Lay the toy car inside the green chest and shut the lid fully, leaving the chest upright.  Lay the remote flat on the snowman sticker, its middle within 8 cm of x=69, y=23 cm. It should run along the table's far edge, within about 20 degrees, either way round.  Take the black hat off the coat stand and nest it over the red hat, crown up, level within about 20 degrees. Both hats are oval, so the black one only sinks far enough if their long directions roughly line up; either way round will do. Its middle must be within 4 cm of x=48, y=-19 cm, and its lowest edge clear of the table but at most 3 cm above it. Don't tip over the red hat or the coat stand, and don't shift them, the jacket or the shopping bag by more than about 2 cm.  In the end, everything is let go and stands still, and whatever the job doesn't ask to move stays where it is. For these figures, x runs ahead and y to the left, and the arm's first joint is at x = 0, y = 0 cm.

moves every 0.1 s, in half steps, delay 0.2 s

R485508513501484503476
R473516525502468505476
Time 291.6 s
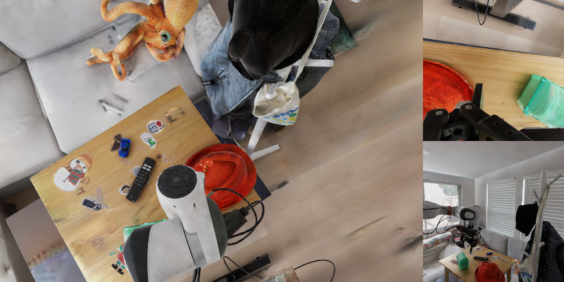C576 R490732245505596474425487435088e525663150

R461524537504454506479
R455528545504448506489
R453528549504444506500
R456526553504444506500
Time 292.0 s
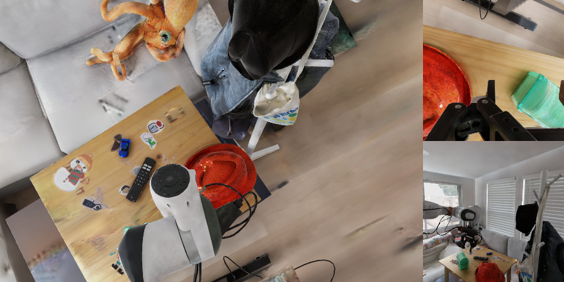C576 R486734247506597476436485425065e524663153

R457524555504442506500
R457524555506442507500
R457522555506442507500
R458522553506444507500
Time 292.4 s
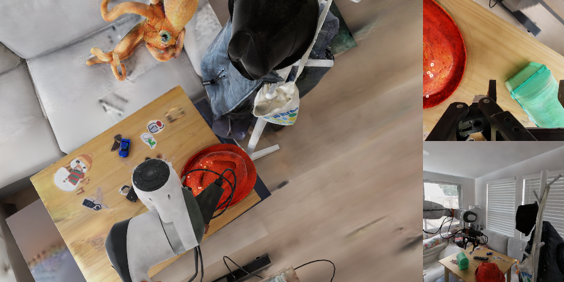C576 R479739253508597479459484410064e521662159

R460522554506444507500
R460522554506442507500
R459524556506442507500
R457524555506442507500
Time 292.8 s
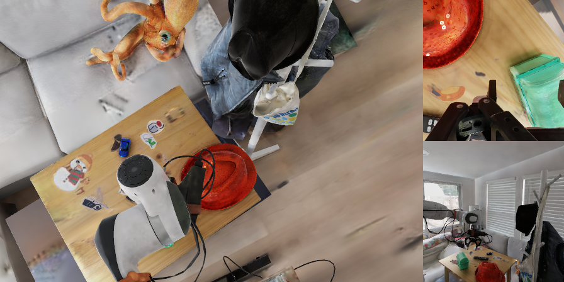C576 R472743259509598483486485402064e518662164

R457524555506442507500
R457524555504444506500
R457522555506444507500
R457522555506444507500
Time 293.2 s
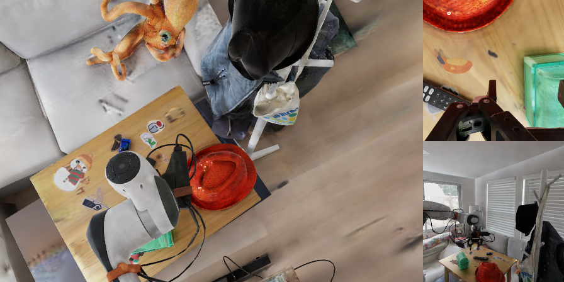C576 R465747266509599488515487402064e515663169

R457522555506442507500
R457522555506442507500
R454524556505442509500
R453524555505444509500
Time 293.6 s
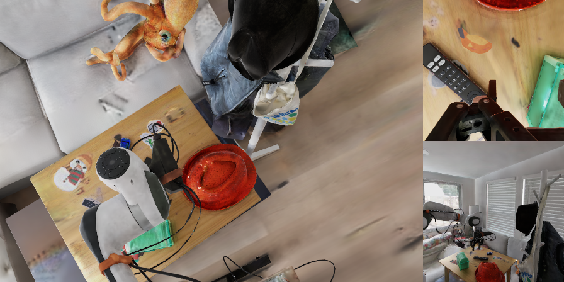C576 R459751272508599492542490410064e511663174

R451524554505444509500
R450524552502444510500
R451522550502446510500
R453518545502452510500
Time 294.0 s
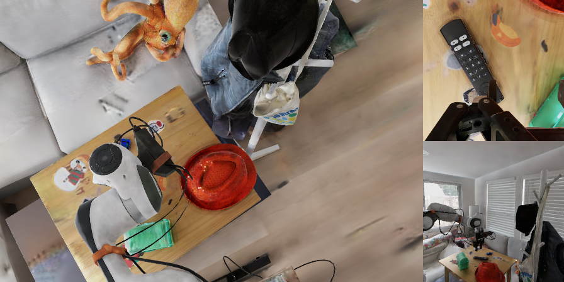C576 R453755279507600497566493425064e507665179

R460516539502460510500
R470508528501474507500
R474506523501478507500
R476502520501480507500
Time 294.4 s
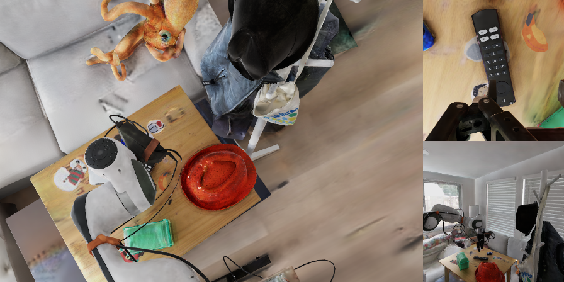C576 R447759284504600499581496442064e503666183

R474502519501480507500
R474504519501480507500
R474506519501482507500
R474506519501482507500
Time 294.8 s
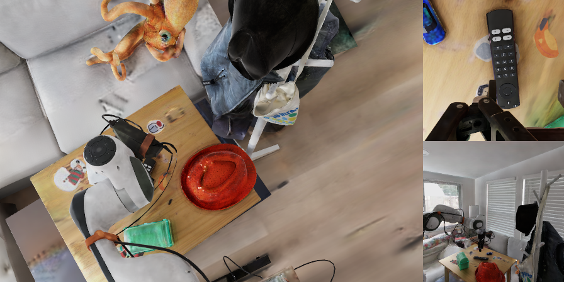C576 R445760286503600499587497450064e502667185

R477504516501486507500
R482502511500490504500
R485498509500494504500
R489496506500496504500
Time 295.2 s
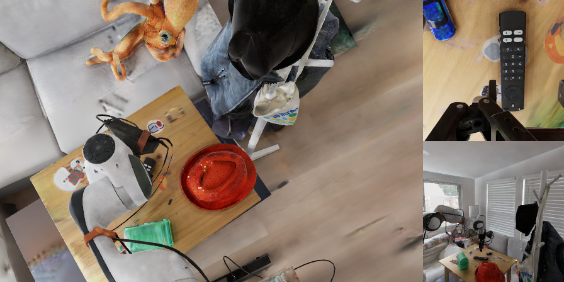C576 R443761288502600500590498456064e500668187

R489496504
R489496504
R492498503
R494500504
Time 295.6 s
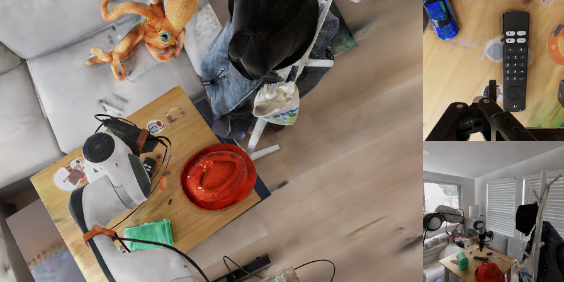C576 R443761289501600500591499458064e500668187

hold
hold
hold
hold
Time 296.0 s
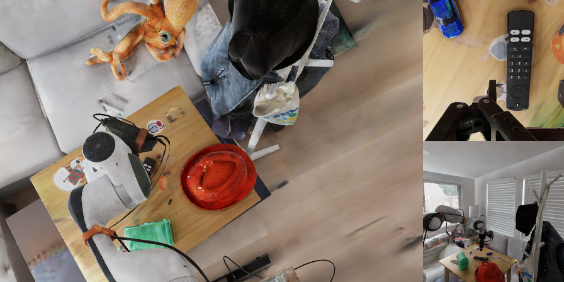C576 R441761289500600500591500458064e500668187

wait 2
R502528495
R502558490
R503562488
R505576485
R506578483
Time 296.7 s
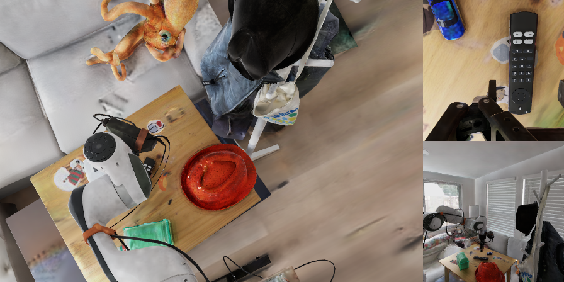C576 R441764290500600500591500458064e499668188

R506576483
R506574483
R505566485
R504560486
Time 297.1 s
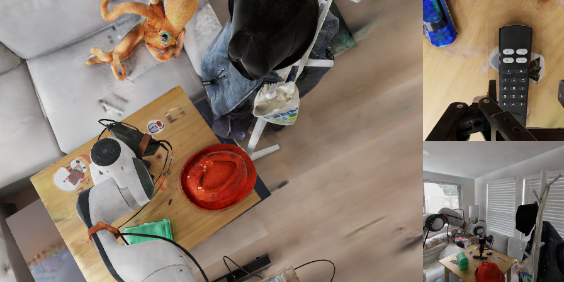C576 R441775289500600500591500458064e497670191

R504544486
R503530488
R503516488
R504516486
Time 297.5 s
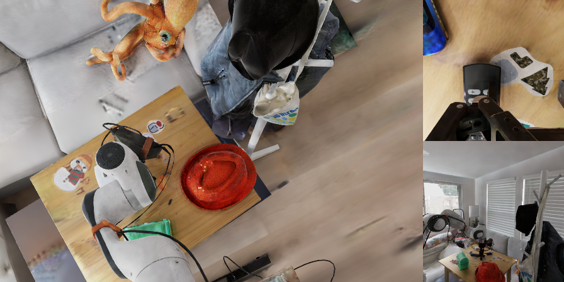C576 R441783289500600500591500458064e496671193

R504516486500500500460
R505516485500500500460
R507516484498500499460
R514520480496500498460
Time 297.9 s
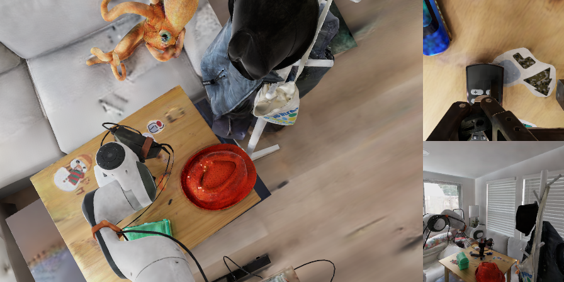C576 R441783290499600501591501458056e496671193

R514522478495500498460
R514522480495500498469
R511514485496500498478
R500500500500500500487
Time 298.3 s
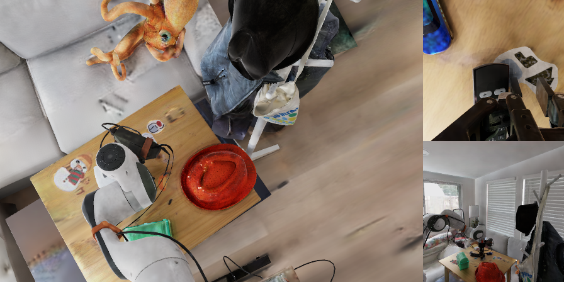C576 R441784289499600501591501458018e496671192

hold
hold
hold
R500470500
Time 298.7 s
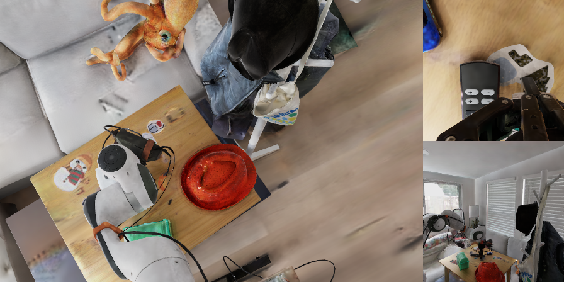C576 R442785288500600500591500458001e496671192

R500440500
R487414494
R474392490
R450388479500502500540
R428396469501506498540
R432420471501506498540
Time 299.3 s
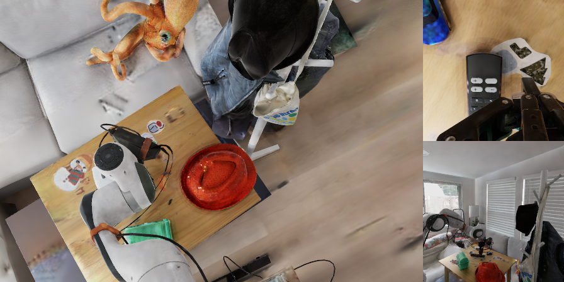C576 R440779287499600500591500459002e497670191

R446442478501506498540
R467458489502506496540
R482466496500506496534
R486468498500506496525
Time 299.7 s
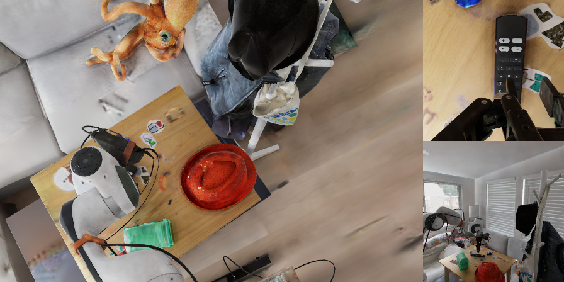C576 R430770283498600500591502458035e496669188

R483468499502504496516
R479468497502504496507
R481470498
R487472500502504496500
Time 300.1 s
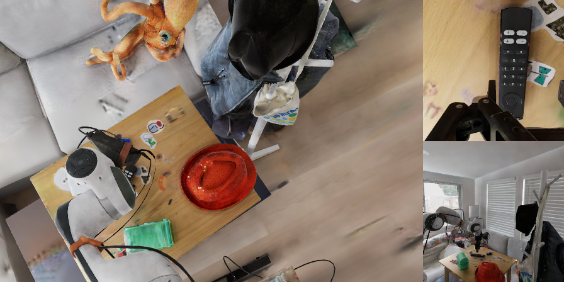C576 R428769282498600499591502458065e496669188

R492472503500504496500
R496474505500504496500
R498474505500504496500
R495476506502504496500
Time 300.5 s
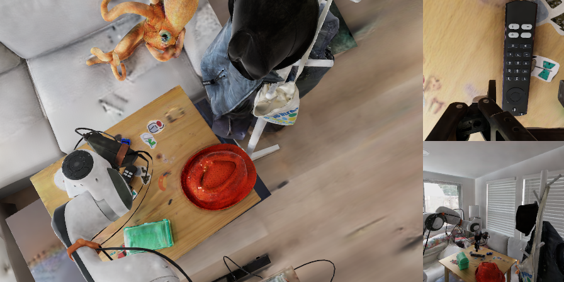C576 R426769281498600499591502458065e496669188

R497478507
R498486505
R501494503
hold
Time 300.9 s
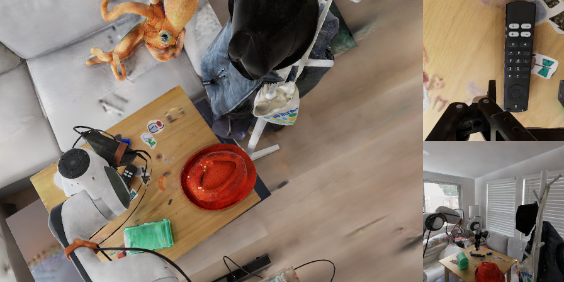C576 R426766281499600500590501457065e496669188

R502504501
hold
hold
hold
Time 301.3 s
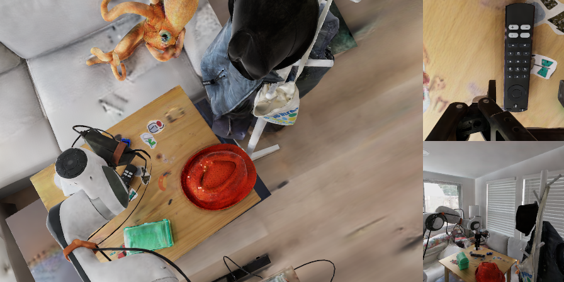C576 R426765281500600500590500456065e495669188

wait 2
R501528503
R500558504500502500500
R501564507
R501576507
R502578505
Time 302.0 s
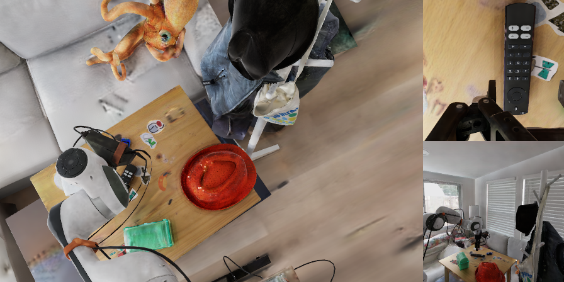C576 R426768282500600499590499456065e495670189

R504574502
R504570500
R504552500
R505536498
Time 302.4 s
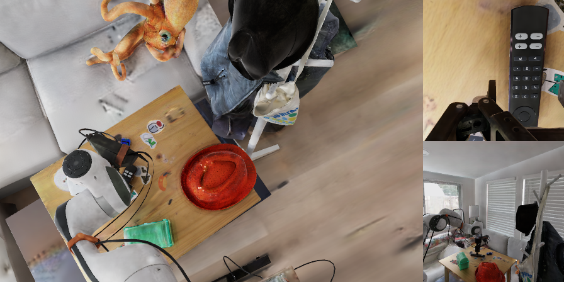C576 R425779282501600499590498456065e492672192

R503518497
R503508497
R503504497503502503460
R503504497503502503460
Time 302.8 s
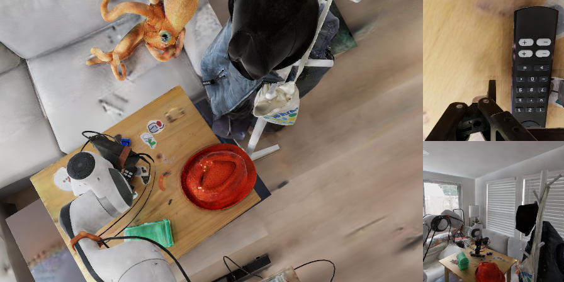C576 R426784282502600499590498456065e490673194

R503504497503502503460
R504502495503500503460
R504500495501500503460
R504498495501500503464
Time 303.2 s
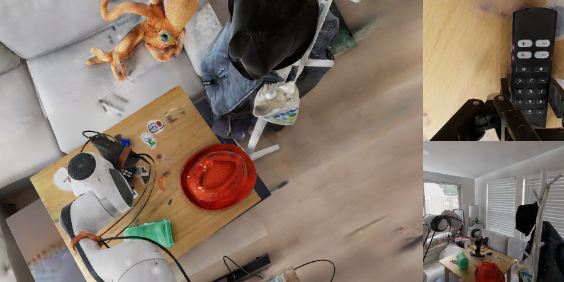C576 R425785283501600500590499456040e490673194

R504500495499500502464
R504498495499500502464
R502498496
hold
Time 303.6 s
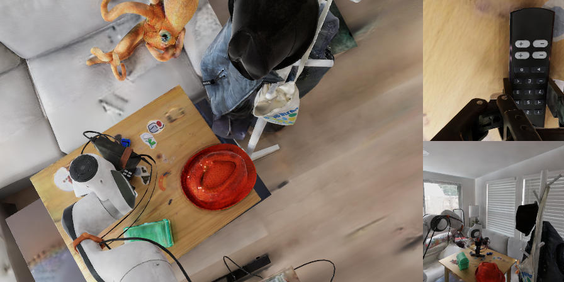C576 R426785283500600501589500455037e491673193

hold
hold
R488462501
R482424505
R459412512498512499490
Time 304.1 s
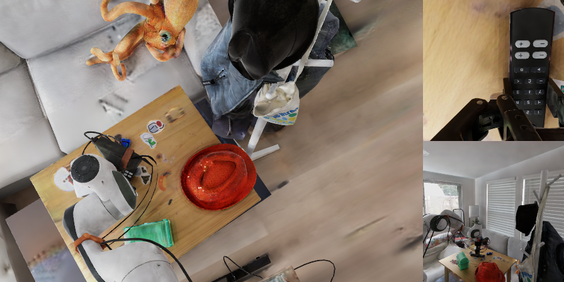C576 R426785282500600501589500455037e491672192

R440412521498522499490
R442438522498524499490
R427470526497532497490
R414496533495538496490
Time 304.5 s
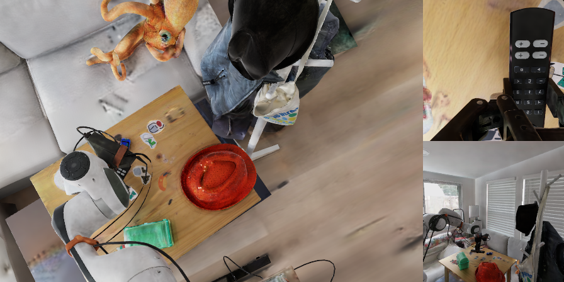C576 R422774283498600501587502451037e492672191

R423510533496532494490
R414516538496536494490
R410516542496540494490
R424510536498534495490
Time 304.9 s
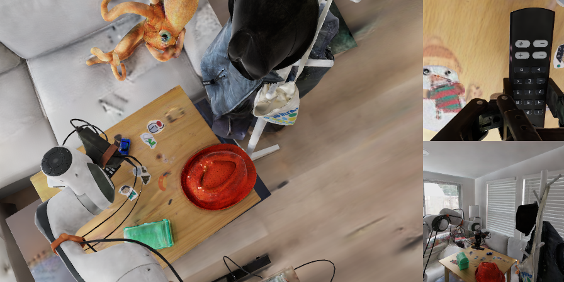C576 R412771285498600501578503438037e488674194

R416512539498534495490
R414516540498536495490
R422514537498532495490
R430528534498524495490
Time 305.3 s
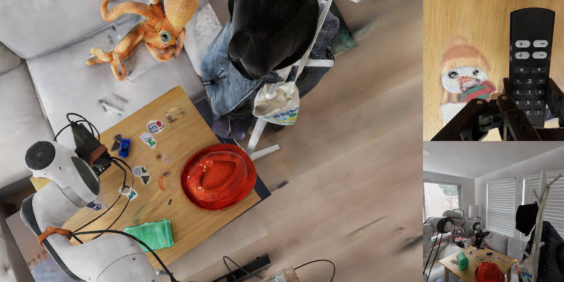C576 R402772289498600501566502425037e481680199

R440538530498514495490
R450542528498510495490
R456538524499506493490
R462532520499506493490
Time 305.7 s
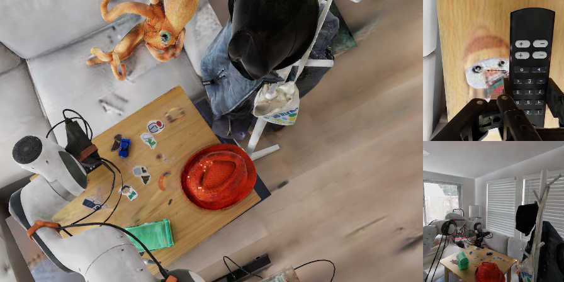C576 R393775292497600500558502419037e475687204

R469524514501504494490
R475522511501504494490
R483520508500504496490
R489522506
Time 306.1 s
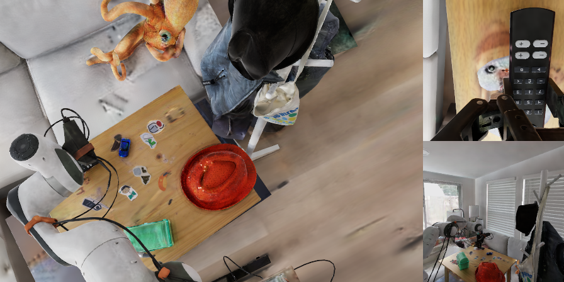C576 R389780294498600500557502418037e471692207

R490524507
R490524507
R490520507
R490516508
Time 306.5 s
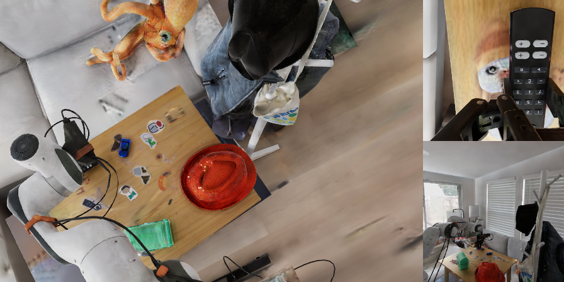C576 R389782294498600500556501417037e471693207

R490512508
R489508510
R489508510
R489508510
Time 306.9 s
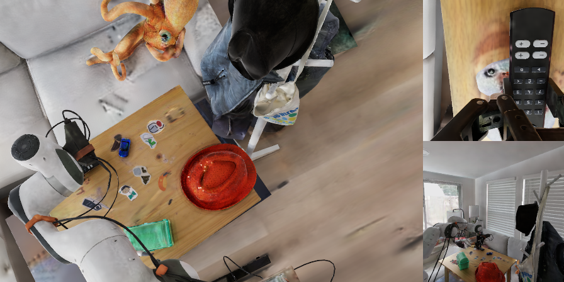C576 R389783294498600499556500417037e470694208

R490508508
R492506507
R496504505
hold
hold
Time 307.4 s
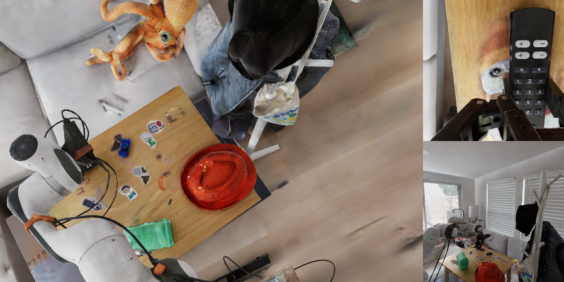C576 R388785295499600500555501417037e469695208

R505496498
R504496495
R504498495
R504498495
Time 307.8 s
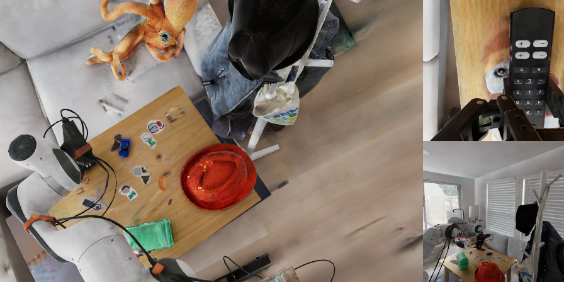C576 R387785295499600501555501417037e468696208

R504498495
R502498495
R502498496
hold
hold
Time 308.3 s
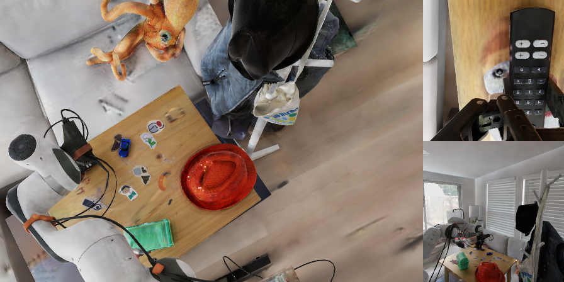C576 R388785295500600500555501417037e468696208

R501498498500498500528
R501498498500498500528
R501498498500498500527
R501498498500498500519
R502500496500498500510
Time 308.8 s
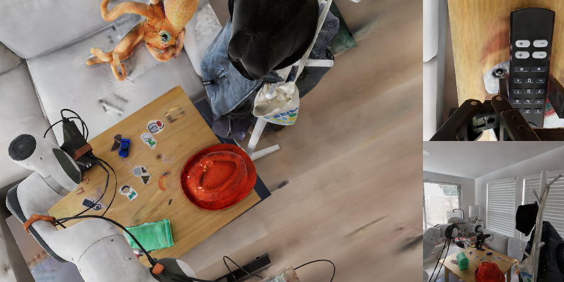C576 R388785295500600500555501417050e468696208

hold
hold
R503502499
R503502499
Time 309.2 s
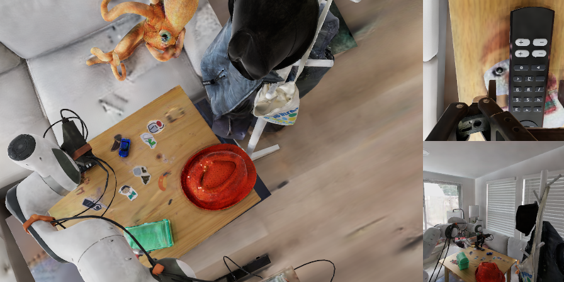C576 R387784295499600500555501417064e468696208

R503502499
R503502499
R503502499
R503502499
R503474499
R503444499
R511418494500502500524
R518400490500504500524
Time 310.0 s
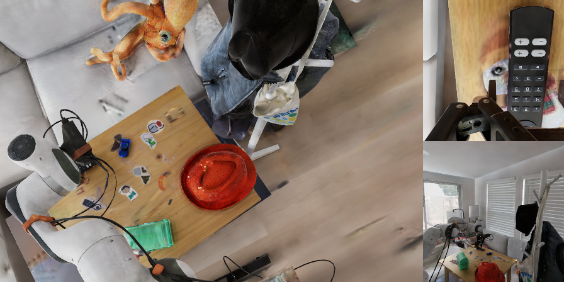C576 R388783294500600500556500417064e469695208

R535410476499508502521
R553428465498512504512
R560454461498514504500
R570468448498518504500
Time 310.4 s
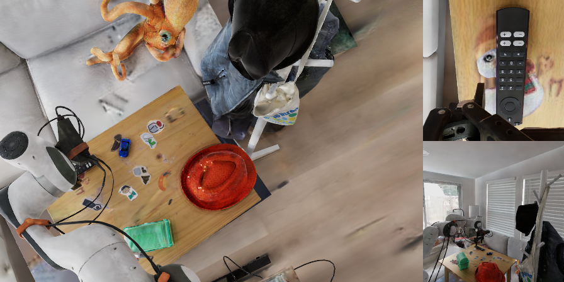C576 R390770292499600500555500417087e472690205

R572472443499518506500
R565474449501518507500
R569470446500520509500
R571468445500520509500
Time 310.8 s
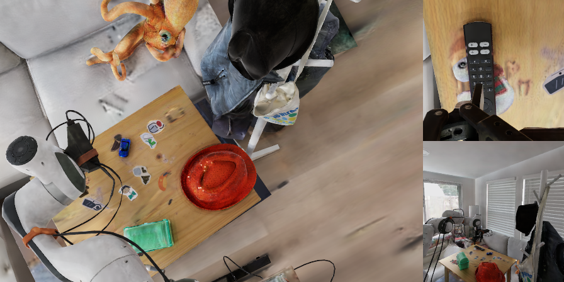C576 R399765286499600498551499414089e480680198

R566470451499520511500
R567470449501520512500
R567470449501522512500
R561472453501520512500
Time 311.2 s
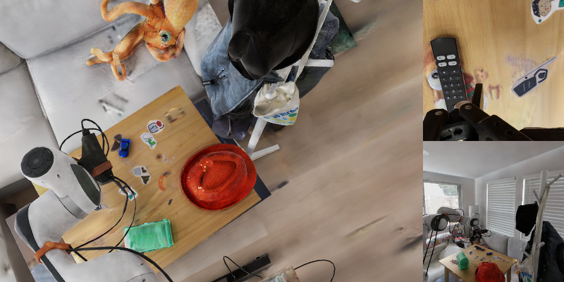C576 R410760278497600497546498411089e489672190

R564472452501520512500
R566472451501520512500
R559476457501520512500
R563478454503520512500
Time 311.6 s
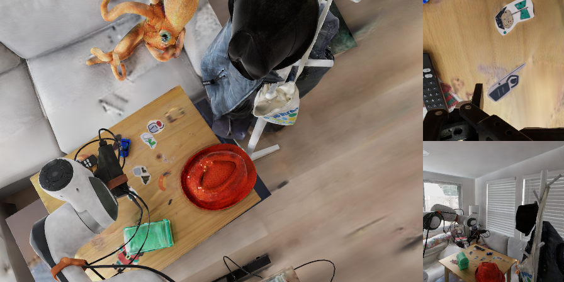C576 R420756270495600496540498409089e499667182

R566480453502520514500
R559482457503520512500
R562482456503520512500
R565484455503522512500
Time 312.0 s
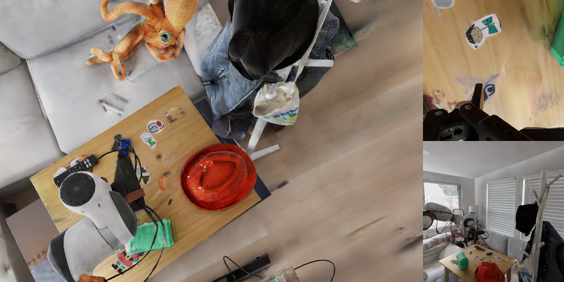C576 R430754261493600496535498406089e509663173

R558486460503520512500
R563486458503520512500
R560486459503520512500
R556486464503518512500
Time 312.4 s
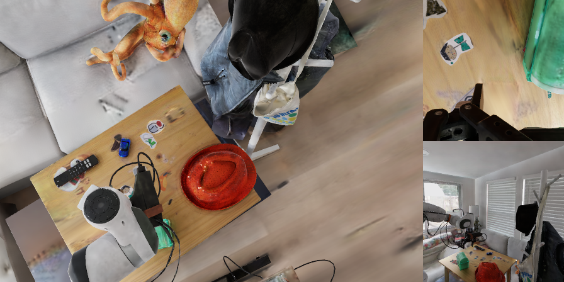C576 R441753253491599495529498404089e519662163

R539486478504516511500
R531486486504514511500
R524488491504514511500
R522488495505514509500
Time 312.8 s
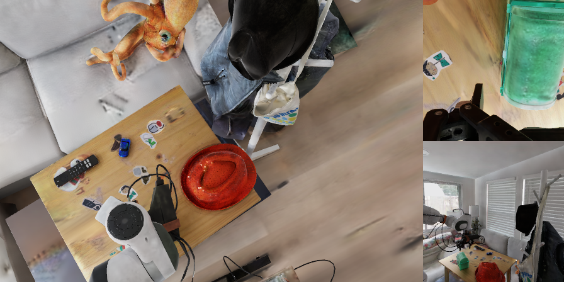C576 R450753246488599495525498403089e527663154

R519486498505514509500
R514486502505514509500
R513484506503512508500
R509484509503512508500
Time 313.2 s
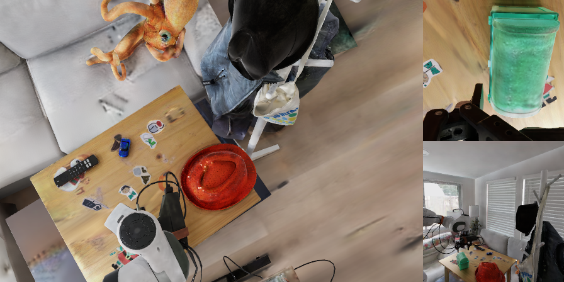C576 R454753242487599495522498402089e531665149

R508484510503512508500
R508484510504512506500
R506484511504510506500
R502484514504510506500
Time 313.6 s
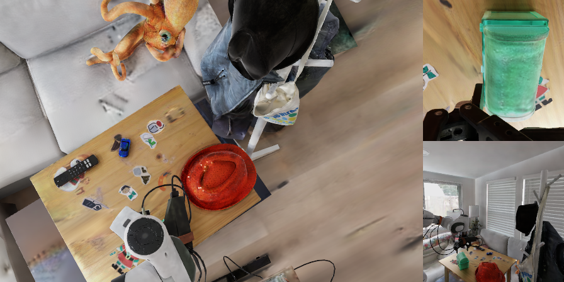C576 R456753240486599495520498402089e534666146

R499484517504508506500
R497484521504508506500
R494482522502508505500
R494482523502508505500
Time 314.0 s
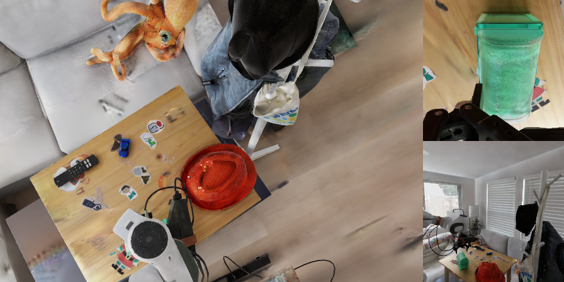C576 R458754239485599496520499402089e535666145

R494484522503508503500
R493486519503506503500
R492490512
R495494506
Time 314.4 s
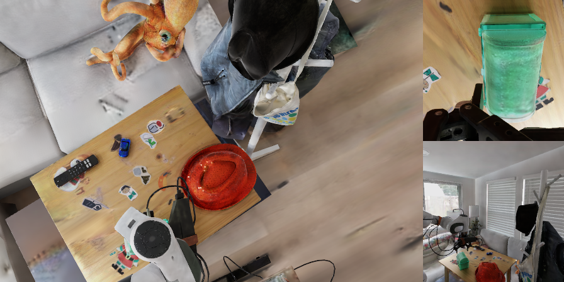C576 R458752240483599497517500401089e536667144

R497498503
hold
hold
hold
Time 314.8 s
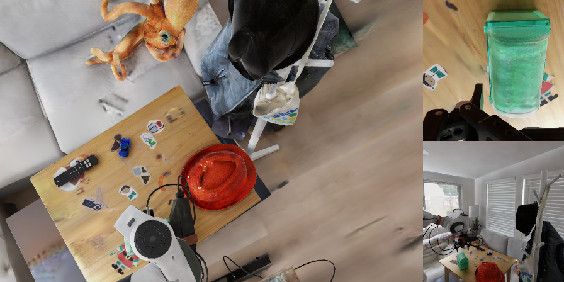C576 R457751241482598498516501401089e536667144

hold
hold
hold
hold
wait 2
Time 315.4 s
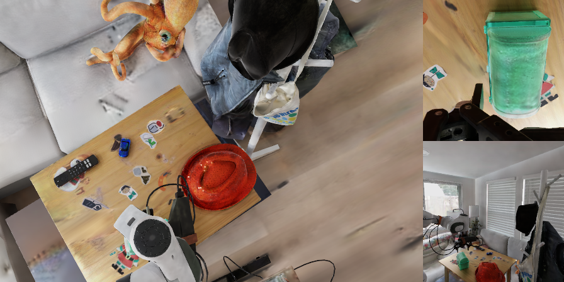C576 R457751242483598498516501401089e535666145

hold
R496530498
R492560498500498500500
R489572499
R488586497
R487588494500494500500
R486578492502494501500
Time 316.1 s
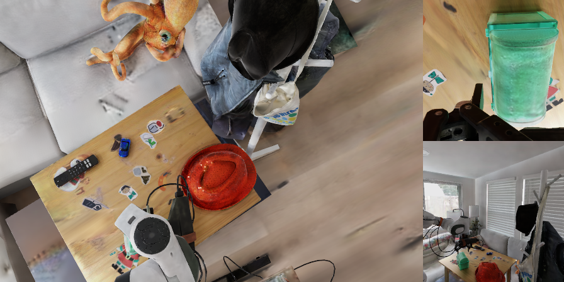C576 R456757242483599498515500401089e533666147

R487568490502494501500
R489548491
R492534490
R495520491501494503500
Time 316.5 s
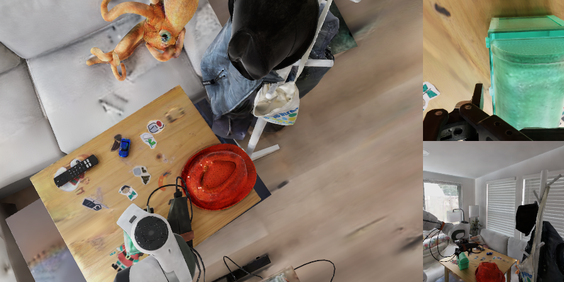C576 R455768243484599497515500401089e530664151

R495512491501496503500
R498508490503496503460
R497506492503496503460
R498506490503496503460
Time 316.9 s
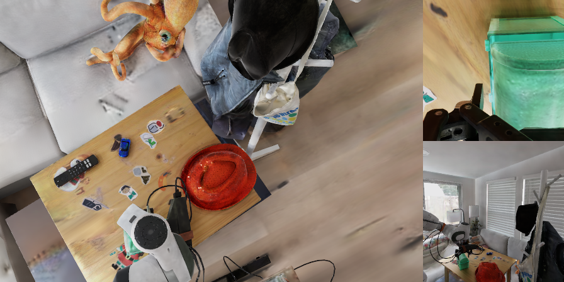C576 R454771243484599497515499401087e529664153

R498506490501496503460
R498508490501496503460
R501508489501496503460
R501508489
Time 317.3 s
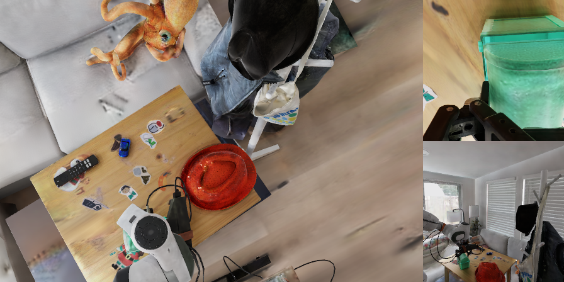C576 R454770243483599497516500401076e529664152

R502508490
R502508492
R502508492
R502502492483500494490
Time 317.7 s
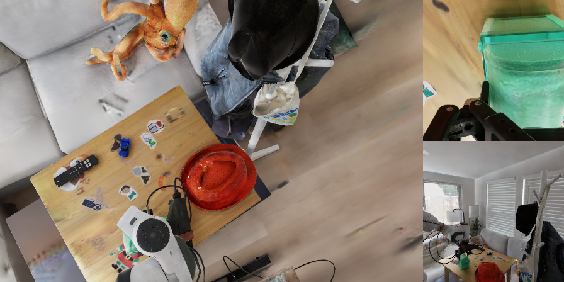C576 R454770242482598498517501402076e530664152

R502494492467500491490
R502486495450500488490
R502478505442500487490
R499478517439500483490
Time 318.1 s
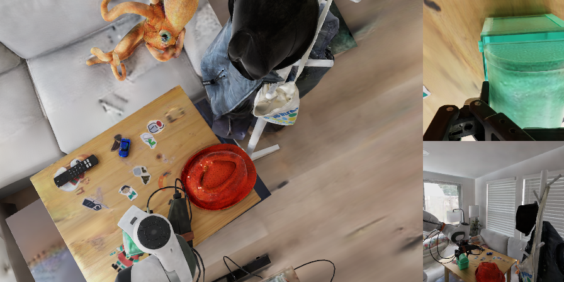C576 R454770240482598492517495402076e529664154

R497478525439498483490
R496478529439498483490
R495480531439498483490
R494480532439498483490
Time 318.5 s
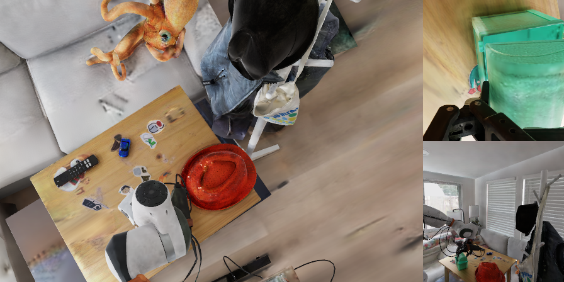C576 R455767239486593465517468407076e521663165

R494480532439496483490
R494482532441496484490
R495482535441496484490
R496484538441498484490
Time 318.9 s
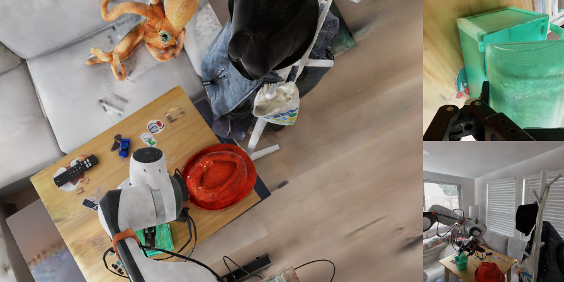C576 R454764239490580441515442420076e508665180

R495484540440498486490
R497484540440496486490
R498486543440496486490
R498488543440496488490
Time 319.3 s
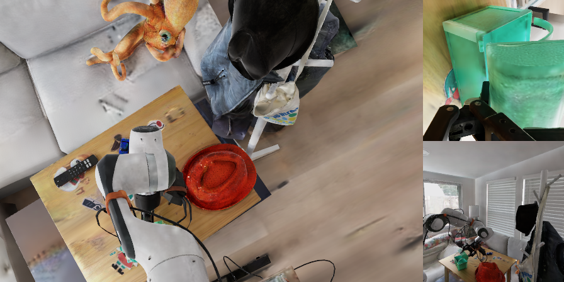C576 R453762241494561421511422438076e497672195

R498488543440496488490
R496490542440496486490
R495492544440496486490
R495496540457496489490
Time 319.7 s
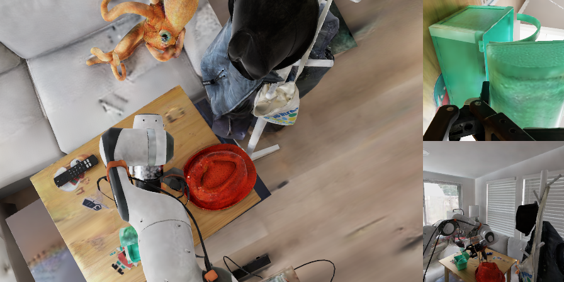C576 R453760243497537407508408463076e489684210

R498498534473496492490
R499500530487496494490
R502500525495496496490
R501500522
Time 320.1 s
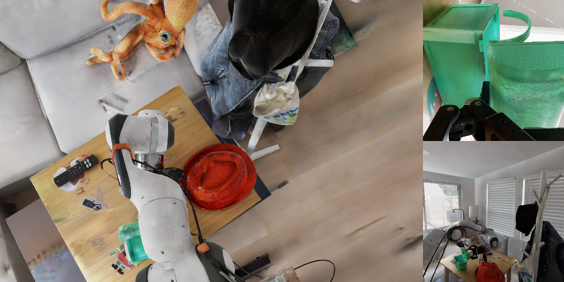C576 R453760245498517401504402483076e486696221

R502500519
R503498517
R505498513
R506498511
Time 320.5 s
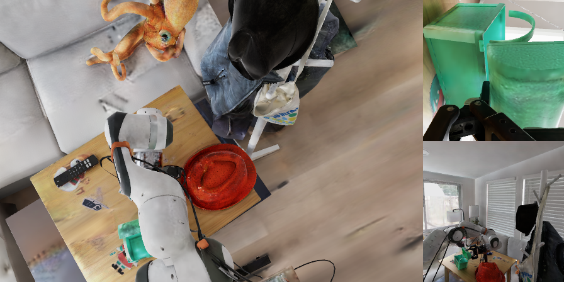C576 R452760247499516401504401484076e485699223

R506498507
R506496505
R504496500
R503494497
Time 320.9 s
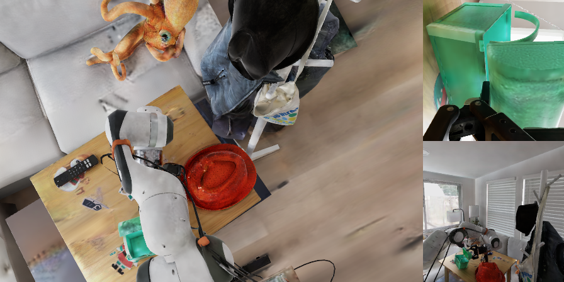C576 R452760248499515401503401485076e486700224

R502494496
R502494496
R502494496
R502494496
R502494496
R501494498
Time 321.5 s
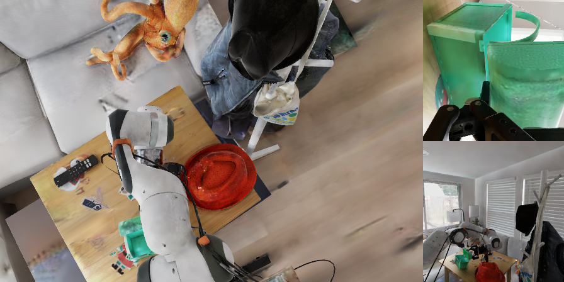C576 R453760249500515401503401485076e486701224

R501494498
R501496498
R501496498
R501496498
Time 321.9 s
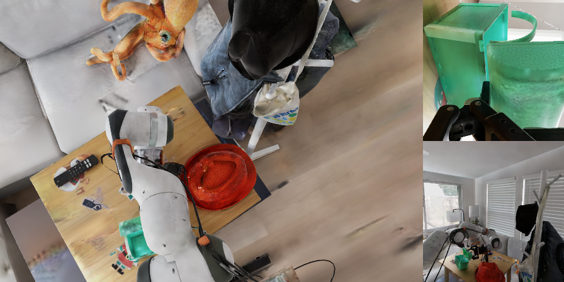C576 R453760249500515401502401485076e486701224

hold
hold
hold
hold
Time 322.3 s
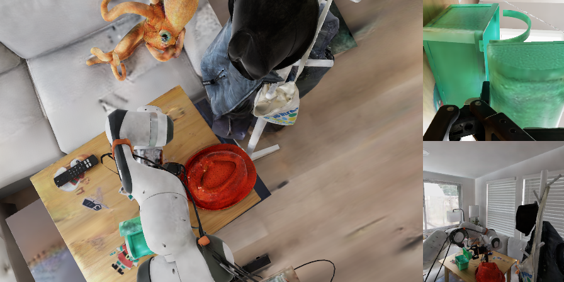C576 R453760249500515401502401485076e486701224

hold
hold
hold
R499502497500500500514
R499502497500500500513
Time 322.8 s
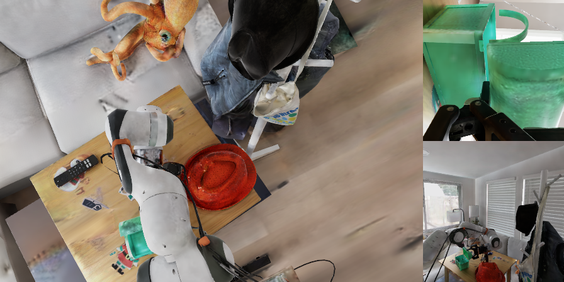C576 R453759249500515401503401485076e486701224

R499502497500500500513
R499502497500500500506
hold
hold
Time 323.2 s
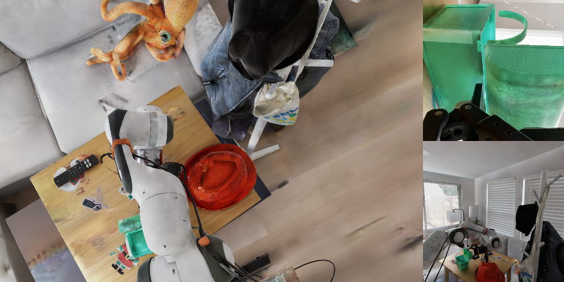C576 R453759249500515401503401485088e486700224

hold
hold
hold
hold
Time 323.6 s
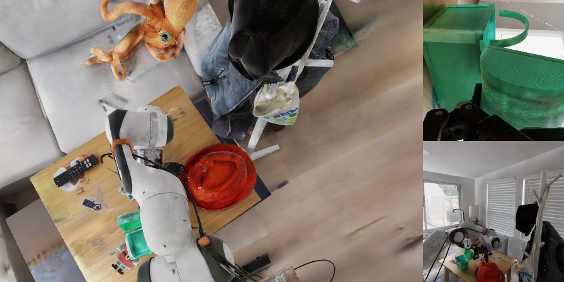C576 R453760248500515401502401485088e486700224

hold
R498508504518500504500
R499514506534500507500
R498518514549500509500
R497516521555500510500
R497522531556502512500
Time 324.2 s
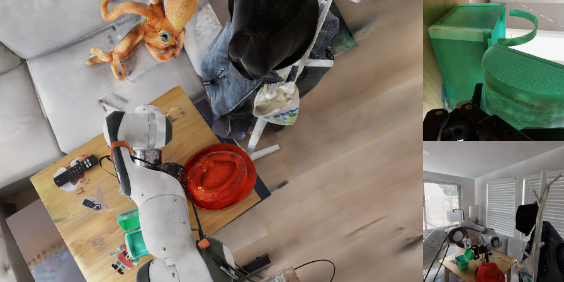C576 R452762249500524403504403476088e486698222

R498532539554502512500
R500554538552502511500
R501570531550500510500
R500548539538500509500
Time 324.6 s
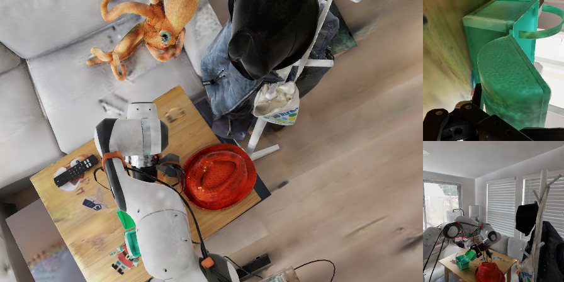C576 R451766255498551414508414449088e488688214

R495518548528500506500
R489482568523488506500
R482462587523478506500
R475456592526466505500
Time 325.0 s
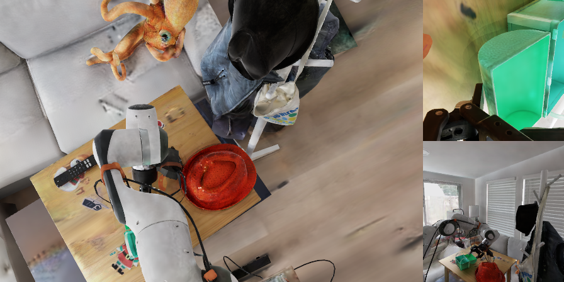C576 R450772260496566425512426434088e489683209

R467462591526458505500
R466472583525452503500
R466480579525450503500
R466488579524448505500
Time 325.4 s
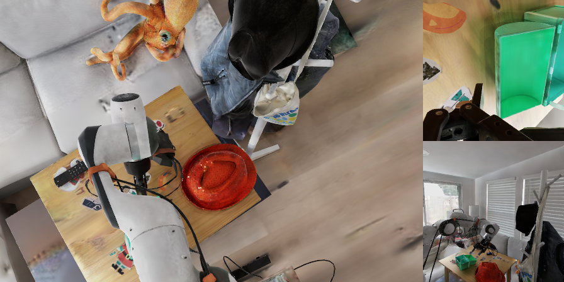C576 R448765270504577436525438426088e488683209

R465492581523450508500
R464498584524450511470
R464504587523452513470
R463508586524452515473
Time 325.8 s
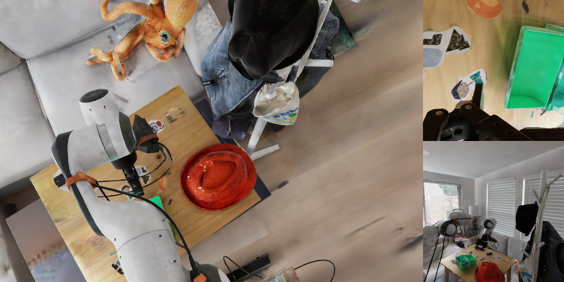C576 R444761279516585449546448428087e484685209

R464512584523452517483
R463514582522450519492
R464516578519450520500
R465516576519450522500
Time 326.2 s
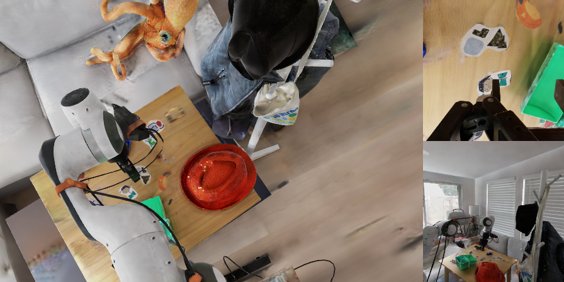C576 R439761289519592465567462436058e483686209

R466516575519452522500
R467518573519452522500
R468520569517452521500
R479518550510466516500
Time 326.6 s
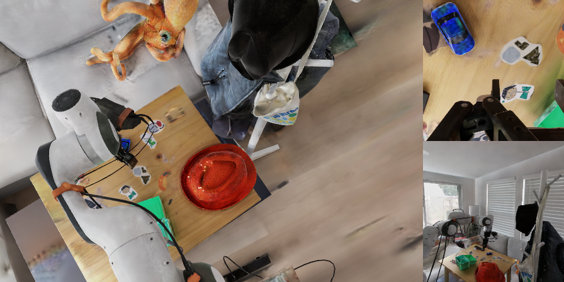C576 R434762299515597480584477452058e482686209

R484516545509470515500
R487516543509472513500
R487516543511472514500
R490514531507480510500
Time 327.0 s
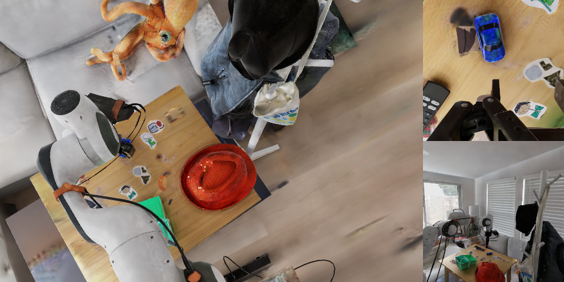C576 R430763306510599490594487468058e482687209

R494512523505484509500
R494510522505484509500
R494510523505484509500
R496510523505486509500
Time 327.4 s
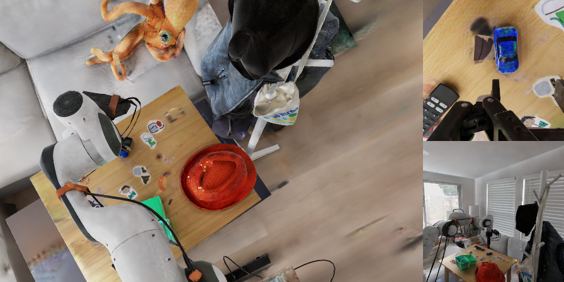C576 R427764311506600496597493478058e483686210

R496510523504486511500
R497510521504486511500
R498508514501490507500
R500508509499494506500
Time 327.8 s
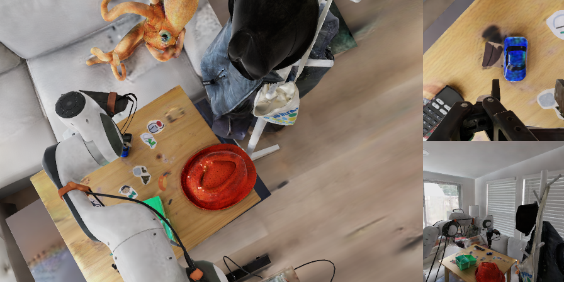C576 R426764314503600500599497486058e483686210

R500506504
R500508504
R501508503
R503508503
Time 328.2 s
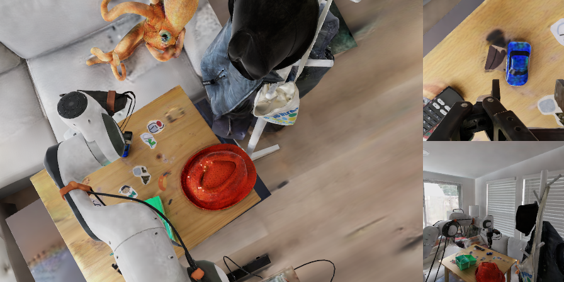C576 R425764315502600501599498490058e484686210

R503506503
R501504503
R497502501
R494502499
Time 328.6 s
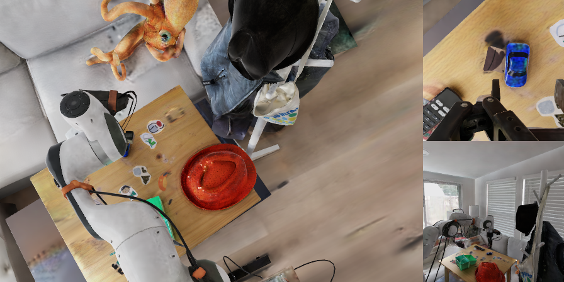C576 R426765315501600501599499490058e484686210

R494502499
R496502500
hold
hold
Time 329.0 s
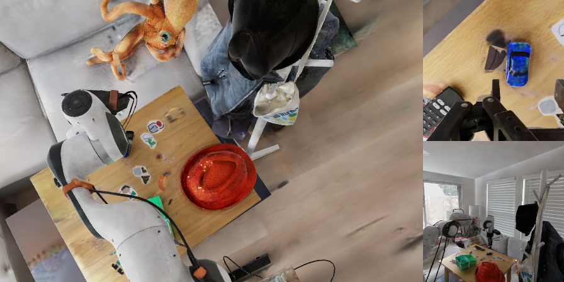C576 R426765315500600500599500490058e485686211

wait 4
R501532503500504500500
R502562501500508500500
R503570499501510498500
R504576500499510497500
R503572499501508498500
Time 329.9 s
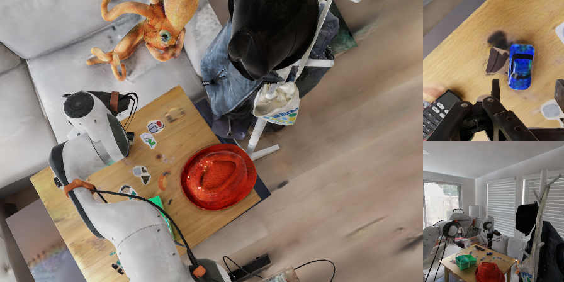C576 R426769315499600500599501489058e484687211

R501564498501506498500
R501560498
R499542497
R498528499
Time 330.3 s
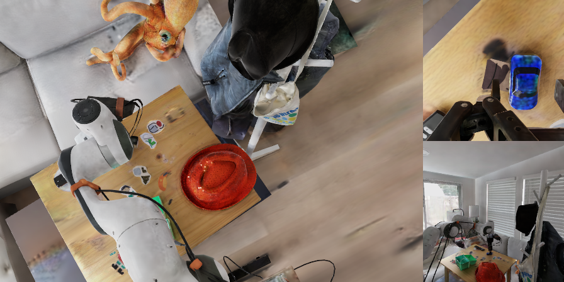C576 R426781315500600500599500487058e483688212

R496512498
R496502498
R496498498500504500460
R496498498500504500460
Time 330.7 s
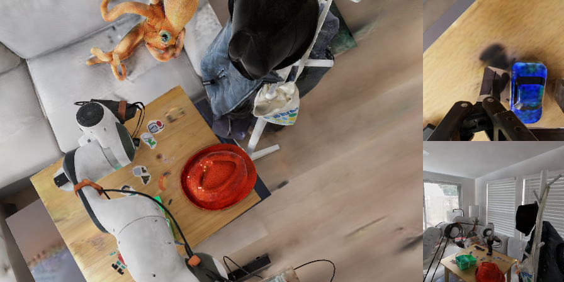C576 R426785315500600500599500487058e483690213

R496498498500504500460
R496498498500504500460
R498498499500504500465
R498498499500502500469
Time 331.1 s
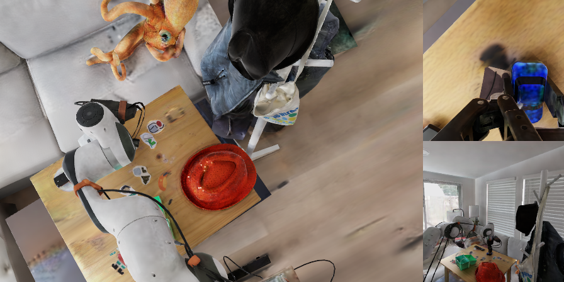C576 R426785315500600500599500486034e483690213

R498498499500500500469
R499498497500500500469
hold
hold
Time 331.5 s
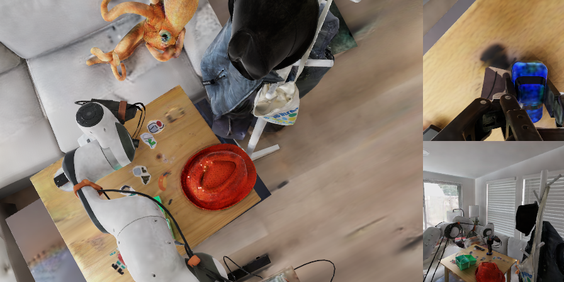C576 R426785315500600500599500485032e483689213

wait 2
R502460495
R505420489
R510384478
R515362467499504497490
R527374442499516497490
R537394420499526497490
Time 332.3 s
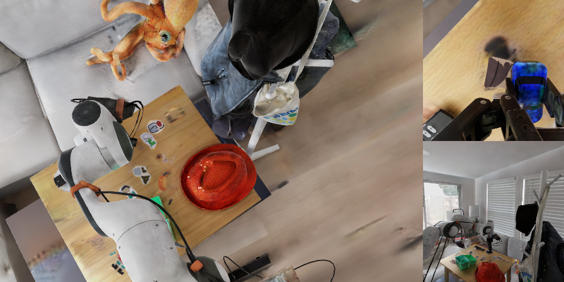C576 R425776314499600501599501485032e484686211

R545436402498534495490
R553468390496538494490
R556490398496534494490
R557500401499534493490
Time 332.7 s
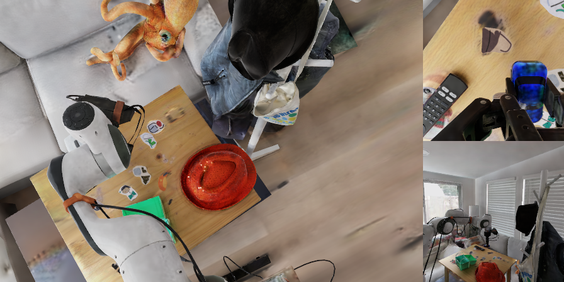C576 R427760305497600501596503472032e489678202

R557502405502536495490
R552500416504534495490
R552498411503536497490
R552496410505538498490
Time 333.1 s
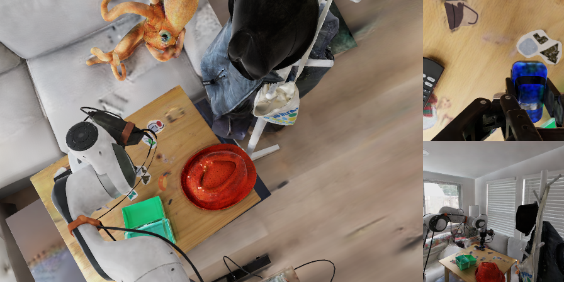C576 R432760291499600498589500455032e495671192

R548494419505534498490
R550494415505534498490
R549494412505536498490
R545494422505534498490
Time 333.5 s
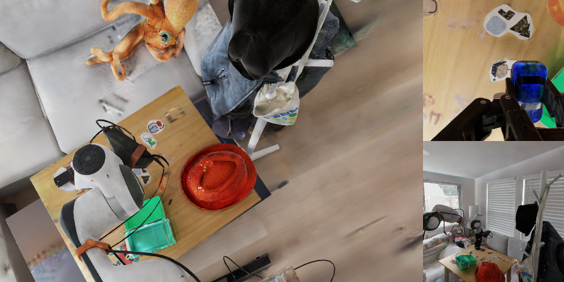C576 R437760279499600498579499439032e502666183

R545494417505534498490
R544492414507536499490
R539494423507534499490
R541492420507534499490
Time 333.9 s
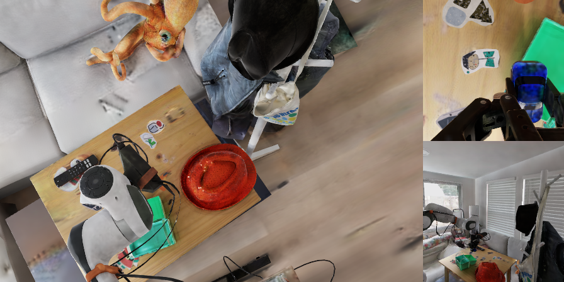C576 R442760267500600497567498425032e509663173

R540492422507534499490
R540492428507532499490
R531492451507522499490
R528492462507520499490
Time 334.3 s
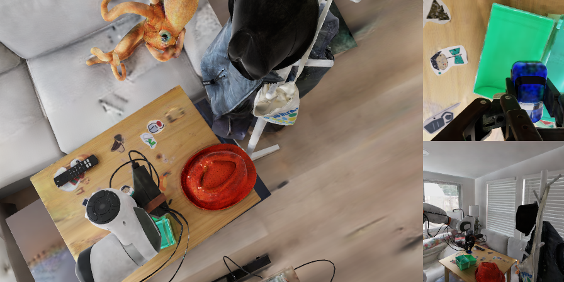C576 R446760254500600497552498415032e516662164

R525492470507518499490
R522492475507516499490
R521492479507514499490
R519492482507512499490
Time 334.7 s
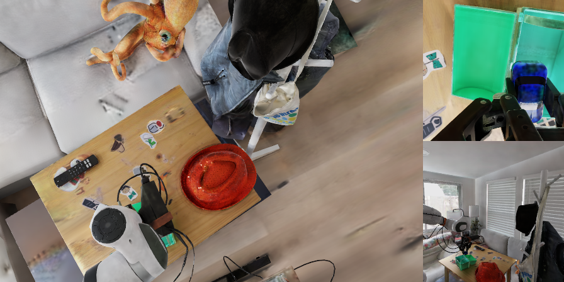C576 R449760246499600497542498409032e522663157

R517492488505510498490
R516492490505510498490
R515492491505508498490
R515490491505508498490
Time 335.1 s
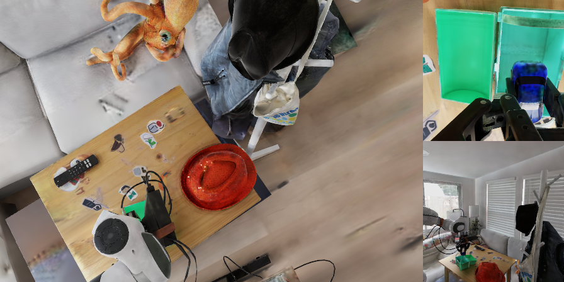C576 R451760242499600498537498407032e524663153

R515490496504506500490
R513490500504504500490
R511490505
R509490509
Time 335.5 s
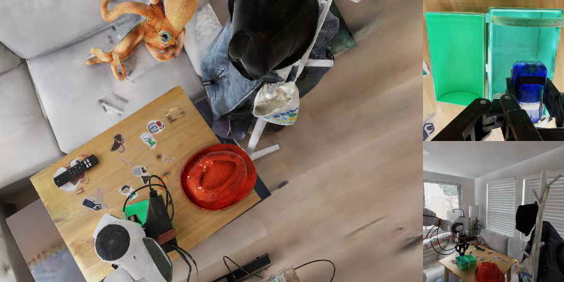C576 R452760240500600498534499406032e526664151

R507490510
R507492510
R507492510
R506494507
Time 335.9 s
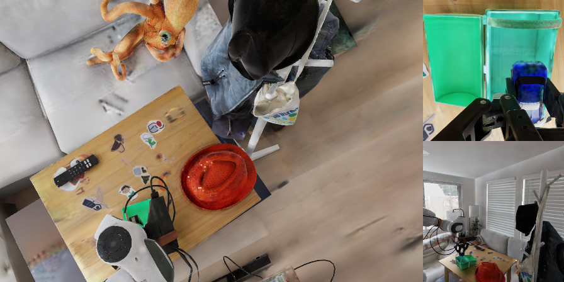C576 R452760239499600499533499406032e527664150

R504496506
R500498504
hold
hold
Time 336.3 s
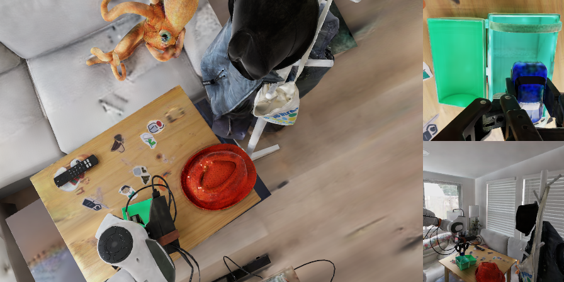C576 R453759240499600500532500405032e527664149

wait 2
R498530499500502500490
R499560497
R500574496500504500490
R500586496
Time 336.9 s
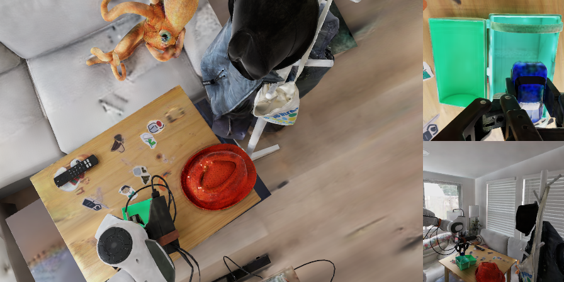C576 R453760240499600501533501405032e526664149

R500586496
R501582498
R500580500
R500560500
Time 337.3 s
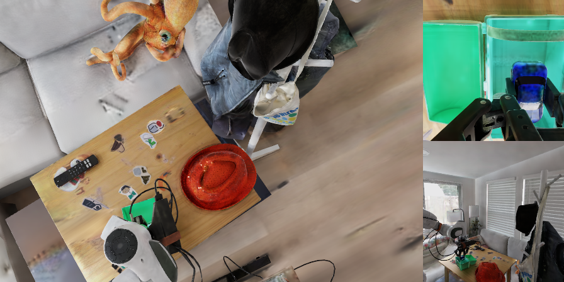C576 R453771240499600501532501405032e524663152

R500542500
R500524500
R500512500
R500508500498502499514
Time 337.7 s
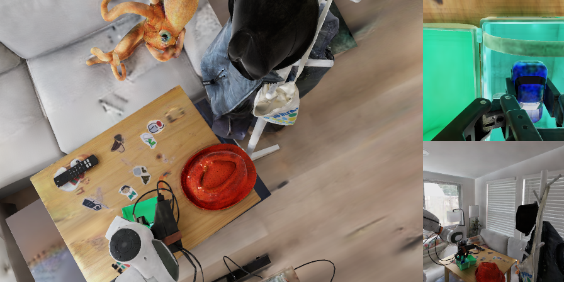C576 R453779240499600501532501405032e522663155

R500506500498502499508
R500506500498502499508
R500506500
R500506500
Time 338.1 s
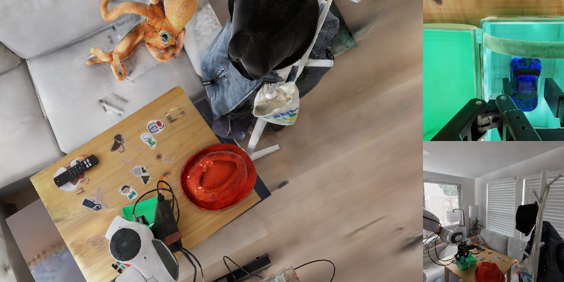C576 R453780240499600501531501405039e521663156

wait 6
R500462500
R500424500
R498390505495498496500
R498366510493498492500
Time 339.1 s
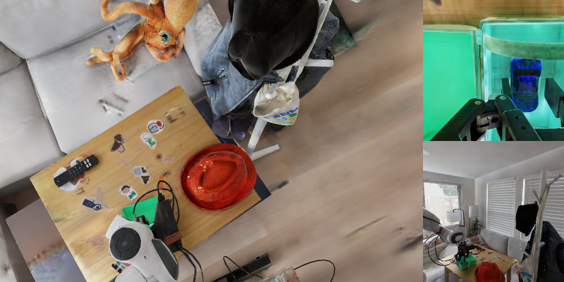C576 R453779240500600500531500405040e521663156

R497390525483494484489
R495424540475492473488
R491466553467490467492
R484496568462488463500
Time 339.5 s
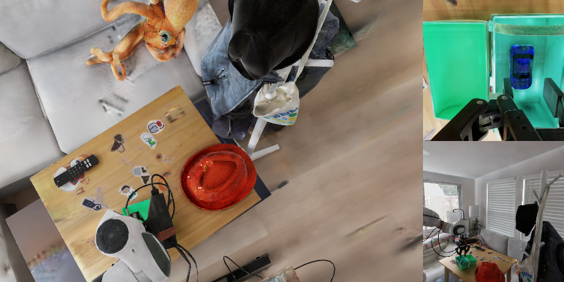C576 R452765242504600496531495405033e521663156

R480512577458488461500
R479514580457486460500
R479510580457486460500
R477504580458486463500
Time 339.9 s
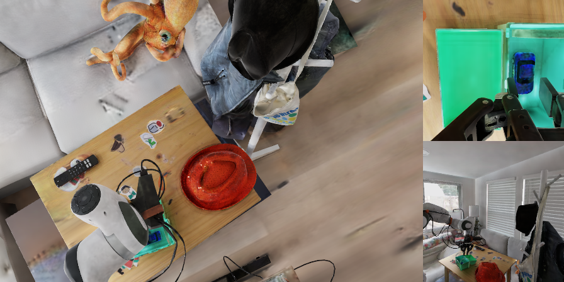C576 R452764249521596481531475409029e508664172

R477498580458488463500
R476496577459488464500
R476496577460488466500
R474498576464488468500
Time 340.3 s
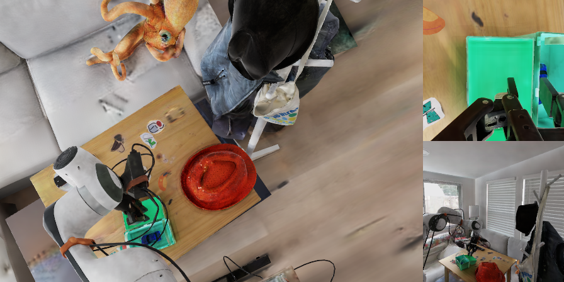C576 R450767258540584464528451417029e492673193

R474504567474490479500
R473510558483494488500
R482514536491496496500
R493512516494496499500
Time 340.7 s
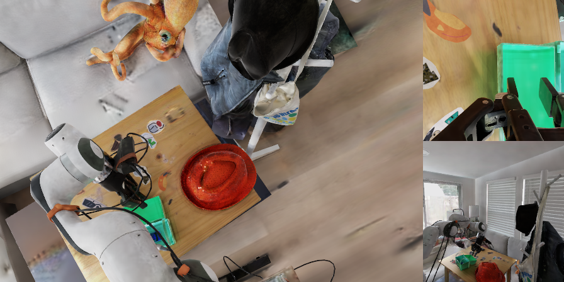C576 R448771267553571454522436427029e479689209

R508508497496496500500
R517504486496496500500
R522504481
R519498482
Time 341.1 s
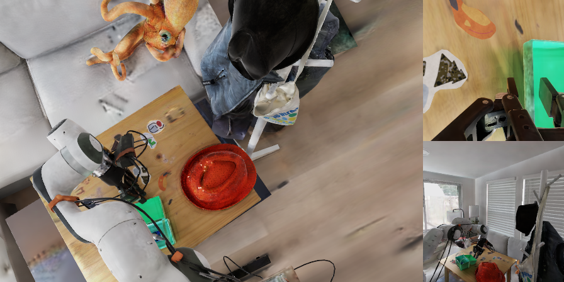C576 R447777270555569452521433428029e475696214

R520496481
R521492479
R521490479500496504500
R522488477500496504500
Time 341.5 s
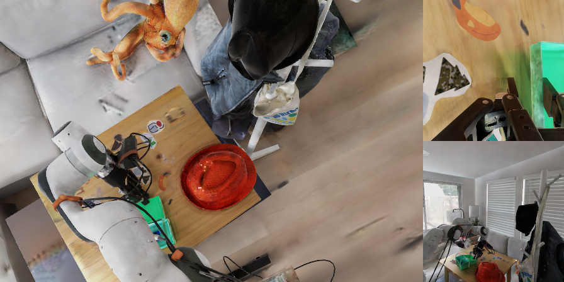C576 R448781269555568451520432429029e475696214

R522490477
R519490478
R518494480
R518496480
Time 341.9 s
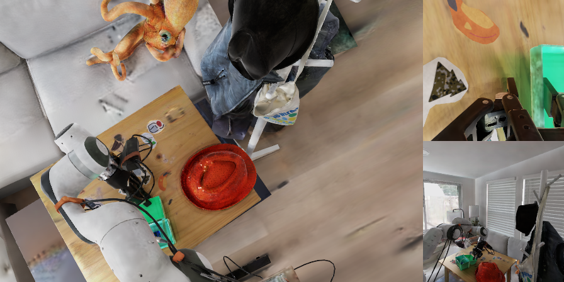C576 R450781268555568452521433429029e476694214

R515496481
R515496482
R511496485499496502472
R511496485499496502472
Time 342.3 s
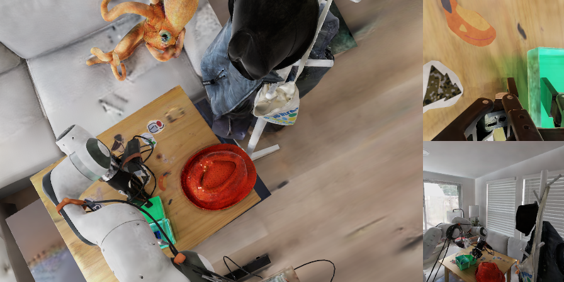C576 R451781267555568452521433429029e477693213

R510494487499496502475
R509488491499496502484
R504486495501498503491
R502492496500498500492
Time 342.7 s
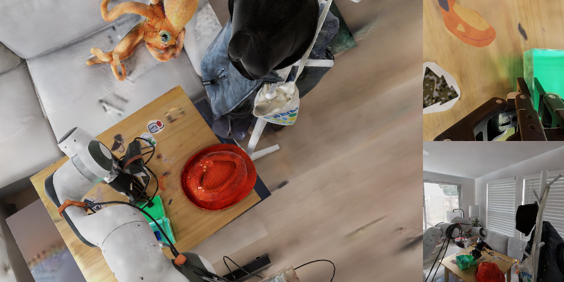C576 R452782266555568452522433429009e478691212

R501498498500500500493
hold
R497496501
R497496501
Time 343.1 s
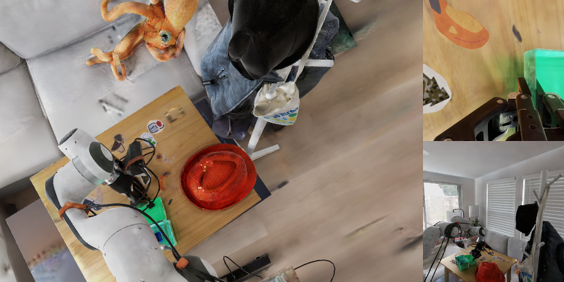C576 R452781265555569452523433429008e479690210

R497496501
R497496501
R497496501
R497498501
R497498501
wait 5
R497490507514502504493
R497482512529502509493
R498474514543504513493
R506468507551506514493
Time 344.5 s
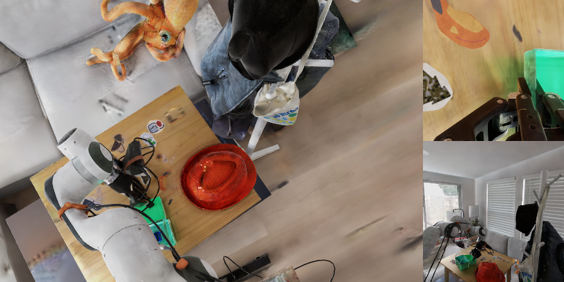C576 R452781266554571454524435428008e479688209

R512466499553506513493
R517470492555506514493
R519474487556506512493
R518476484556508512493
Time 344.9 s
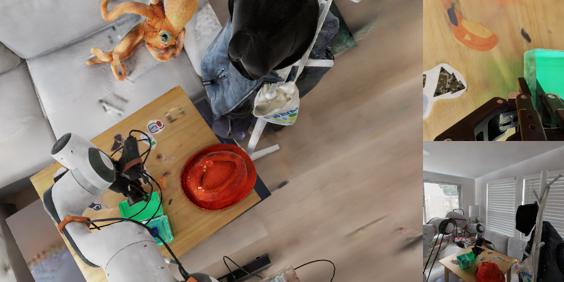C576 R450776271547583471527455415008e485680201

R519476482555508514493
R517476482555508514493
R518476480555508514493
R519476478557508515493
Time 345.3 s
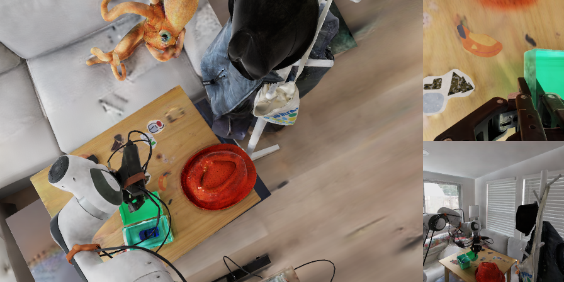C576 R450770272541591493527481406008e494670189

R517476477557506515493
R516476474557506515493
R515476472557506515493
R513476471555506514493
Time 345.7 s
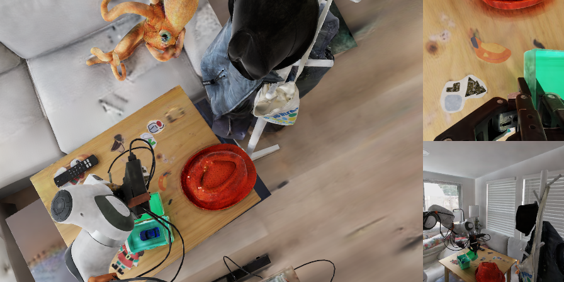C576 R451766272535592517525509403008e504665176

R512476468555506514493
R512476468555506514493
R511478467556506517493
R512478468556506517493
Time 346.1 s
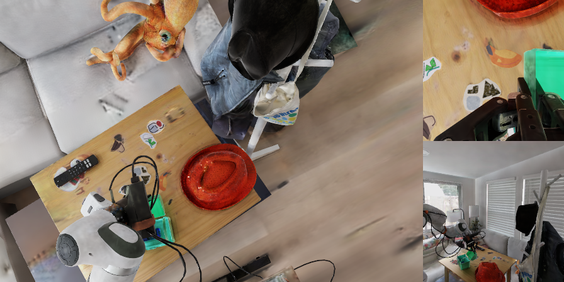C576 R453761270531586541521535409008e513662165

R512478468556504517493
R512478468557502515493
R513482466555500514493
R513484466555500514493
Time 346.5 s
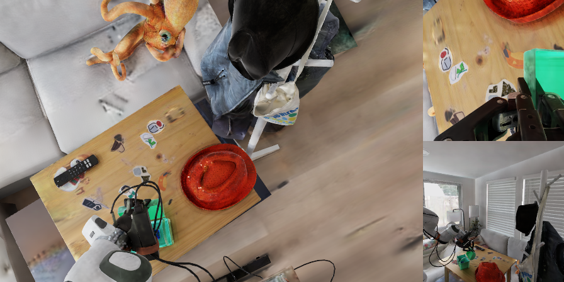C576 R453757267527574562517560422008e520663155

R513486466554500516493
R513488466554500516493
R514490465554500516493
R514490465555500514493
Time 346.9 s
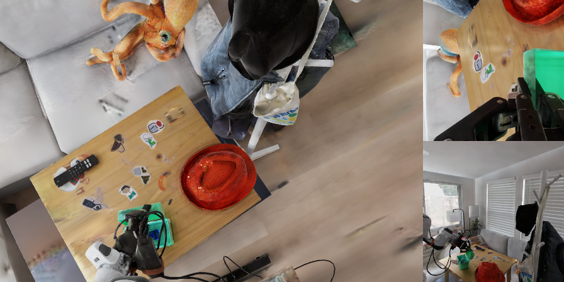C576 R454754263523555580513580441008e523664146

R514492465556502512493
R514492465556500512493
R511496476540500509493
R510498478538500509493
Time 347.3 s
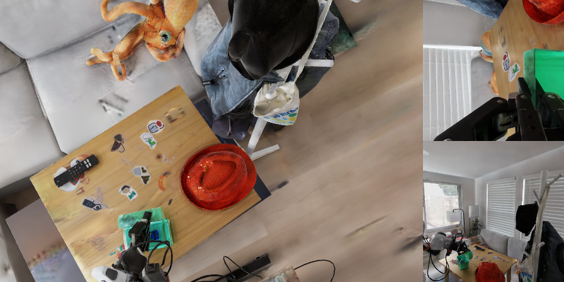C576 R455752258520534592507593464008e523666140

R510500483534500507493
R507500484536500508493
R503504484536498508493
R500506487534498507493
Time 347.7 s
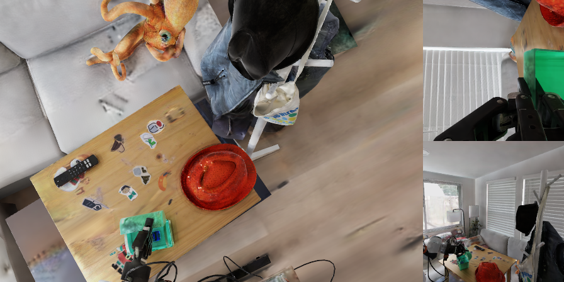C576 R457751254519517597504598482008e522666138

R498508486534498507493
R495508491528498506493
R493510497517498506493
R490510502509498504493
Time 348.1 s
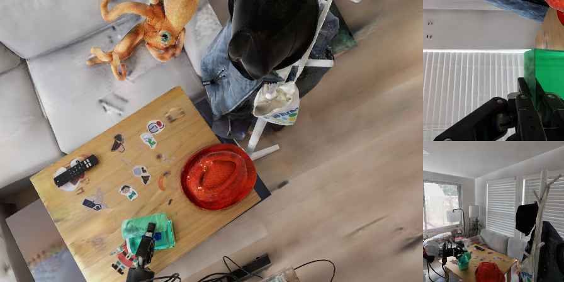C576 R458751251520501598501600499008e517665140

R489506504505498504493
R488504503505496502493
R488502503505496502493
R489504504
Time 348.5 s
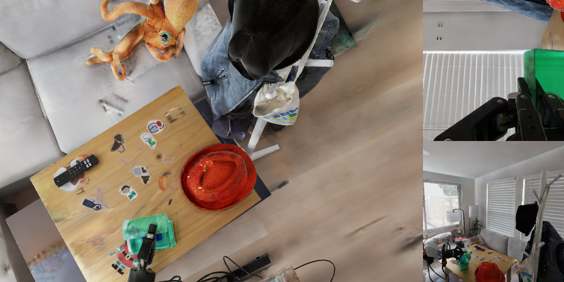C576 R459752250520497598500600503008e514664143

R492504503
R495502502
R496502500
hold
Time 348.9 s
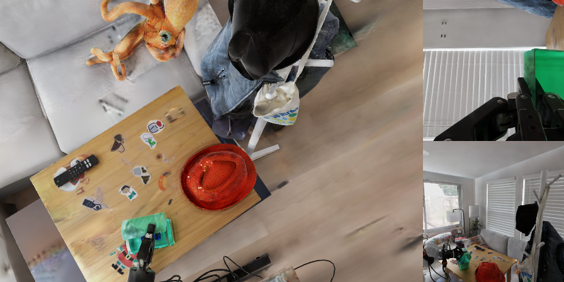C576 R458752250518495598499600505008e512664144

hold
hold
hold
R500500500498500499517
R500500500498500499517
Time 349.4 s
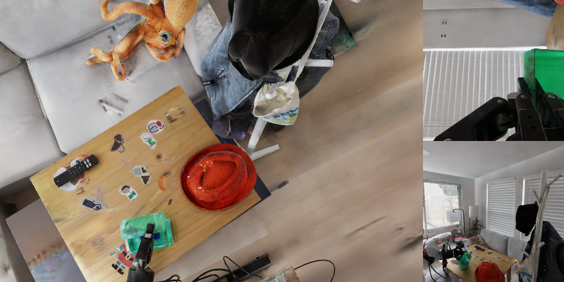C576 R457752251518495598499600506008e512664145

R500500500498500499516
R500502500498500499507
hold
hold
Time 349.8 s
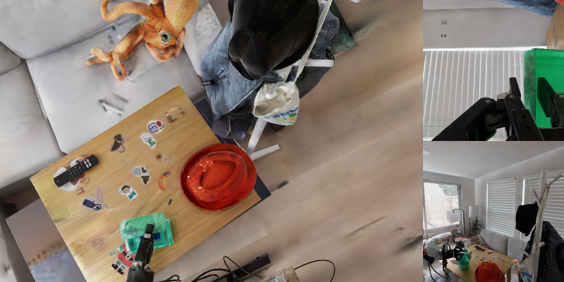C576 R457752251518495598499600506025e512664145

hold
hold
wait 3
R503502493490500498500
R506504487480502495500
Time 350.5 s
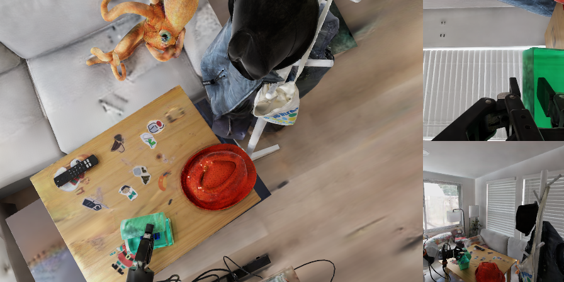C576 R457752250518495598499600505025e512664145

R507500484466502493500
R508490482457502493500
R509494480451500493509
R509496480451498493509
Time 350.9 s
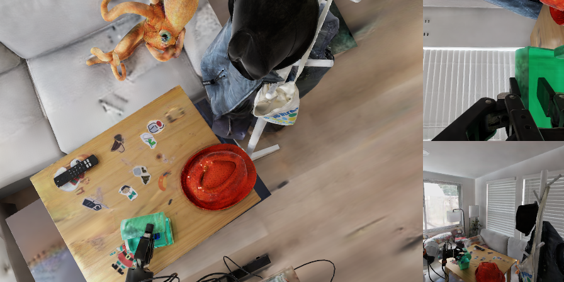C576 R457755250519506598503600493025e516665142

R512502475451498493514
R512510470449500492508
R512516464449500492511
R512518459447500491505
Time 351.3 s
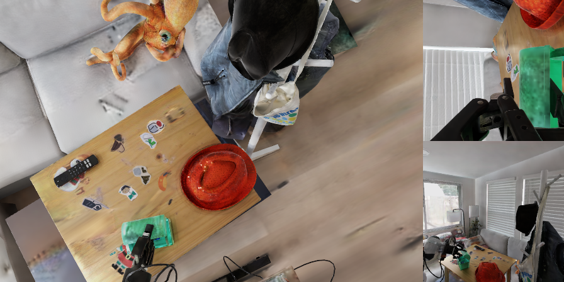C576 R457755248520531593507594467039e527668135

R511518457450498490510
R510520454451498491506
R509518456458498492510
R511518457464500492506
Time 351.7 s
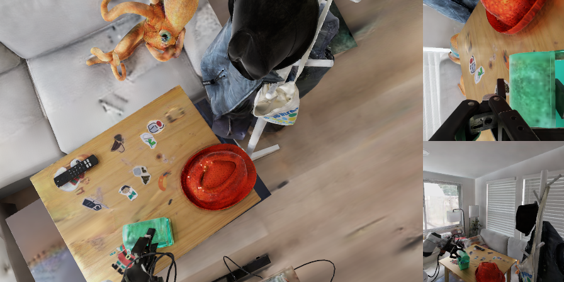C576 R459758243522553582511582444052e535669135

R516512457472500494513
R518508456478502494508
R517478462484510510507e561522501
R517452468488518525500e577534491
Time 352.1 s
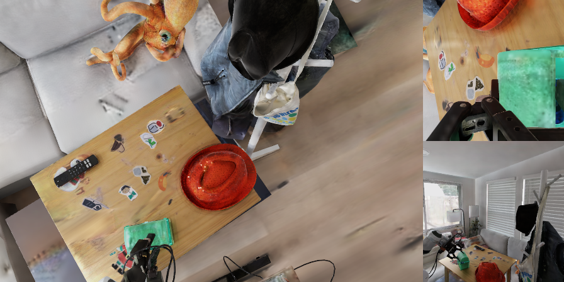C576 R459760238522566572514571431063e540670136

R525418485489524539500
R533396500490526546500
R554384521489528548500
R571384532489528548500
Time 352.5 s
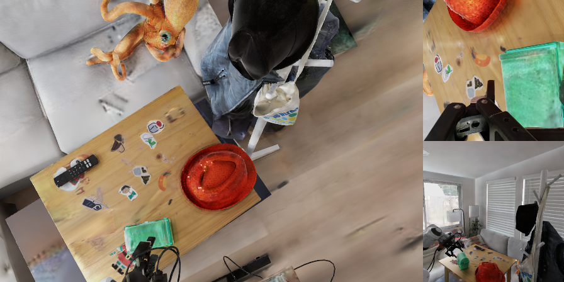C576 R460753236518572566500568426067e548674135

R578408540489524543500
R582432542490522537500
R580454541489520533500
R556476526492514523500
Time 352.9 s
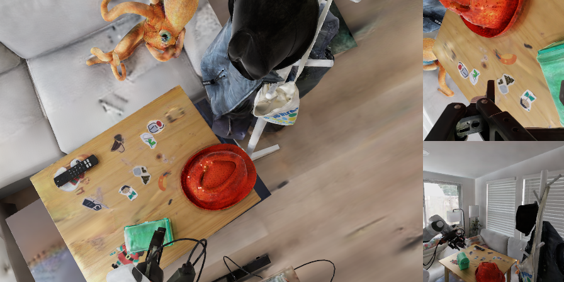C576 R468736243508578562474562426067e558682130

R550478530492512523500
R550476534493512525500
R557470544491514529500
R546478534492512523500
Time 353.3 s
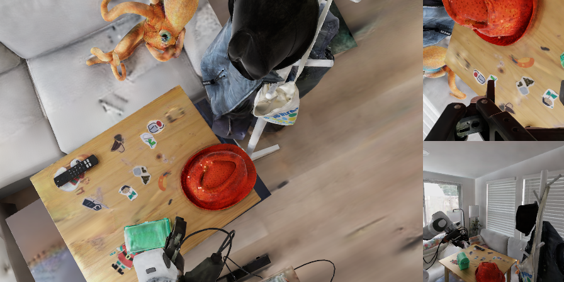C576 R477730249502580560460556427067e563687127

R548476535491512524500
R549474538492512527500
R556468546491514529500
R543476535492510523500
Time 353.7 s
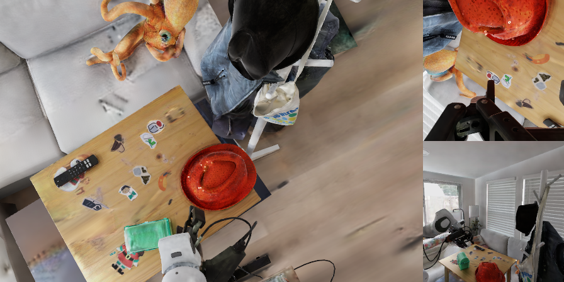C576 R486725256495581559448548430067e564689126

R545476536493510525500
R543474540492512527500
R553470546491514529500
R542478537492510523500
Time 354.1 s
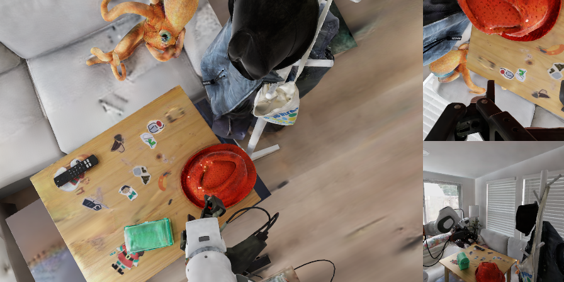C576 R494719263488581558437539433067e566690126

R543476540492510523460
R544474544493512525460
R548468553491514529460
R537478543492510523469
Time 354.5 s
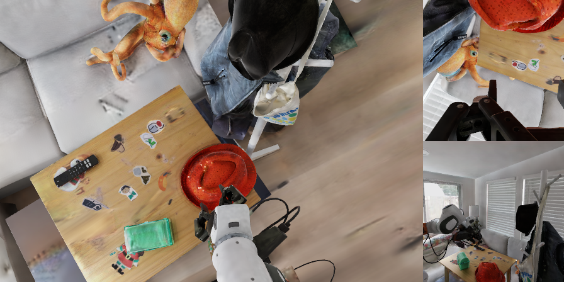C576 R502714269481580557428529436059e567691127

R538476546490510522478
R537474550491510524487
R540468558489512528500
R527476547492508523500
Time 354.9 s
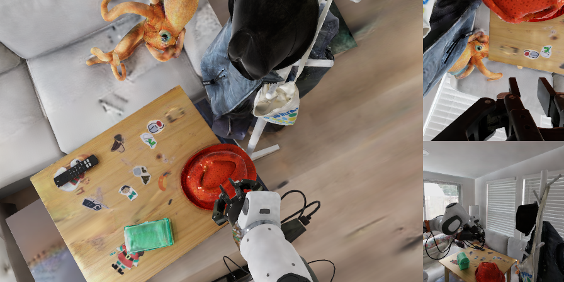C576 R511709275475578558421518442024e568691129

R529474551492508523500
R530472554491510524500
R540466562491512529500
R528474550492508523500
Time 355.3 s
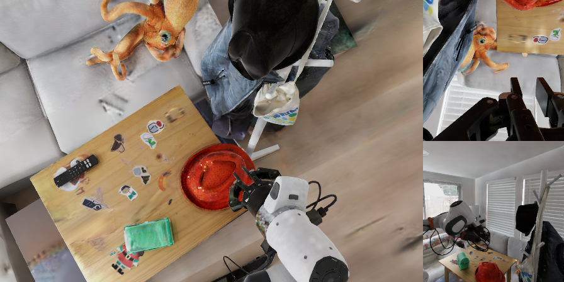C576 R519704281469575558416507447022e569690132

R529474553491510524500
R530470555490510526500e495474548
R538466561489512528500e495474555
R527474552490510522500
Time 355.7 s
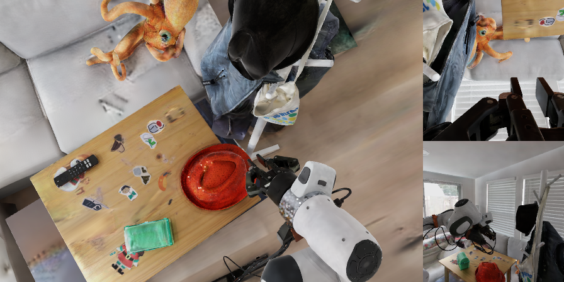C576 R526699288463571559413494452022e571689137

R528474559492510523500
R528472563491510524500
R536468571491514529500
R524476559492510523500
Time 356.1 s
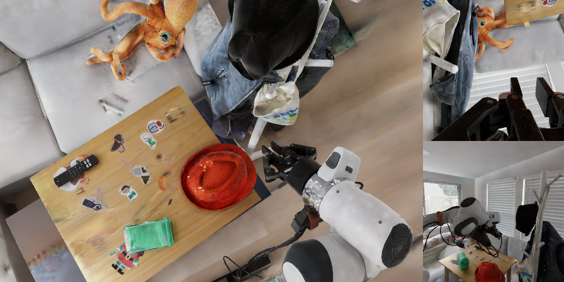C576 R534694295457567560411482458022e572688142

R521476565491512524500
R523476570490512526500
R530474580488516530500
R518480566489512524500
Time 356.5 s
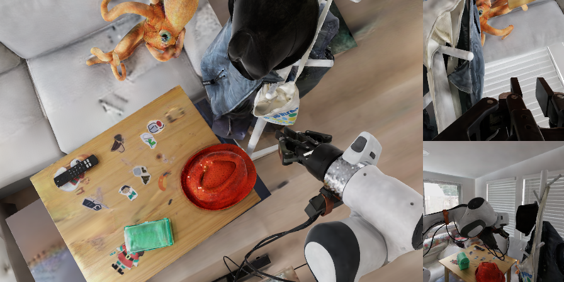C576 R542690303453562562412470463022e573687148

R519480570489512524500
R517478574491512524500
R520478577490514526500
R514480570492512523500
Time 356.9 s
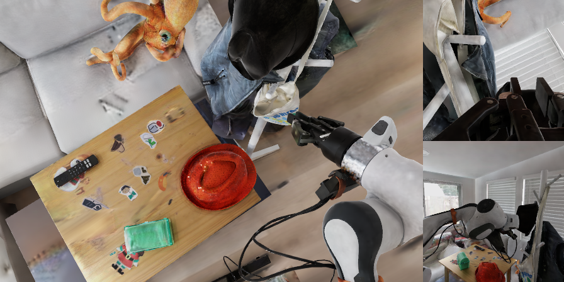C576 R548688312449557564415458469022e575688156

R509482561490512522500
R503482552491510520500
R500484544493510516500
R496486538492508514500
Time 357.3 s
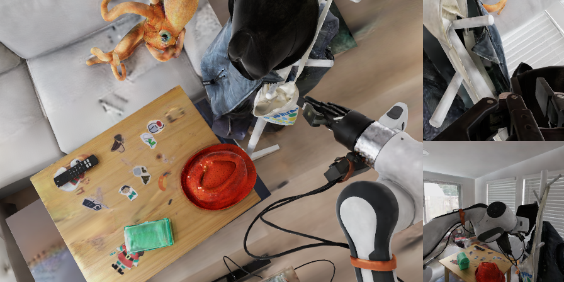C576 R554686321446552566419447475022e576689164

R492488532492506512500
R489490528493506510500
R488490527493506510500
R488490525493506510500
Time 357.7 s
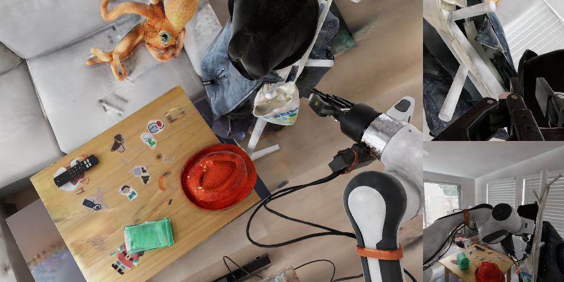C576 R557684325445549567422441479022e576689168

R488492525493504510500
R484492521493504506500
R482494516494502504500e481482518
R477494512494500504500
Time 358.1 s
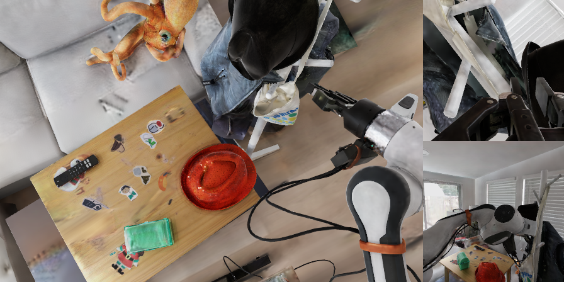C576 R558684328444547568424438481022e576690170

R478494510495500502500
R478496510
R479496508
R480498506
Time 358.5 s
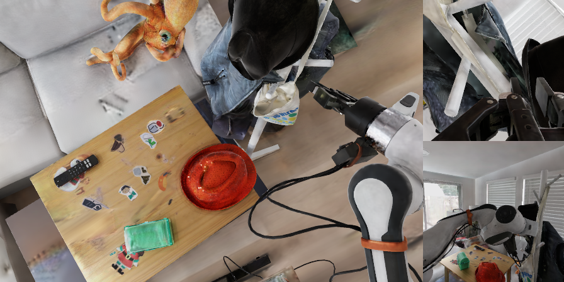C576 R558683328444546568425436481022e576690171

R487500505
R496500500
hold
R503502497
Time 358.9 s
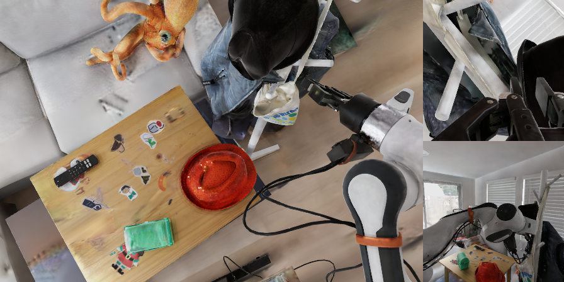C576 R555683330444547568425436482022e574688172

R502504495
R500504496
R498502495
R497500497
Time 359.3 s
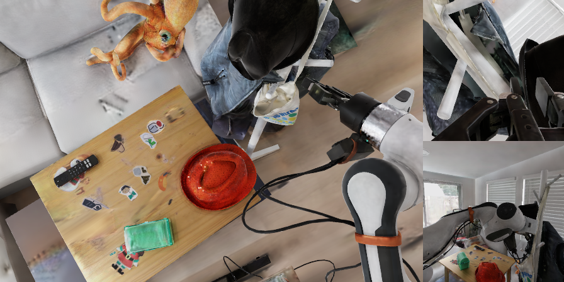C576 R556683330445548568425437483022e574687172

R497498497
R497498497
R499498497
R479510517
R461524537501500503500
R453530545
R450534556
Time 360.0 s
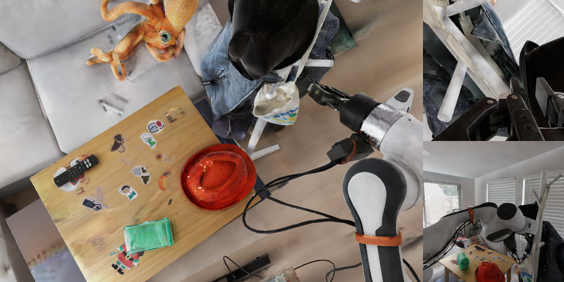C576 R555684330444548567425436483022e574687173

R456534557
R469530549
R478524543502504501495
R485520537503504499495
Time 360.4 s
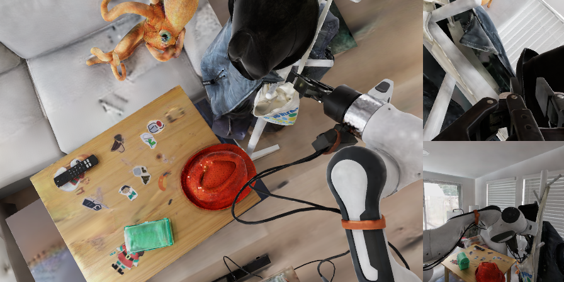C576 R548688336442548566426435482022e573688178

R489514533503506499493
R491508533503506499500
R494506532503506499494
R497504531503506497500
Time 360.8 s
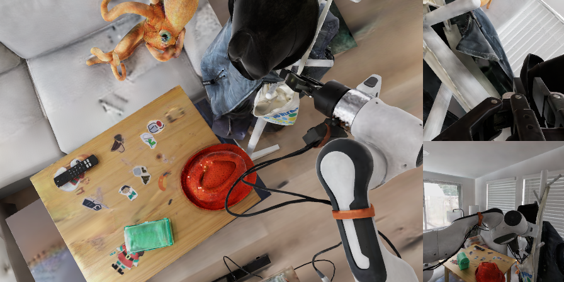C576 R544691340441548565427434482015e573689181

R499500530503506497500
R499498530503506497500
R502496529503504497500
R504494530503504497500
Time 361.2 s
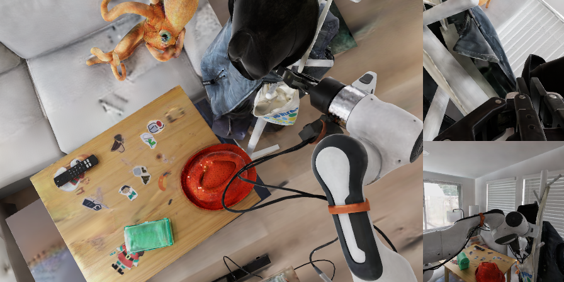C576 R543692342441547566427434482010e572689184

R505494527502506496500
R506496520502504496500
R506498516502504496490
R505500513502504496490
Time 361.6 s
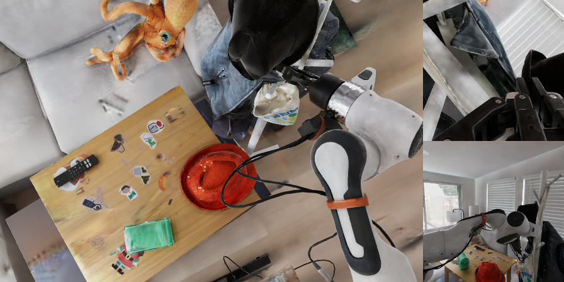C576 R543692345441547566427434482010e572690186

R504500511502504496493
R504500511502504496500
R506500511502504496500
R505500509502504496500
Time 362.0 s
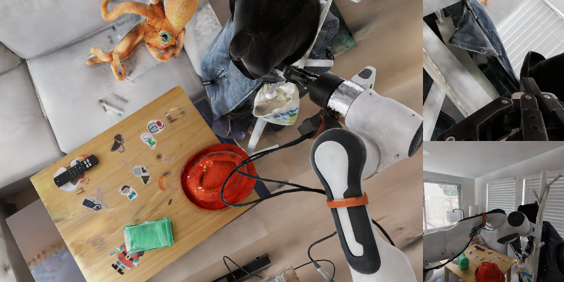C576 R542691345441547566427434482001e572690186

R505500509
R505500504
R504500502
hold
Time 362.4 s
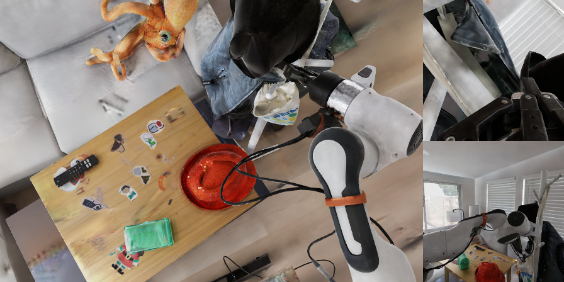C576 R543691346442547567426435482001e571690187

hold
hold
hold
hold
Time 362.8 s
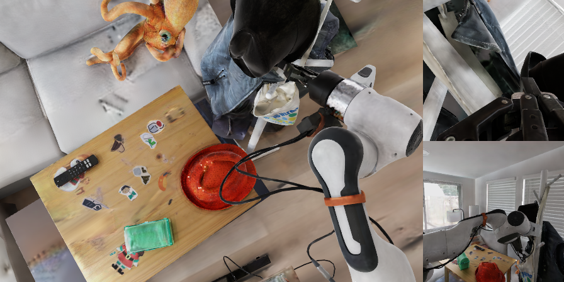C576 R543691347443547567426435482001e571689187

hold
R490486482
R481474465
R466466440
R451466420
R446478416
R441486412
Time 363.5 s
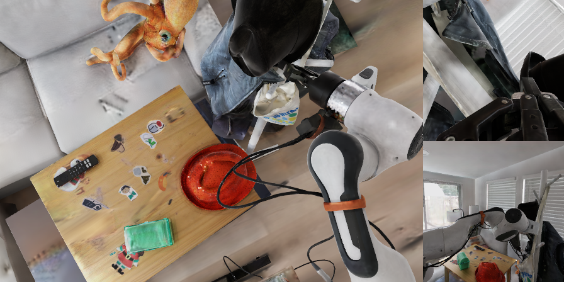C576 R542687344443547568426435483001e571688184

R439492408
R440492411
R440496406498498505500
R439498404494500508500
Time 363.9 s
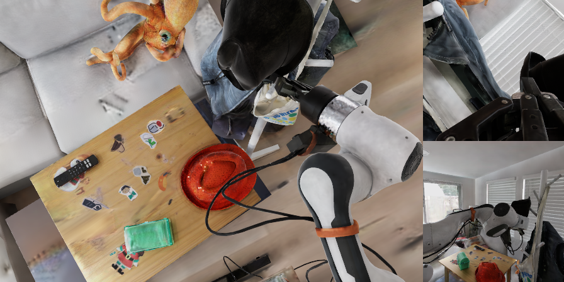C576 R535683333445548568425436484001e570684174

R440500406493500510500
R440510404488502517500
R441520403485502524500
R447522410484502526500
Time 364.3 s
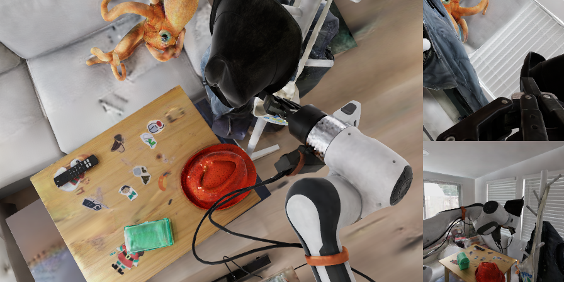C576 R528683322445550567426433489001e569682163

R448528408481502531500
R446528403478504534500
R453518415484502530500
R451520409483502532500
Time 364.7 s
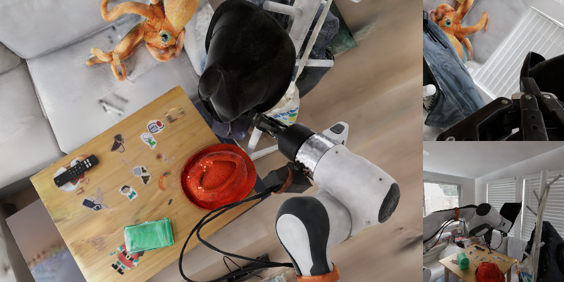C576 R523689312443552563433426501001e567681155

R448522406480504535500
R453514419484502530500
R450516413482502534500
R446516407479504537500
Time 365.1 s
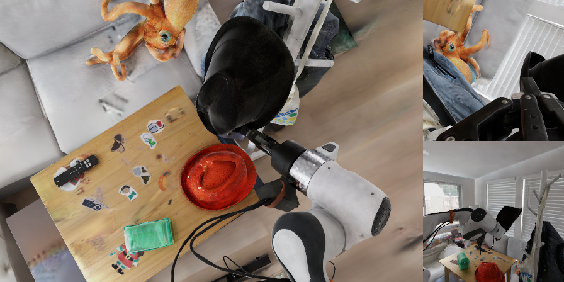C576 R518696304439553559444418515001e568682148

R442520401475506541500e505532421
R440522396472506542500
R440522396470506541500
R440522396470506541500
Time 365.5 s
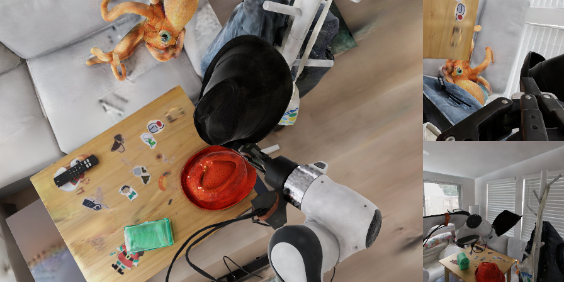C576 R513701295434551555460414530001e568684141

R439520397470506541500
R439518397469506543500
R442516401469506543500
R444516406471506544500
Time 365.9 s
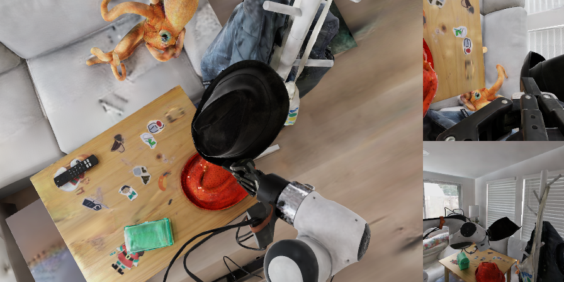C576 R508708285428548551479416549001e567687134

R448516412471506544500
R449514419472506542500
R450520422472508542500
R452524427470508541500
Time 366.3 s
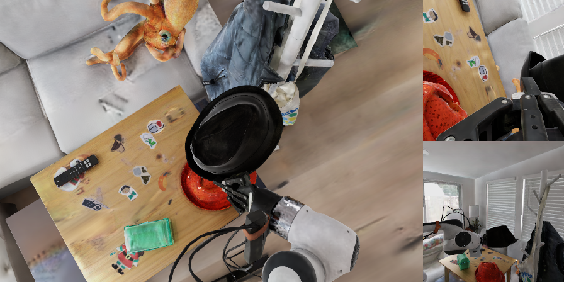C576 R502714276422542547499425566001e567690128

R457542434477508536500
R465552442485504528500
R471554449492502523500e503536460
R474530460499500517500e502530466
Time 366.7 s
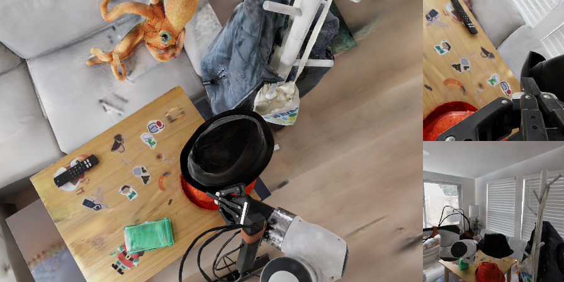C576 R498722270419537545515439578001e566693123

R480520467506498511500
R484514473510498507500
R485516475513496506500
R485514475513496506500
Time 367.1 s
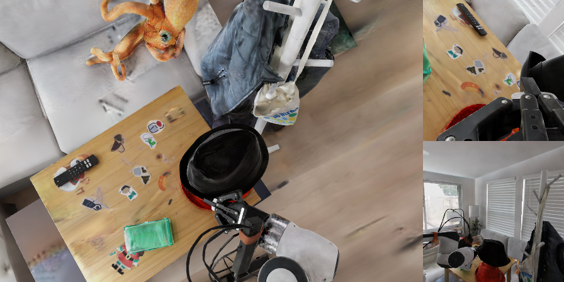C576 R496731267417535544521446581001e566694121

R484508477513496506500
R484502477513496506500
R483498479514494504500e499514482
R483496479514494504500e499512484
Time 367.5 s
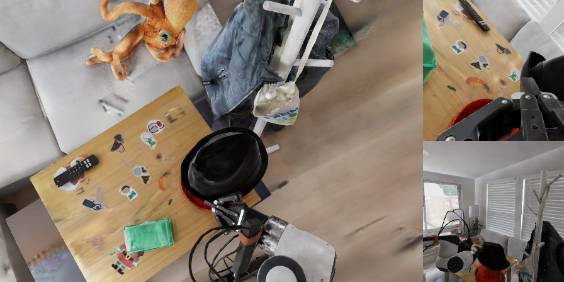C576 R497736266418535545522446582001e567695121

R482498481514494504500
R484500482512496503499
R486496483512496503500
R486492483512496503499
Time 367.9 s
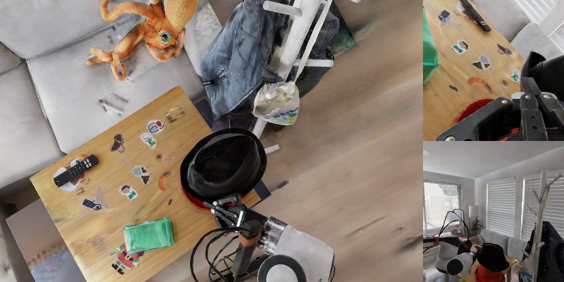C576 R496738265417534545522446581001e567695121

R487488485512496503500
R487486485512496503500
R487484485510496502499
R485484484510494502500
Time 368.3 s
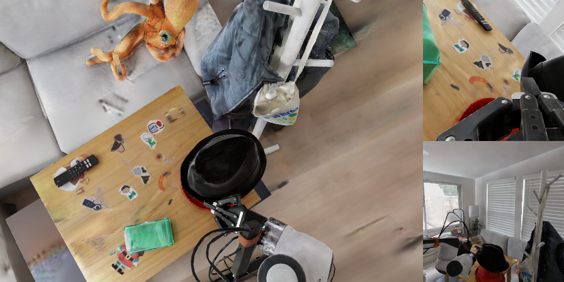C576 R496739265417533545522446581001e567695121

R487484485510496502499
R489484486508496502499
R492486488505498502500
R495490491
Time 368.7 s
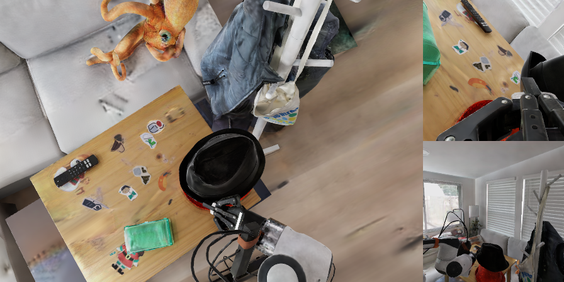C576 R495739265416532545521443580001e567695121

R498494495
hold
hold
hold
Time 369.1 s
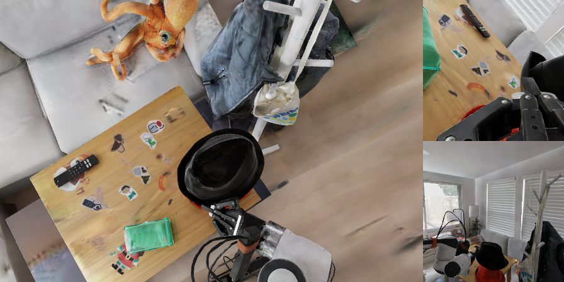C576 R494737263416530545522442578001e567697119

hold
R499526502
R499550502
R499574502500500500499
R500588504
R498592510503502499499
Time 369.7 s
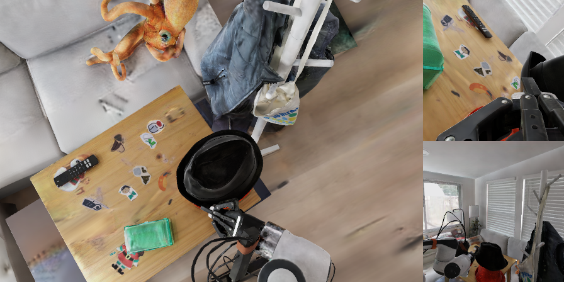C576 R494740262415529545521442579001e568697119

R497592512
R497588512503502499500e531492556
R499586513e531490558
R501580512
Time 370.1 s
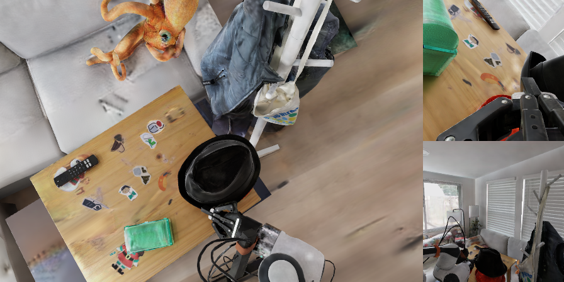C576 R494752262415528545522441578001e571698123

R503576512
R503566512
R504560511
R504548511
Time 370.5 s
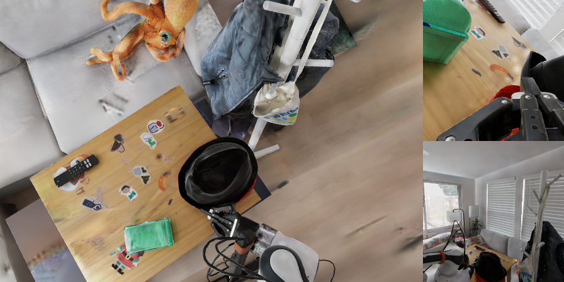C576 R493761262415526545523441577001e574698128

R506540511e508486536
R506530511e502484529
R508526512
R508524510498502495519
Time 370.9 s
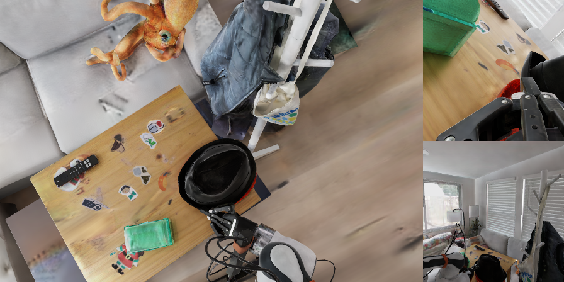C576 R493765262415526546523441577001e576699131

R508520512498502495519
R508518512498502495517
R508518512498500495508
R506516511
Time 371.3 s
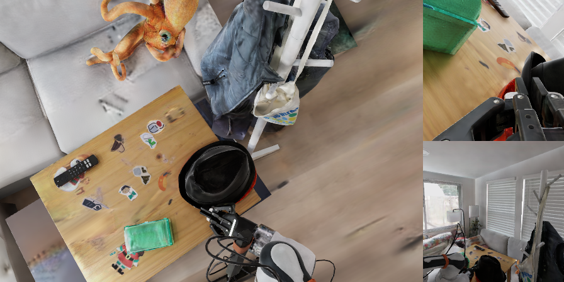C576 R493766262415526546523440577017e576698132

R507514510
R504510506
R504506502
hold
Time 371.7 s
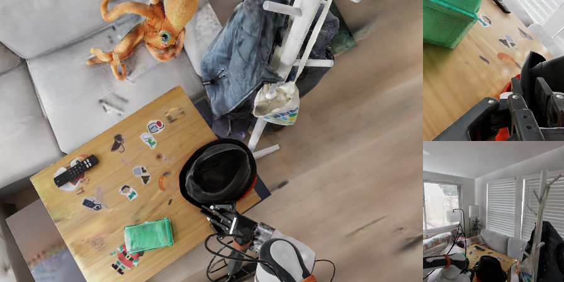C576 R493768263416528546522441577021e577697134

hold
hold
R522484486
R542470475
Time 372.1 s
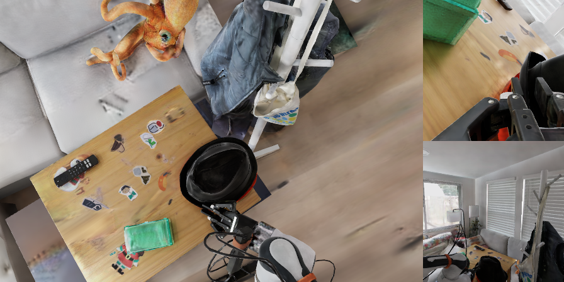C576 R494769263416529546522441578021e576696134

R563450463502500501540
R574438453499500502540
R572420447496500500540e384470388
R569408446494500499540e380476397
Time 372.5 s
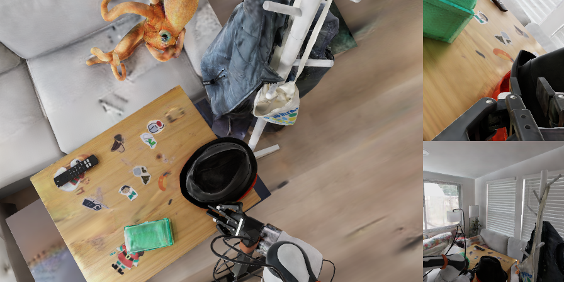C576 R500765262416527547523439576029e571695128

R564400448493498497540
R561398449493498497538
R538428460494498499529
R517456473494498499520
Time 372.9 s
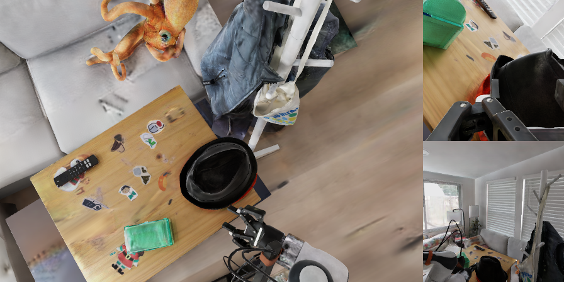C576 R511751256416527548523438575064e557693114

R498480479496496500511
R490492484496496500500
R489494486496496500500
R489492486496496500500
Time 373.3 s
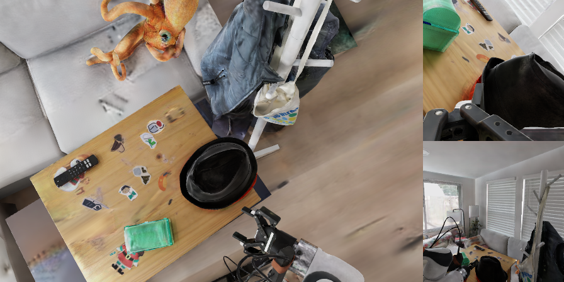C576 R516745253417527548523438575088e551693109

R491492487
R495492491
R499496493
R502498496
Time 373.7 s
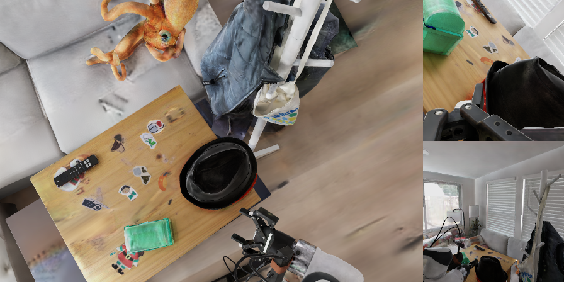C576 R515744252416528546522440577088e550693108

hold
hold
R498504499
R498504499
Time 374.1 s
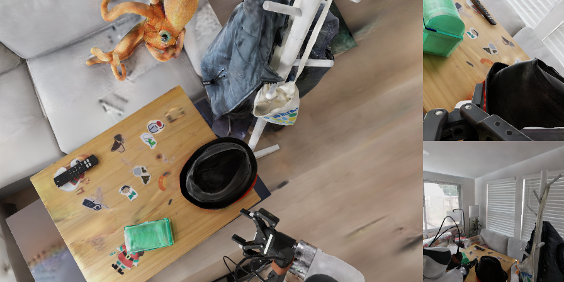C576 R515743252416528546522440577088e550694107

R498504499
R498504499
hold
hold
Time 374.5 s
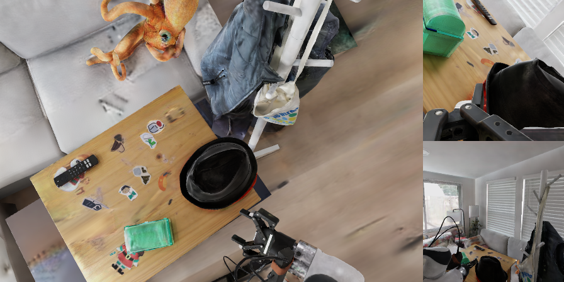C576 R515744252416528546522440577088e550694107

hold
hold
hold
hold
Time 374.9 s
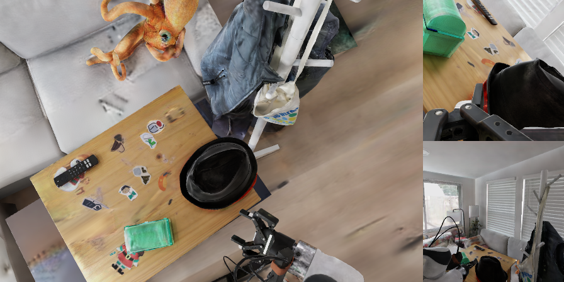C576 R515744251416528546522440577088e550694107

hold
hold
hold
hold
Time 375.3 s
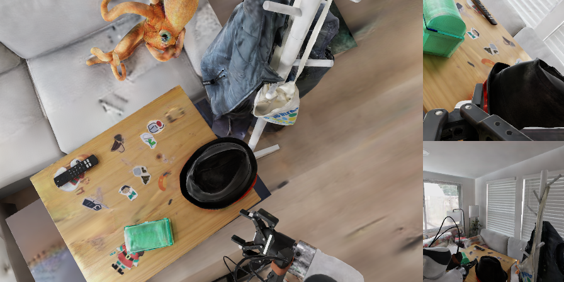C576 R515744251416528546522440577088e550694107

done
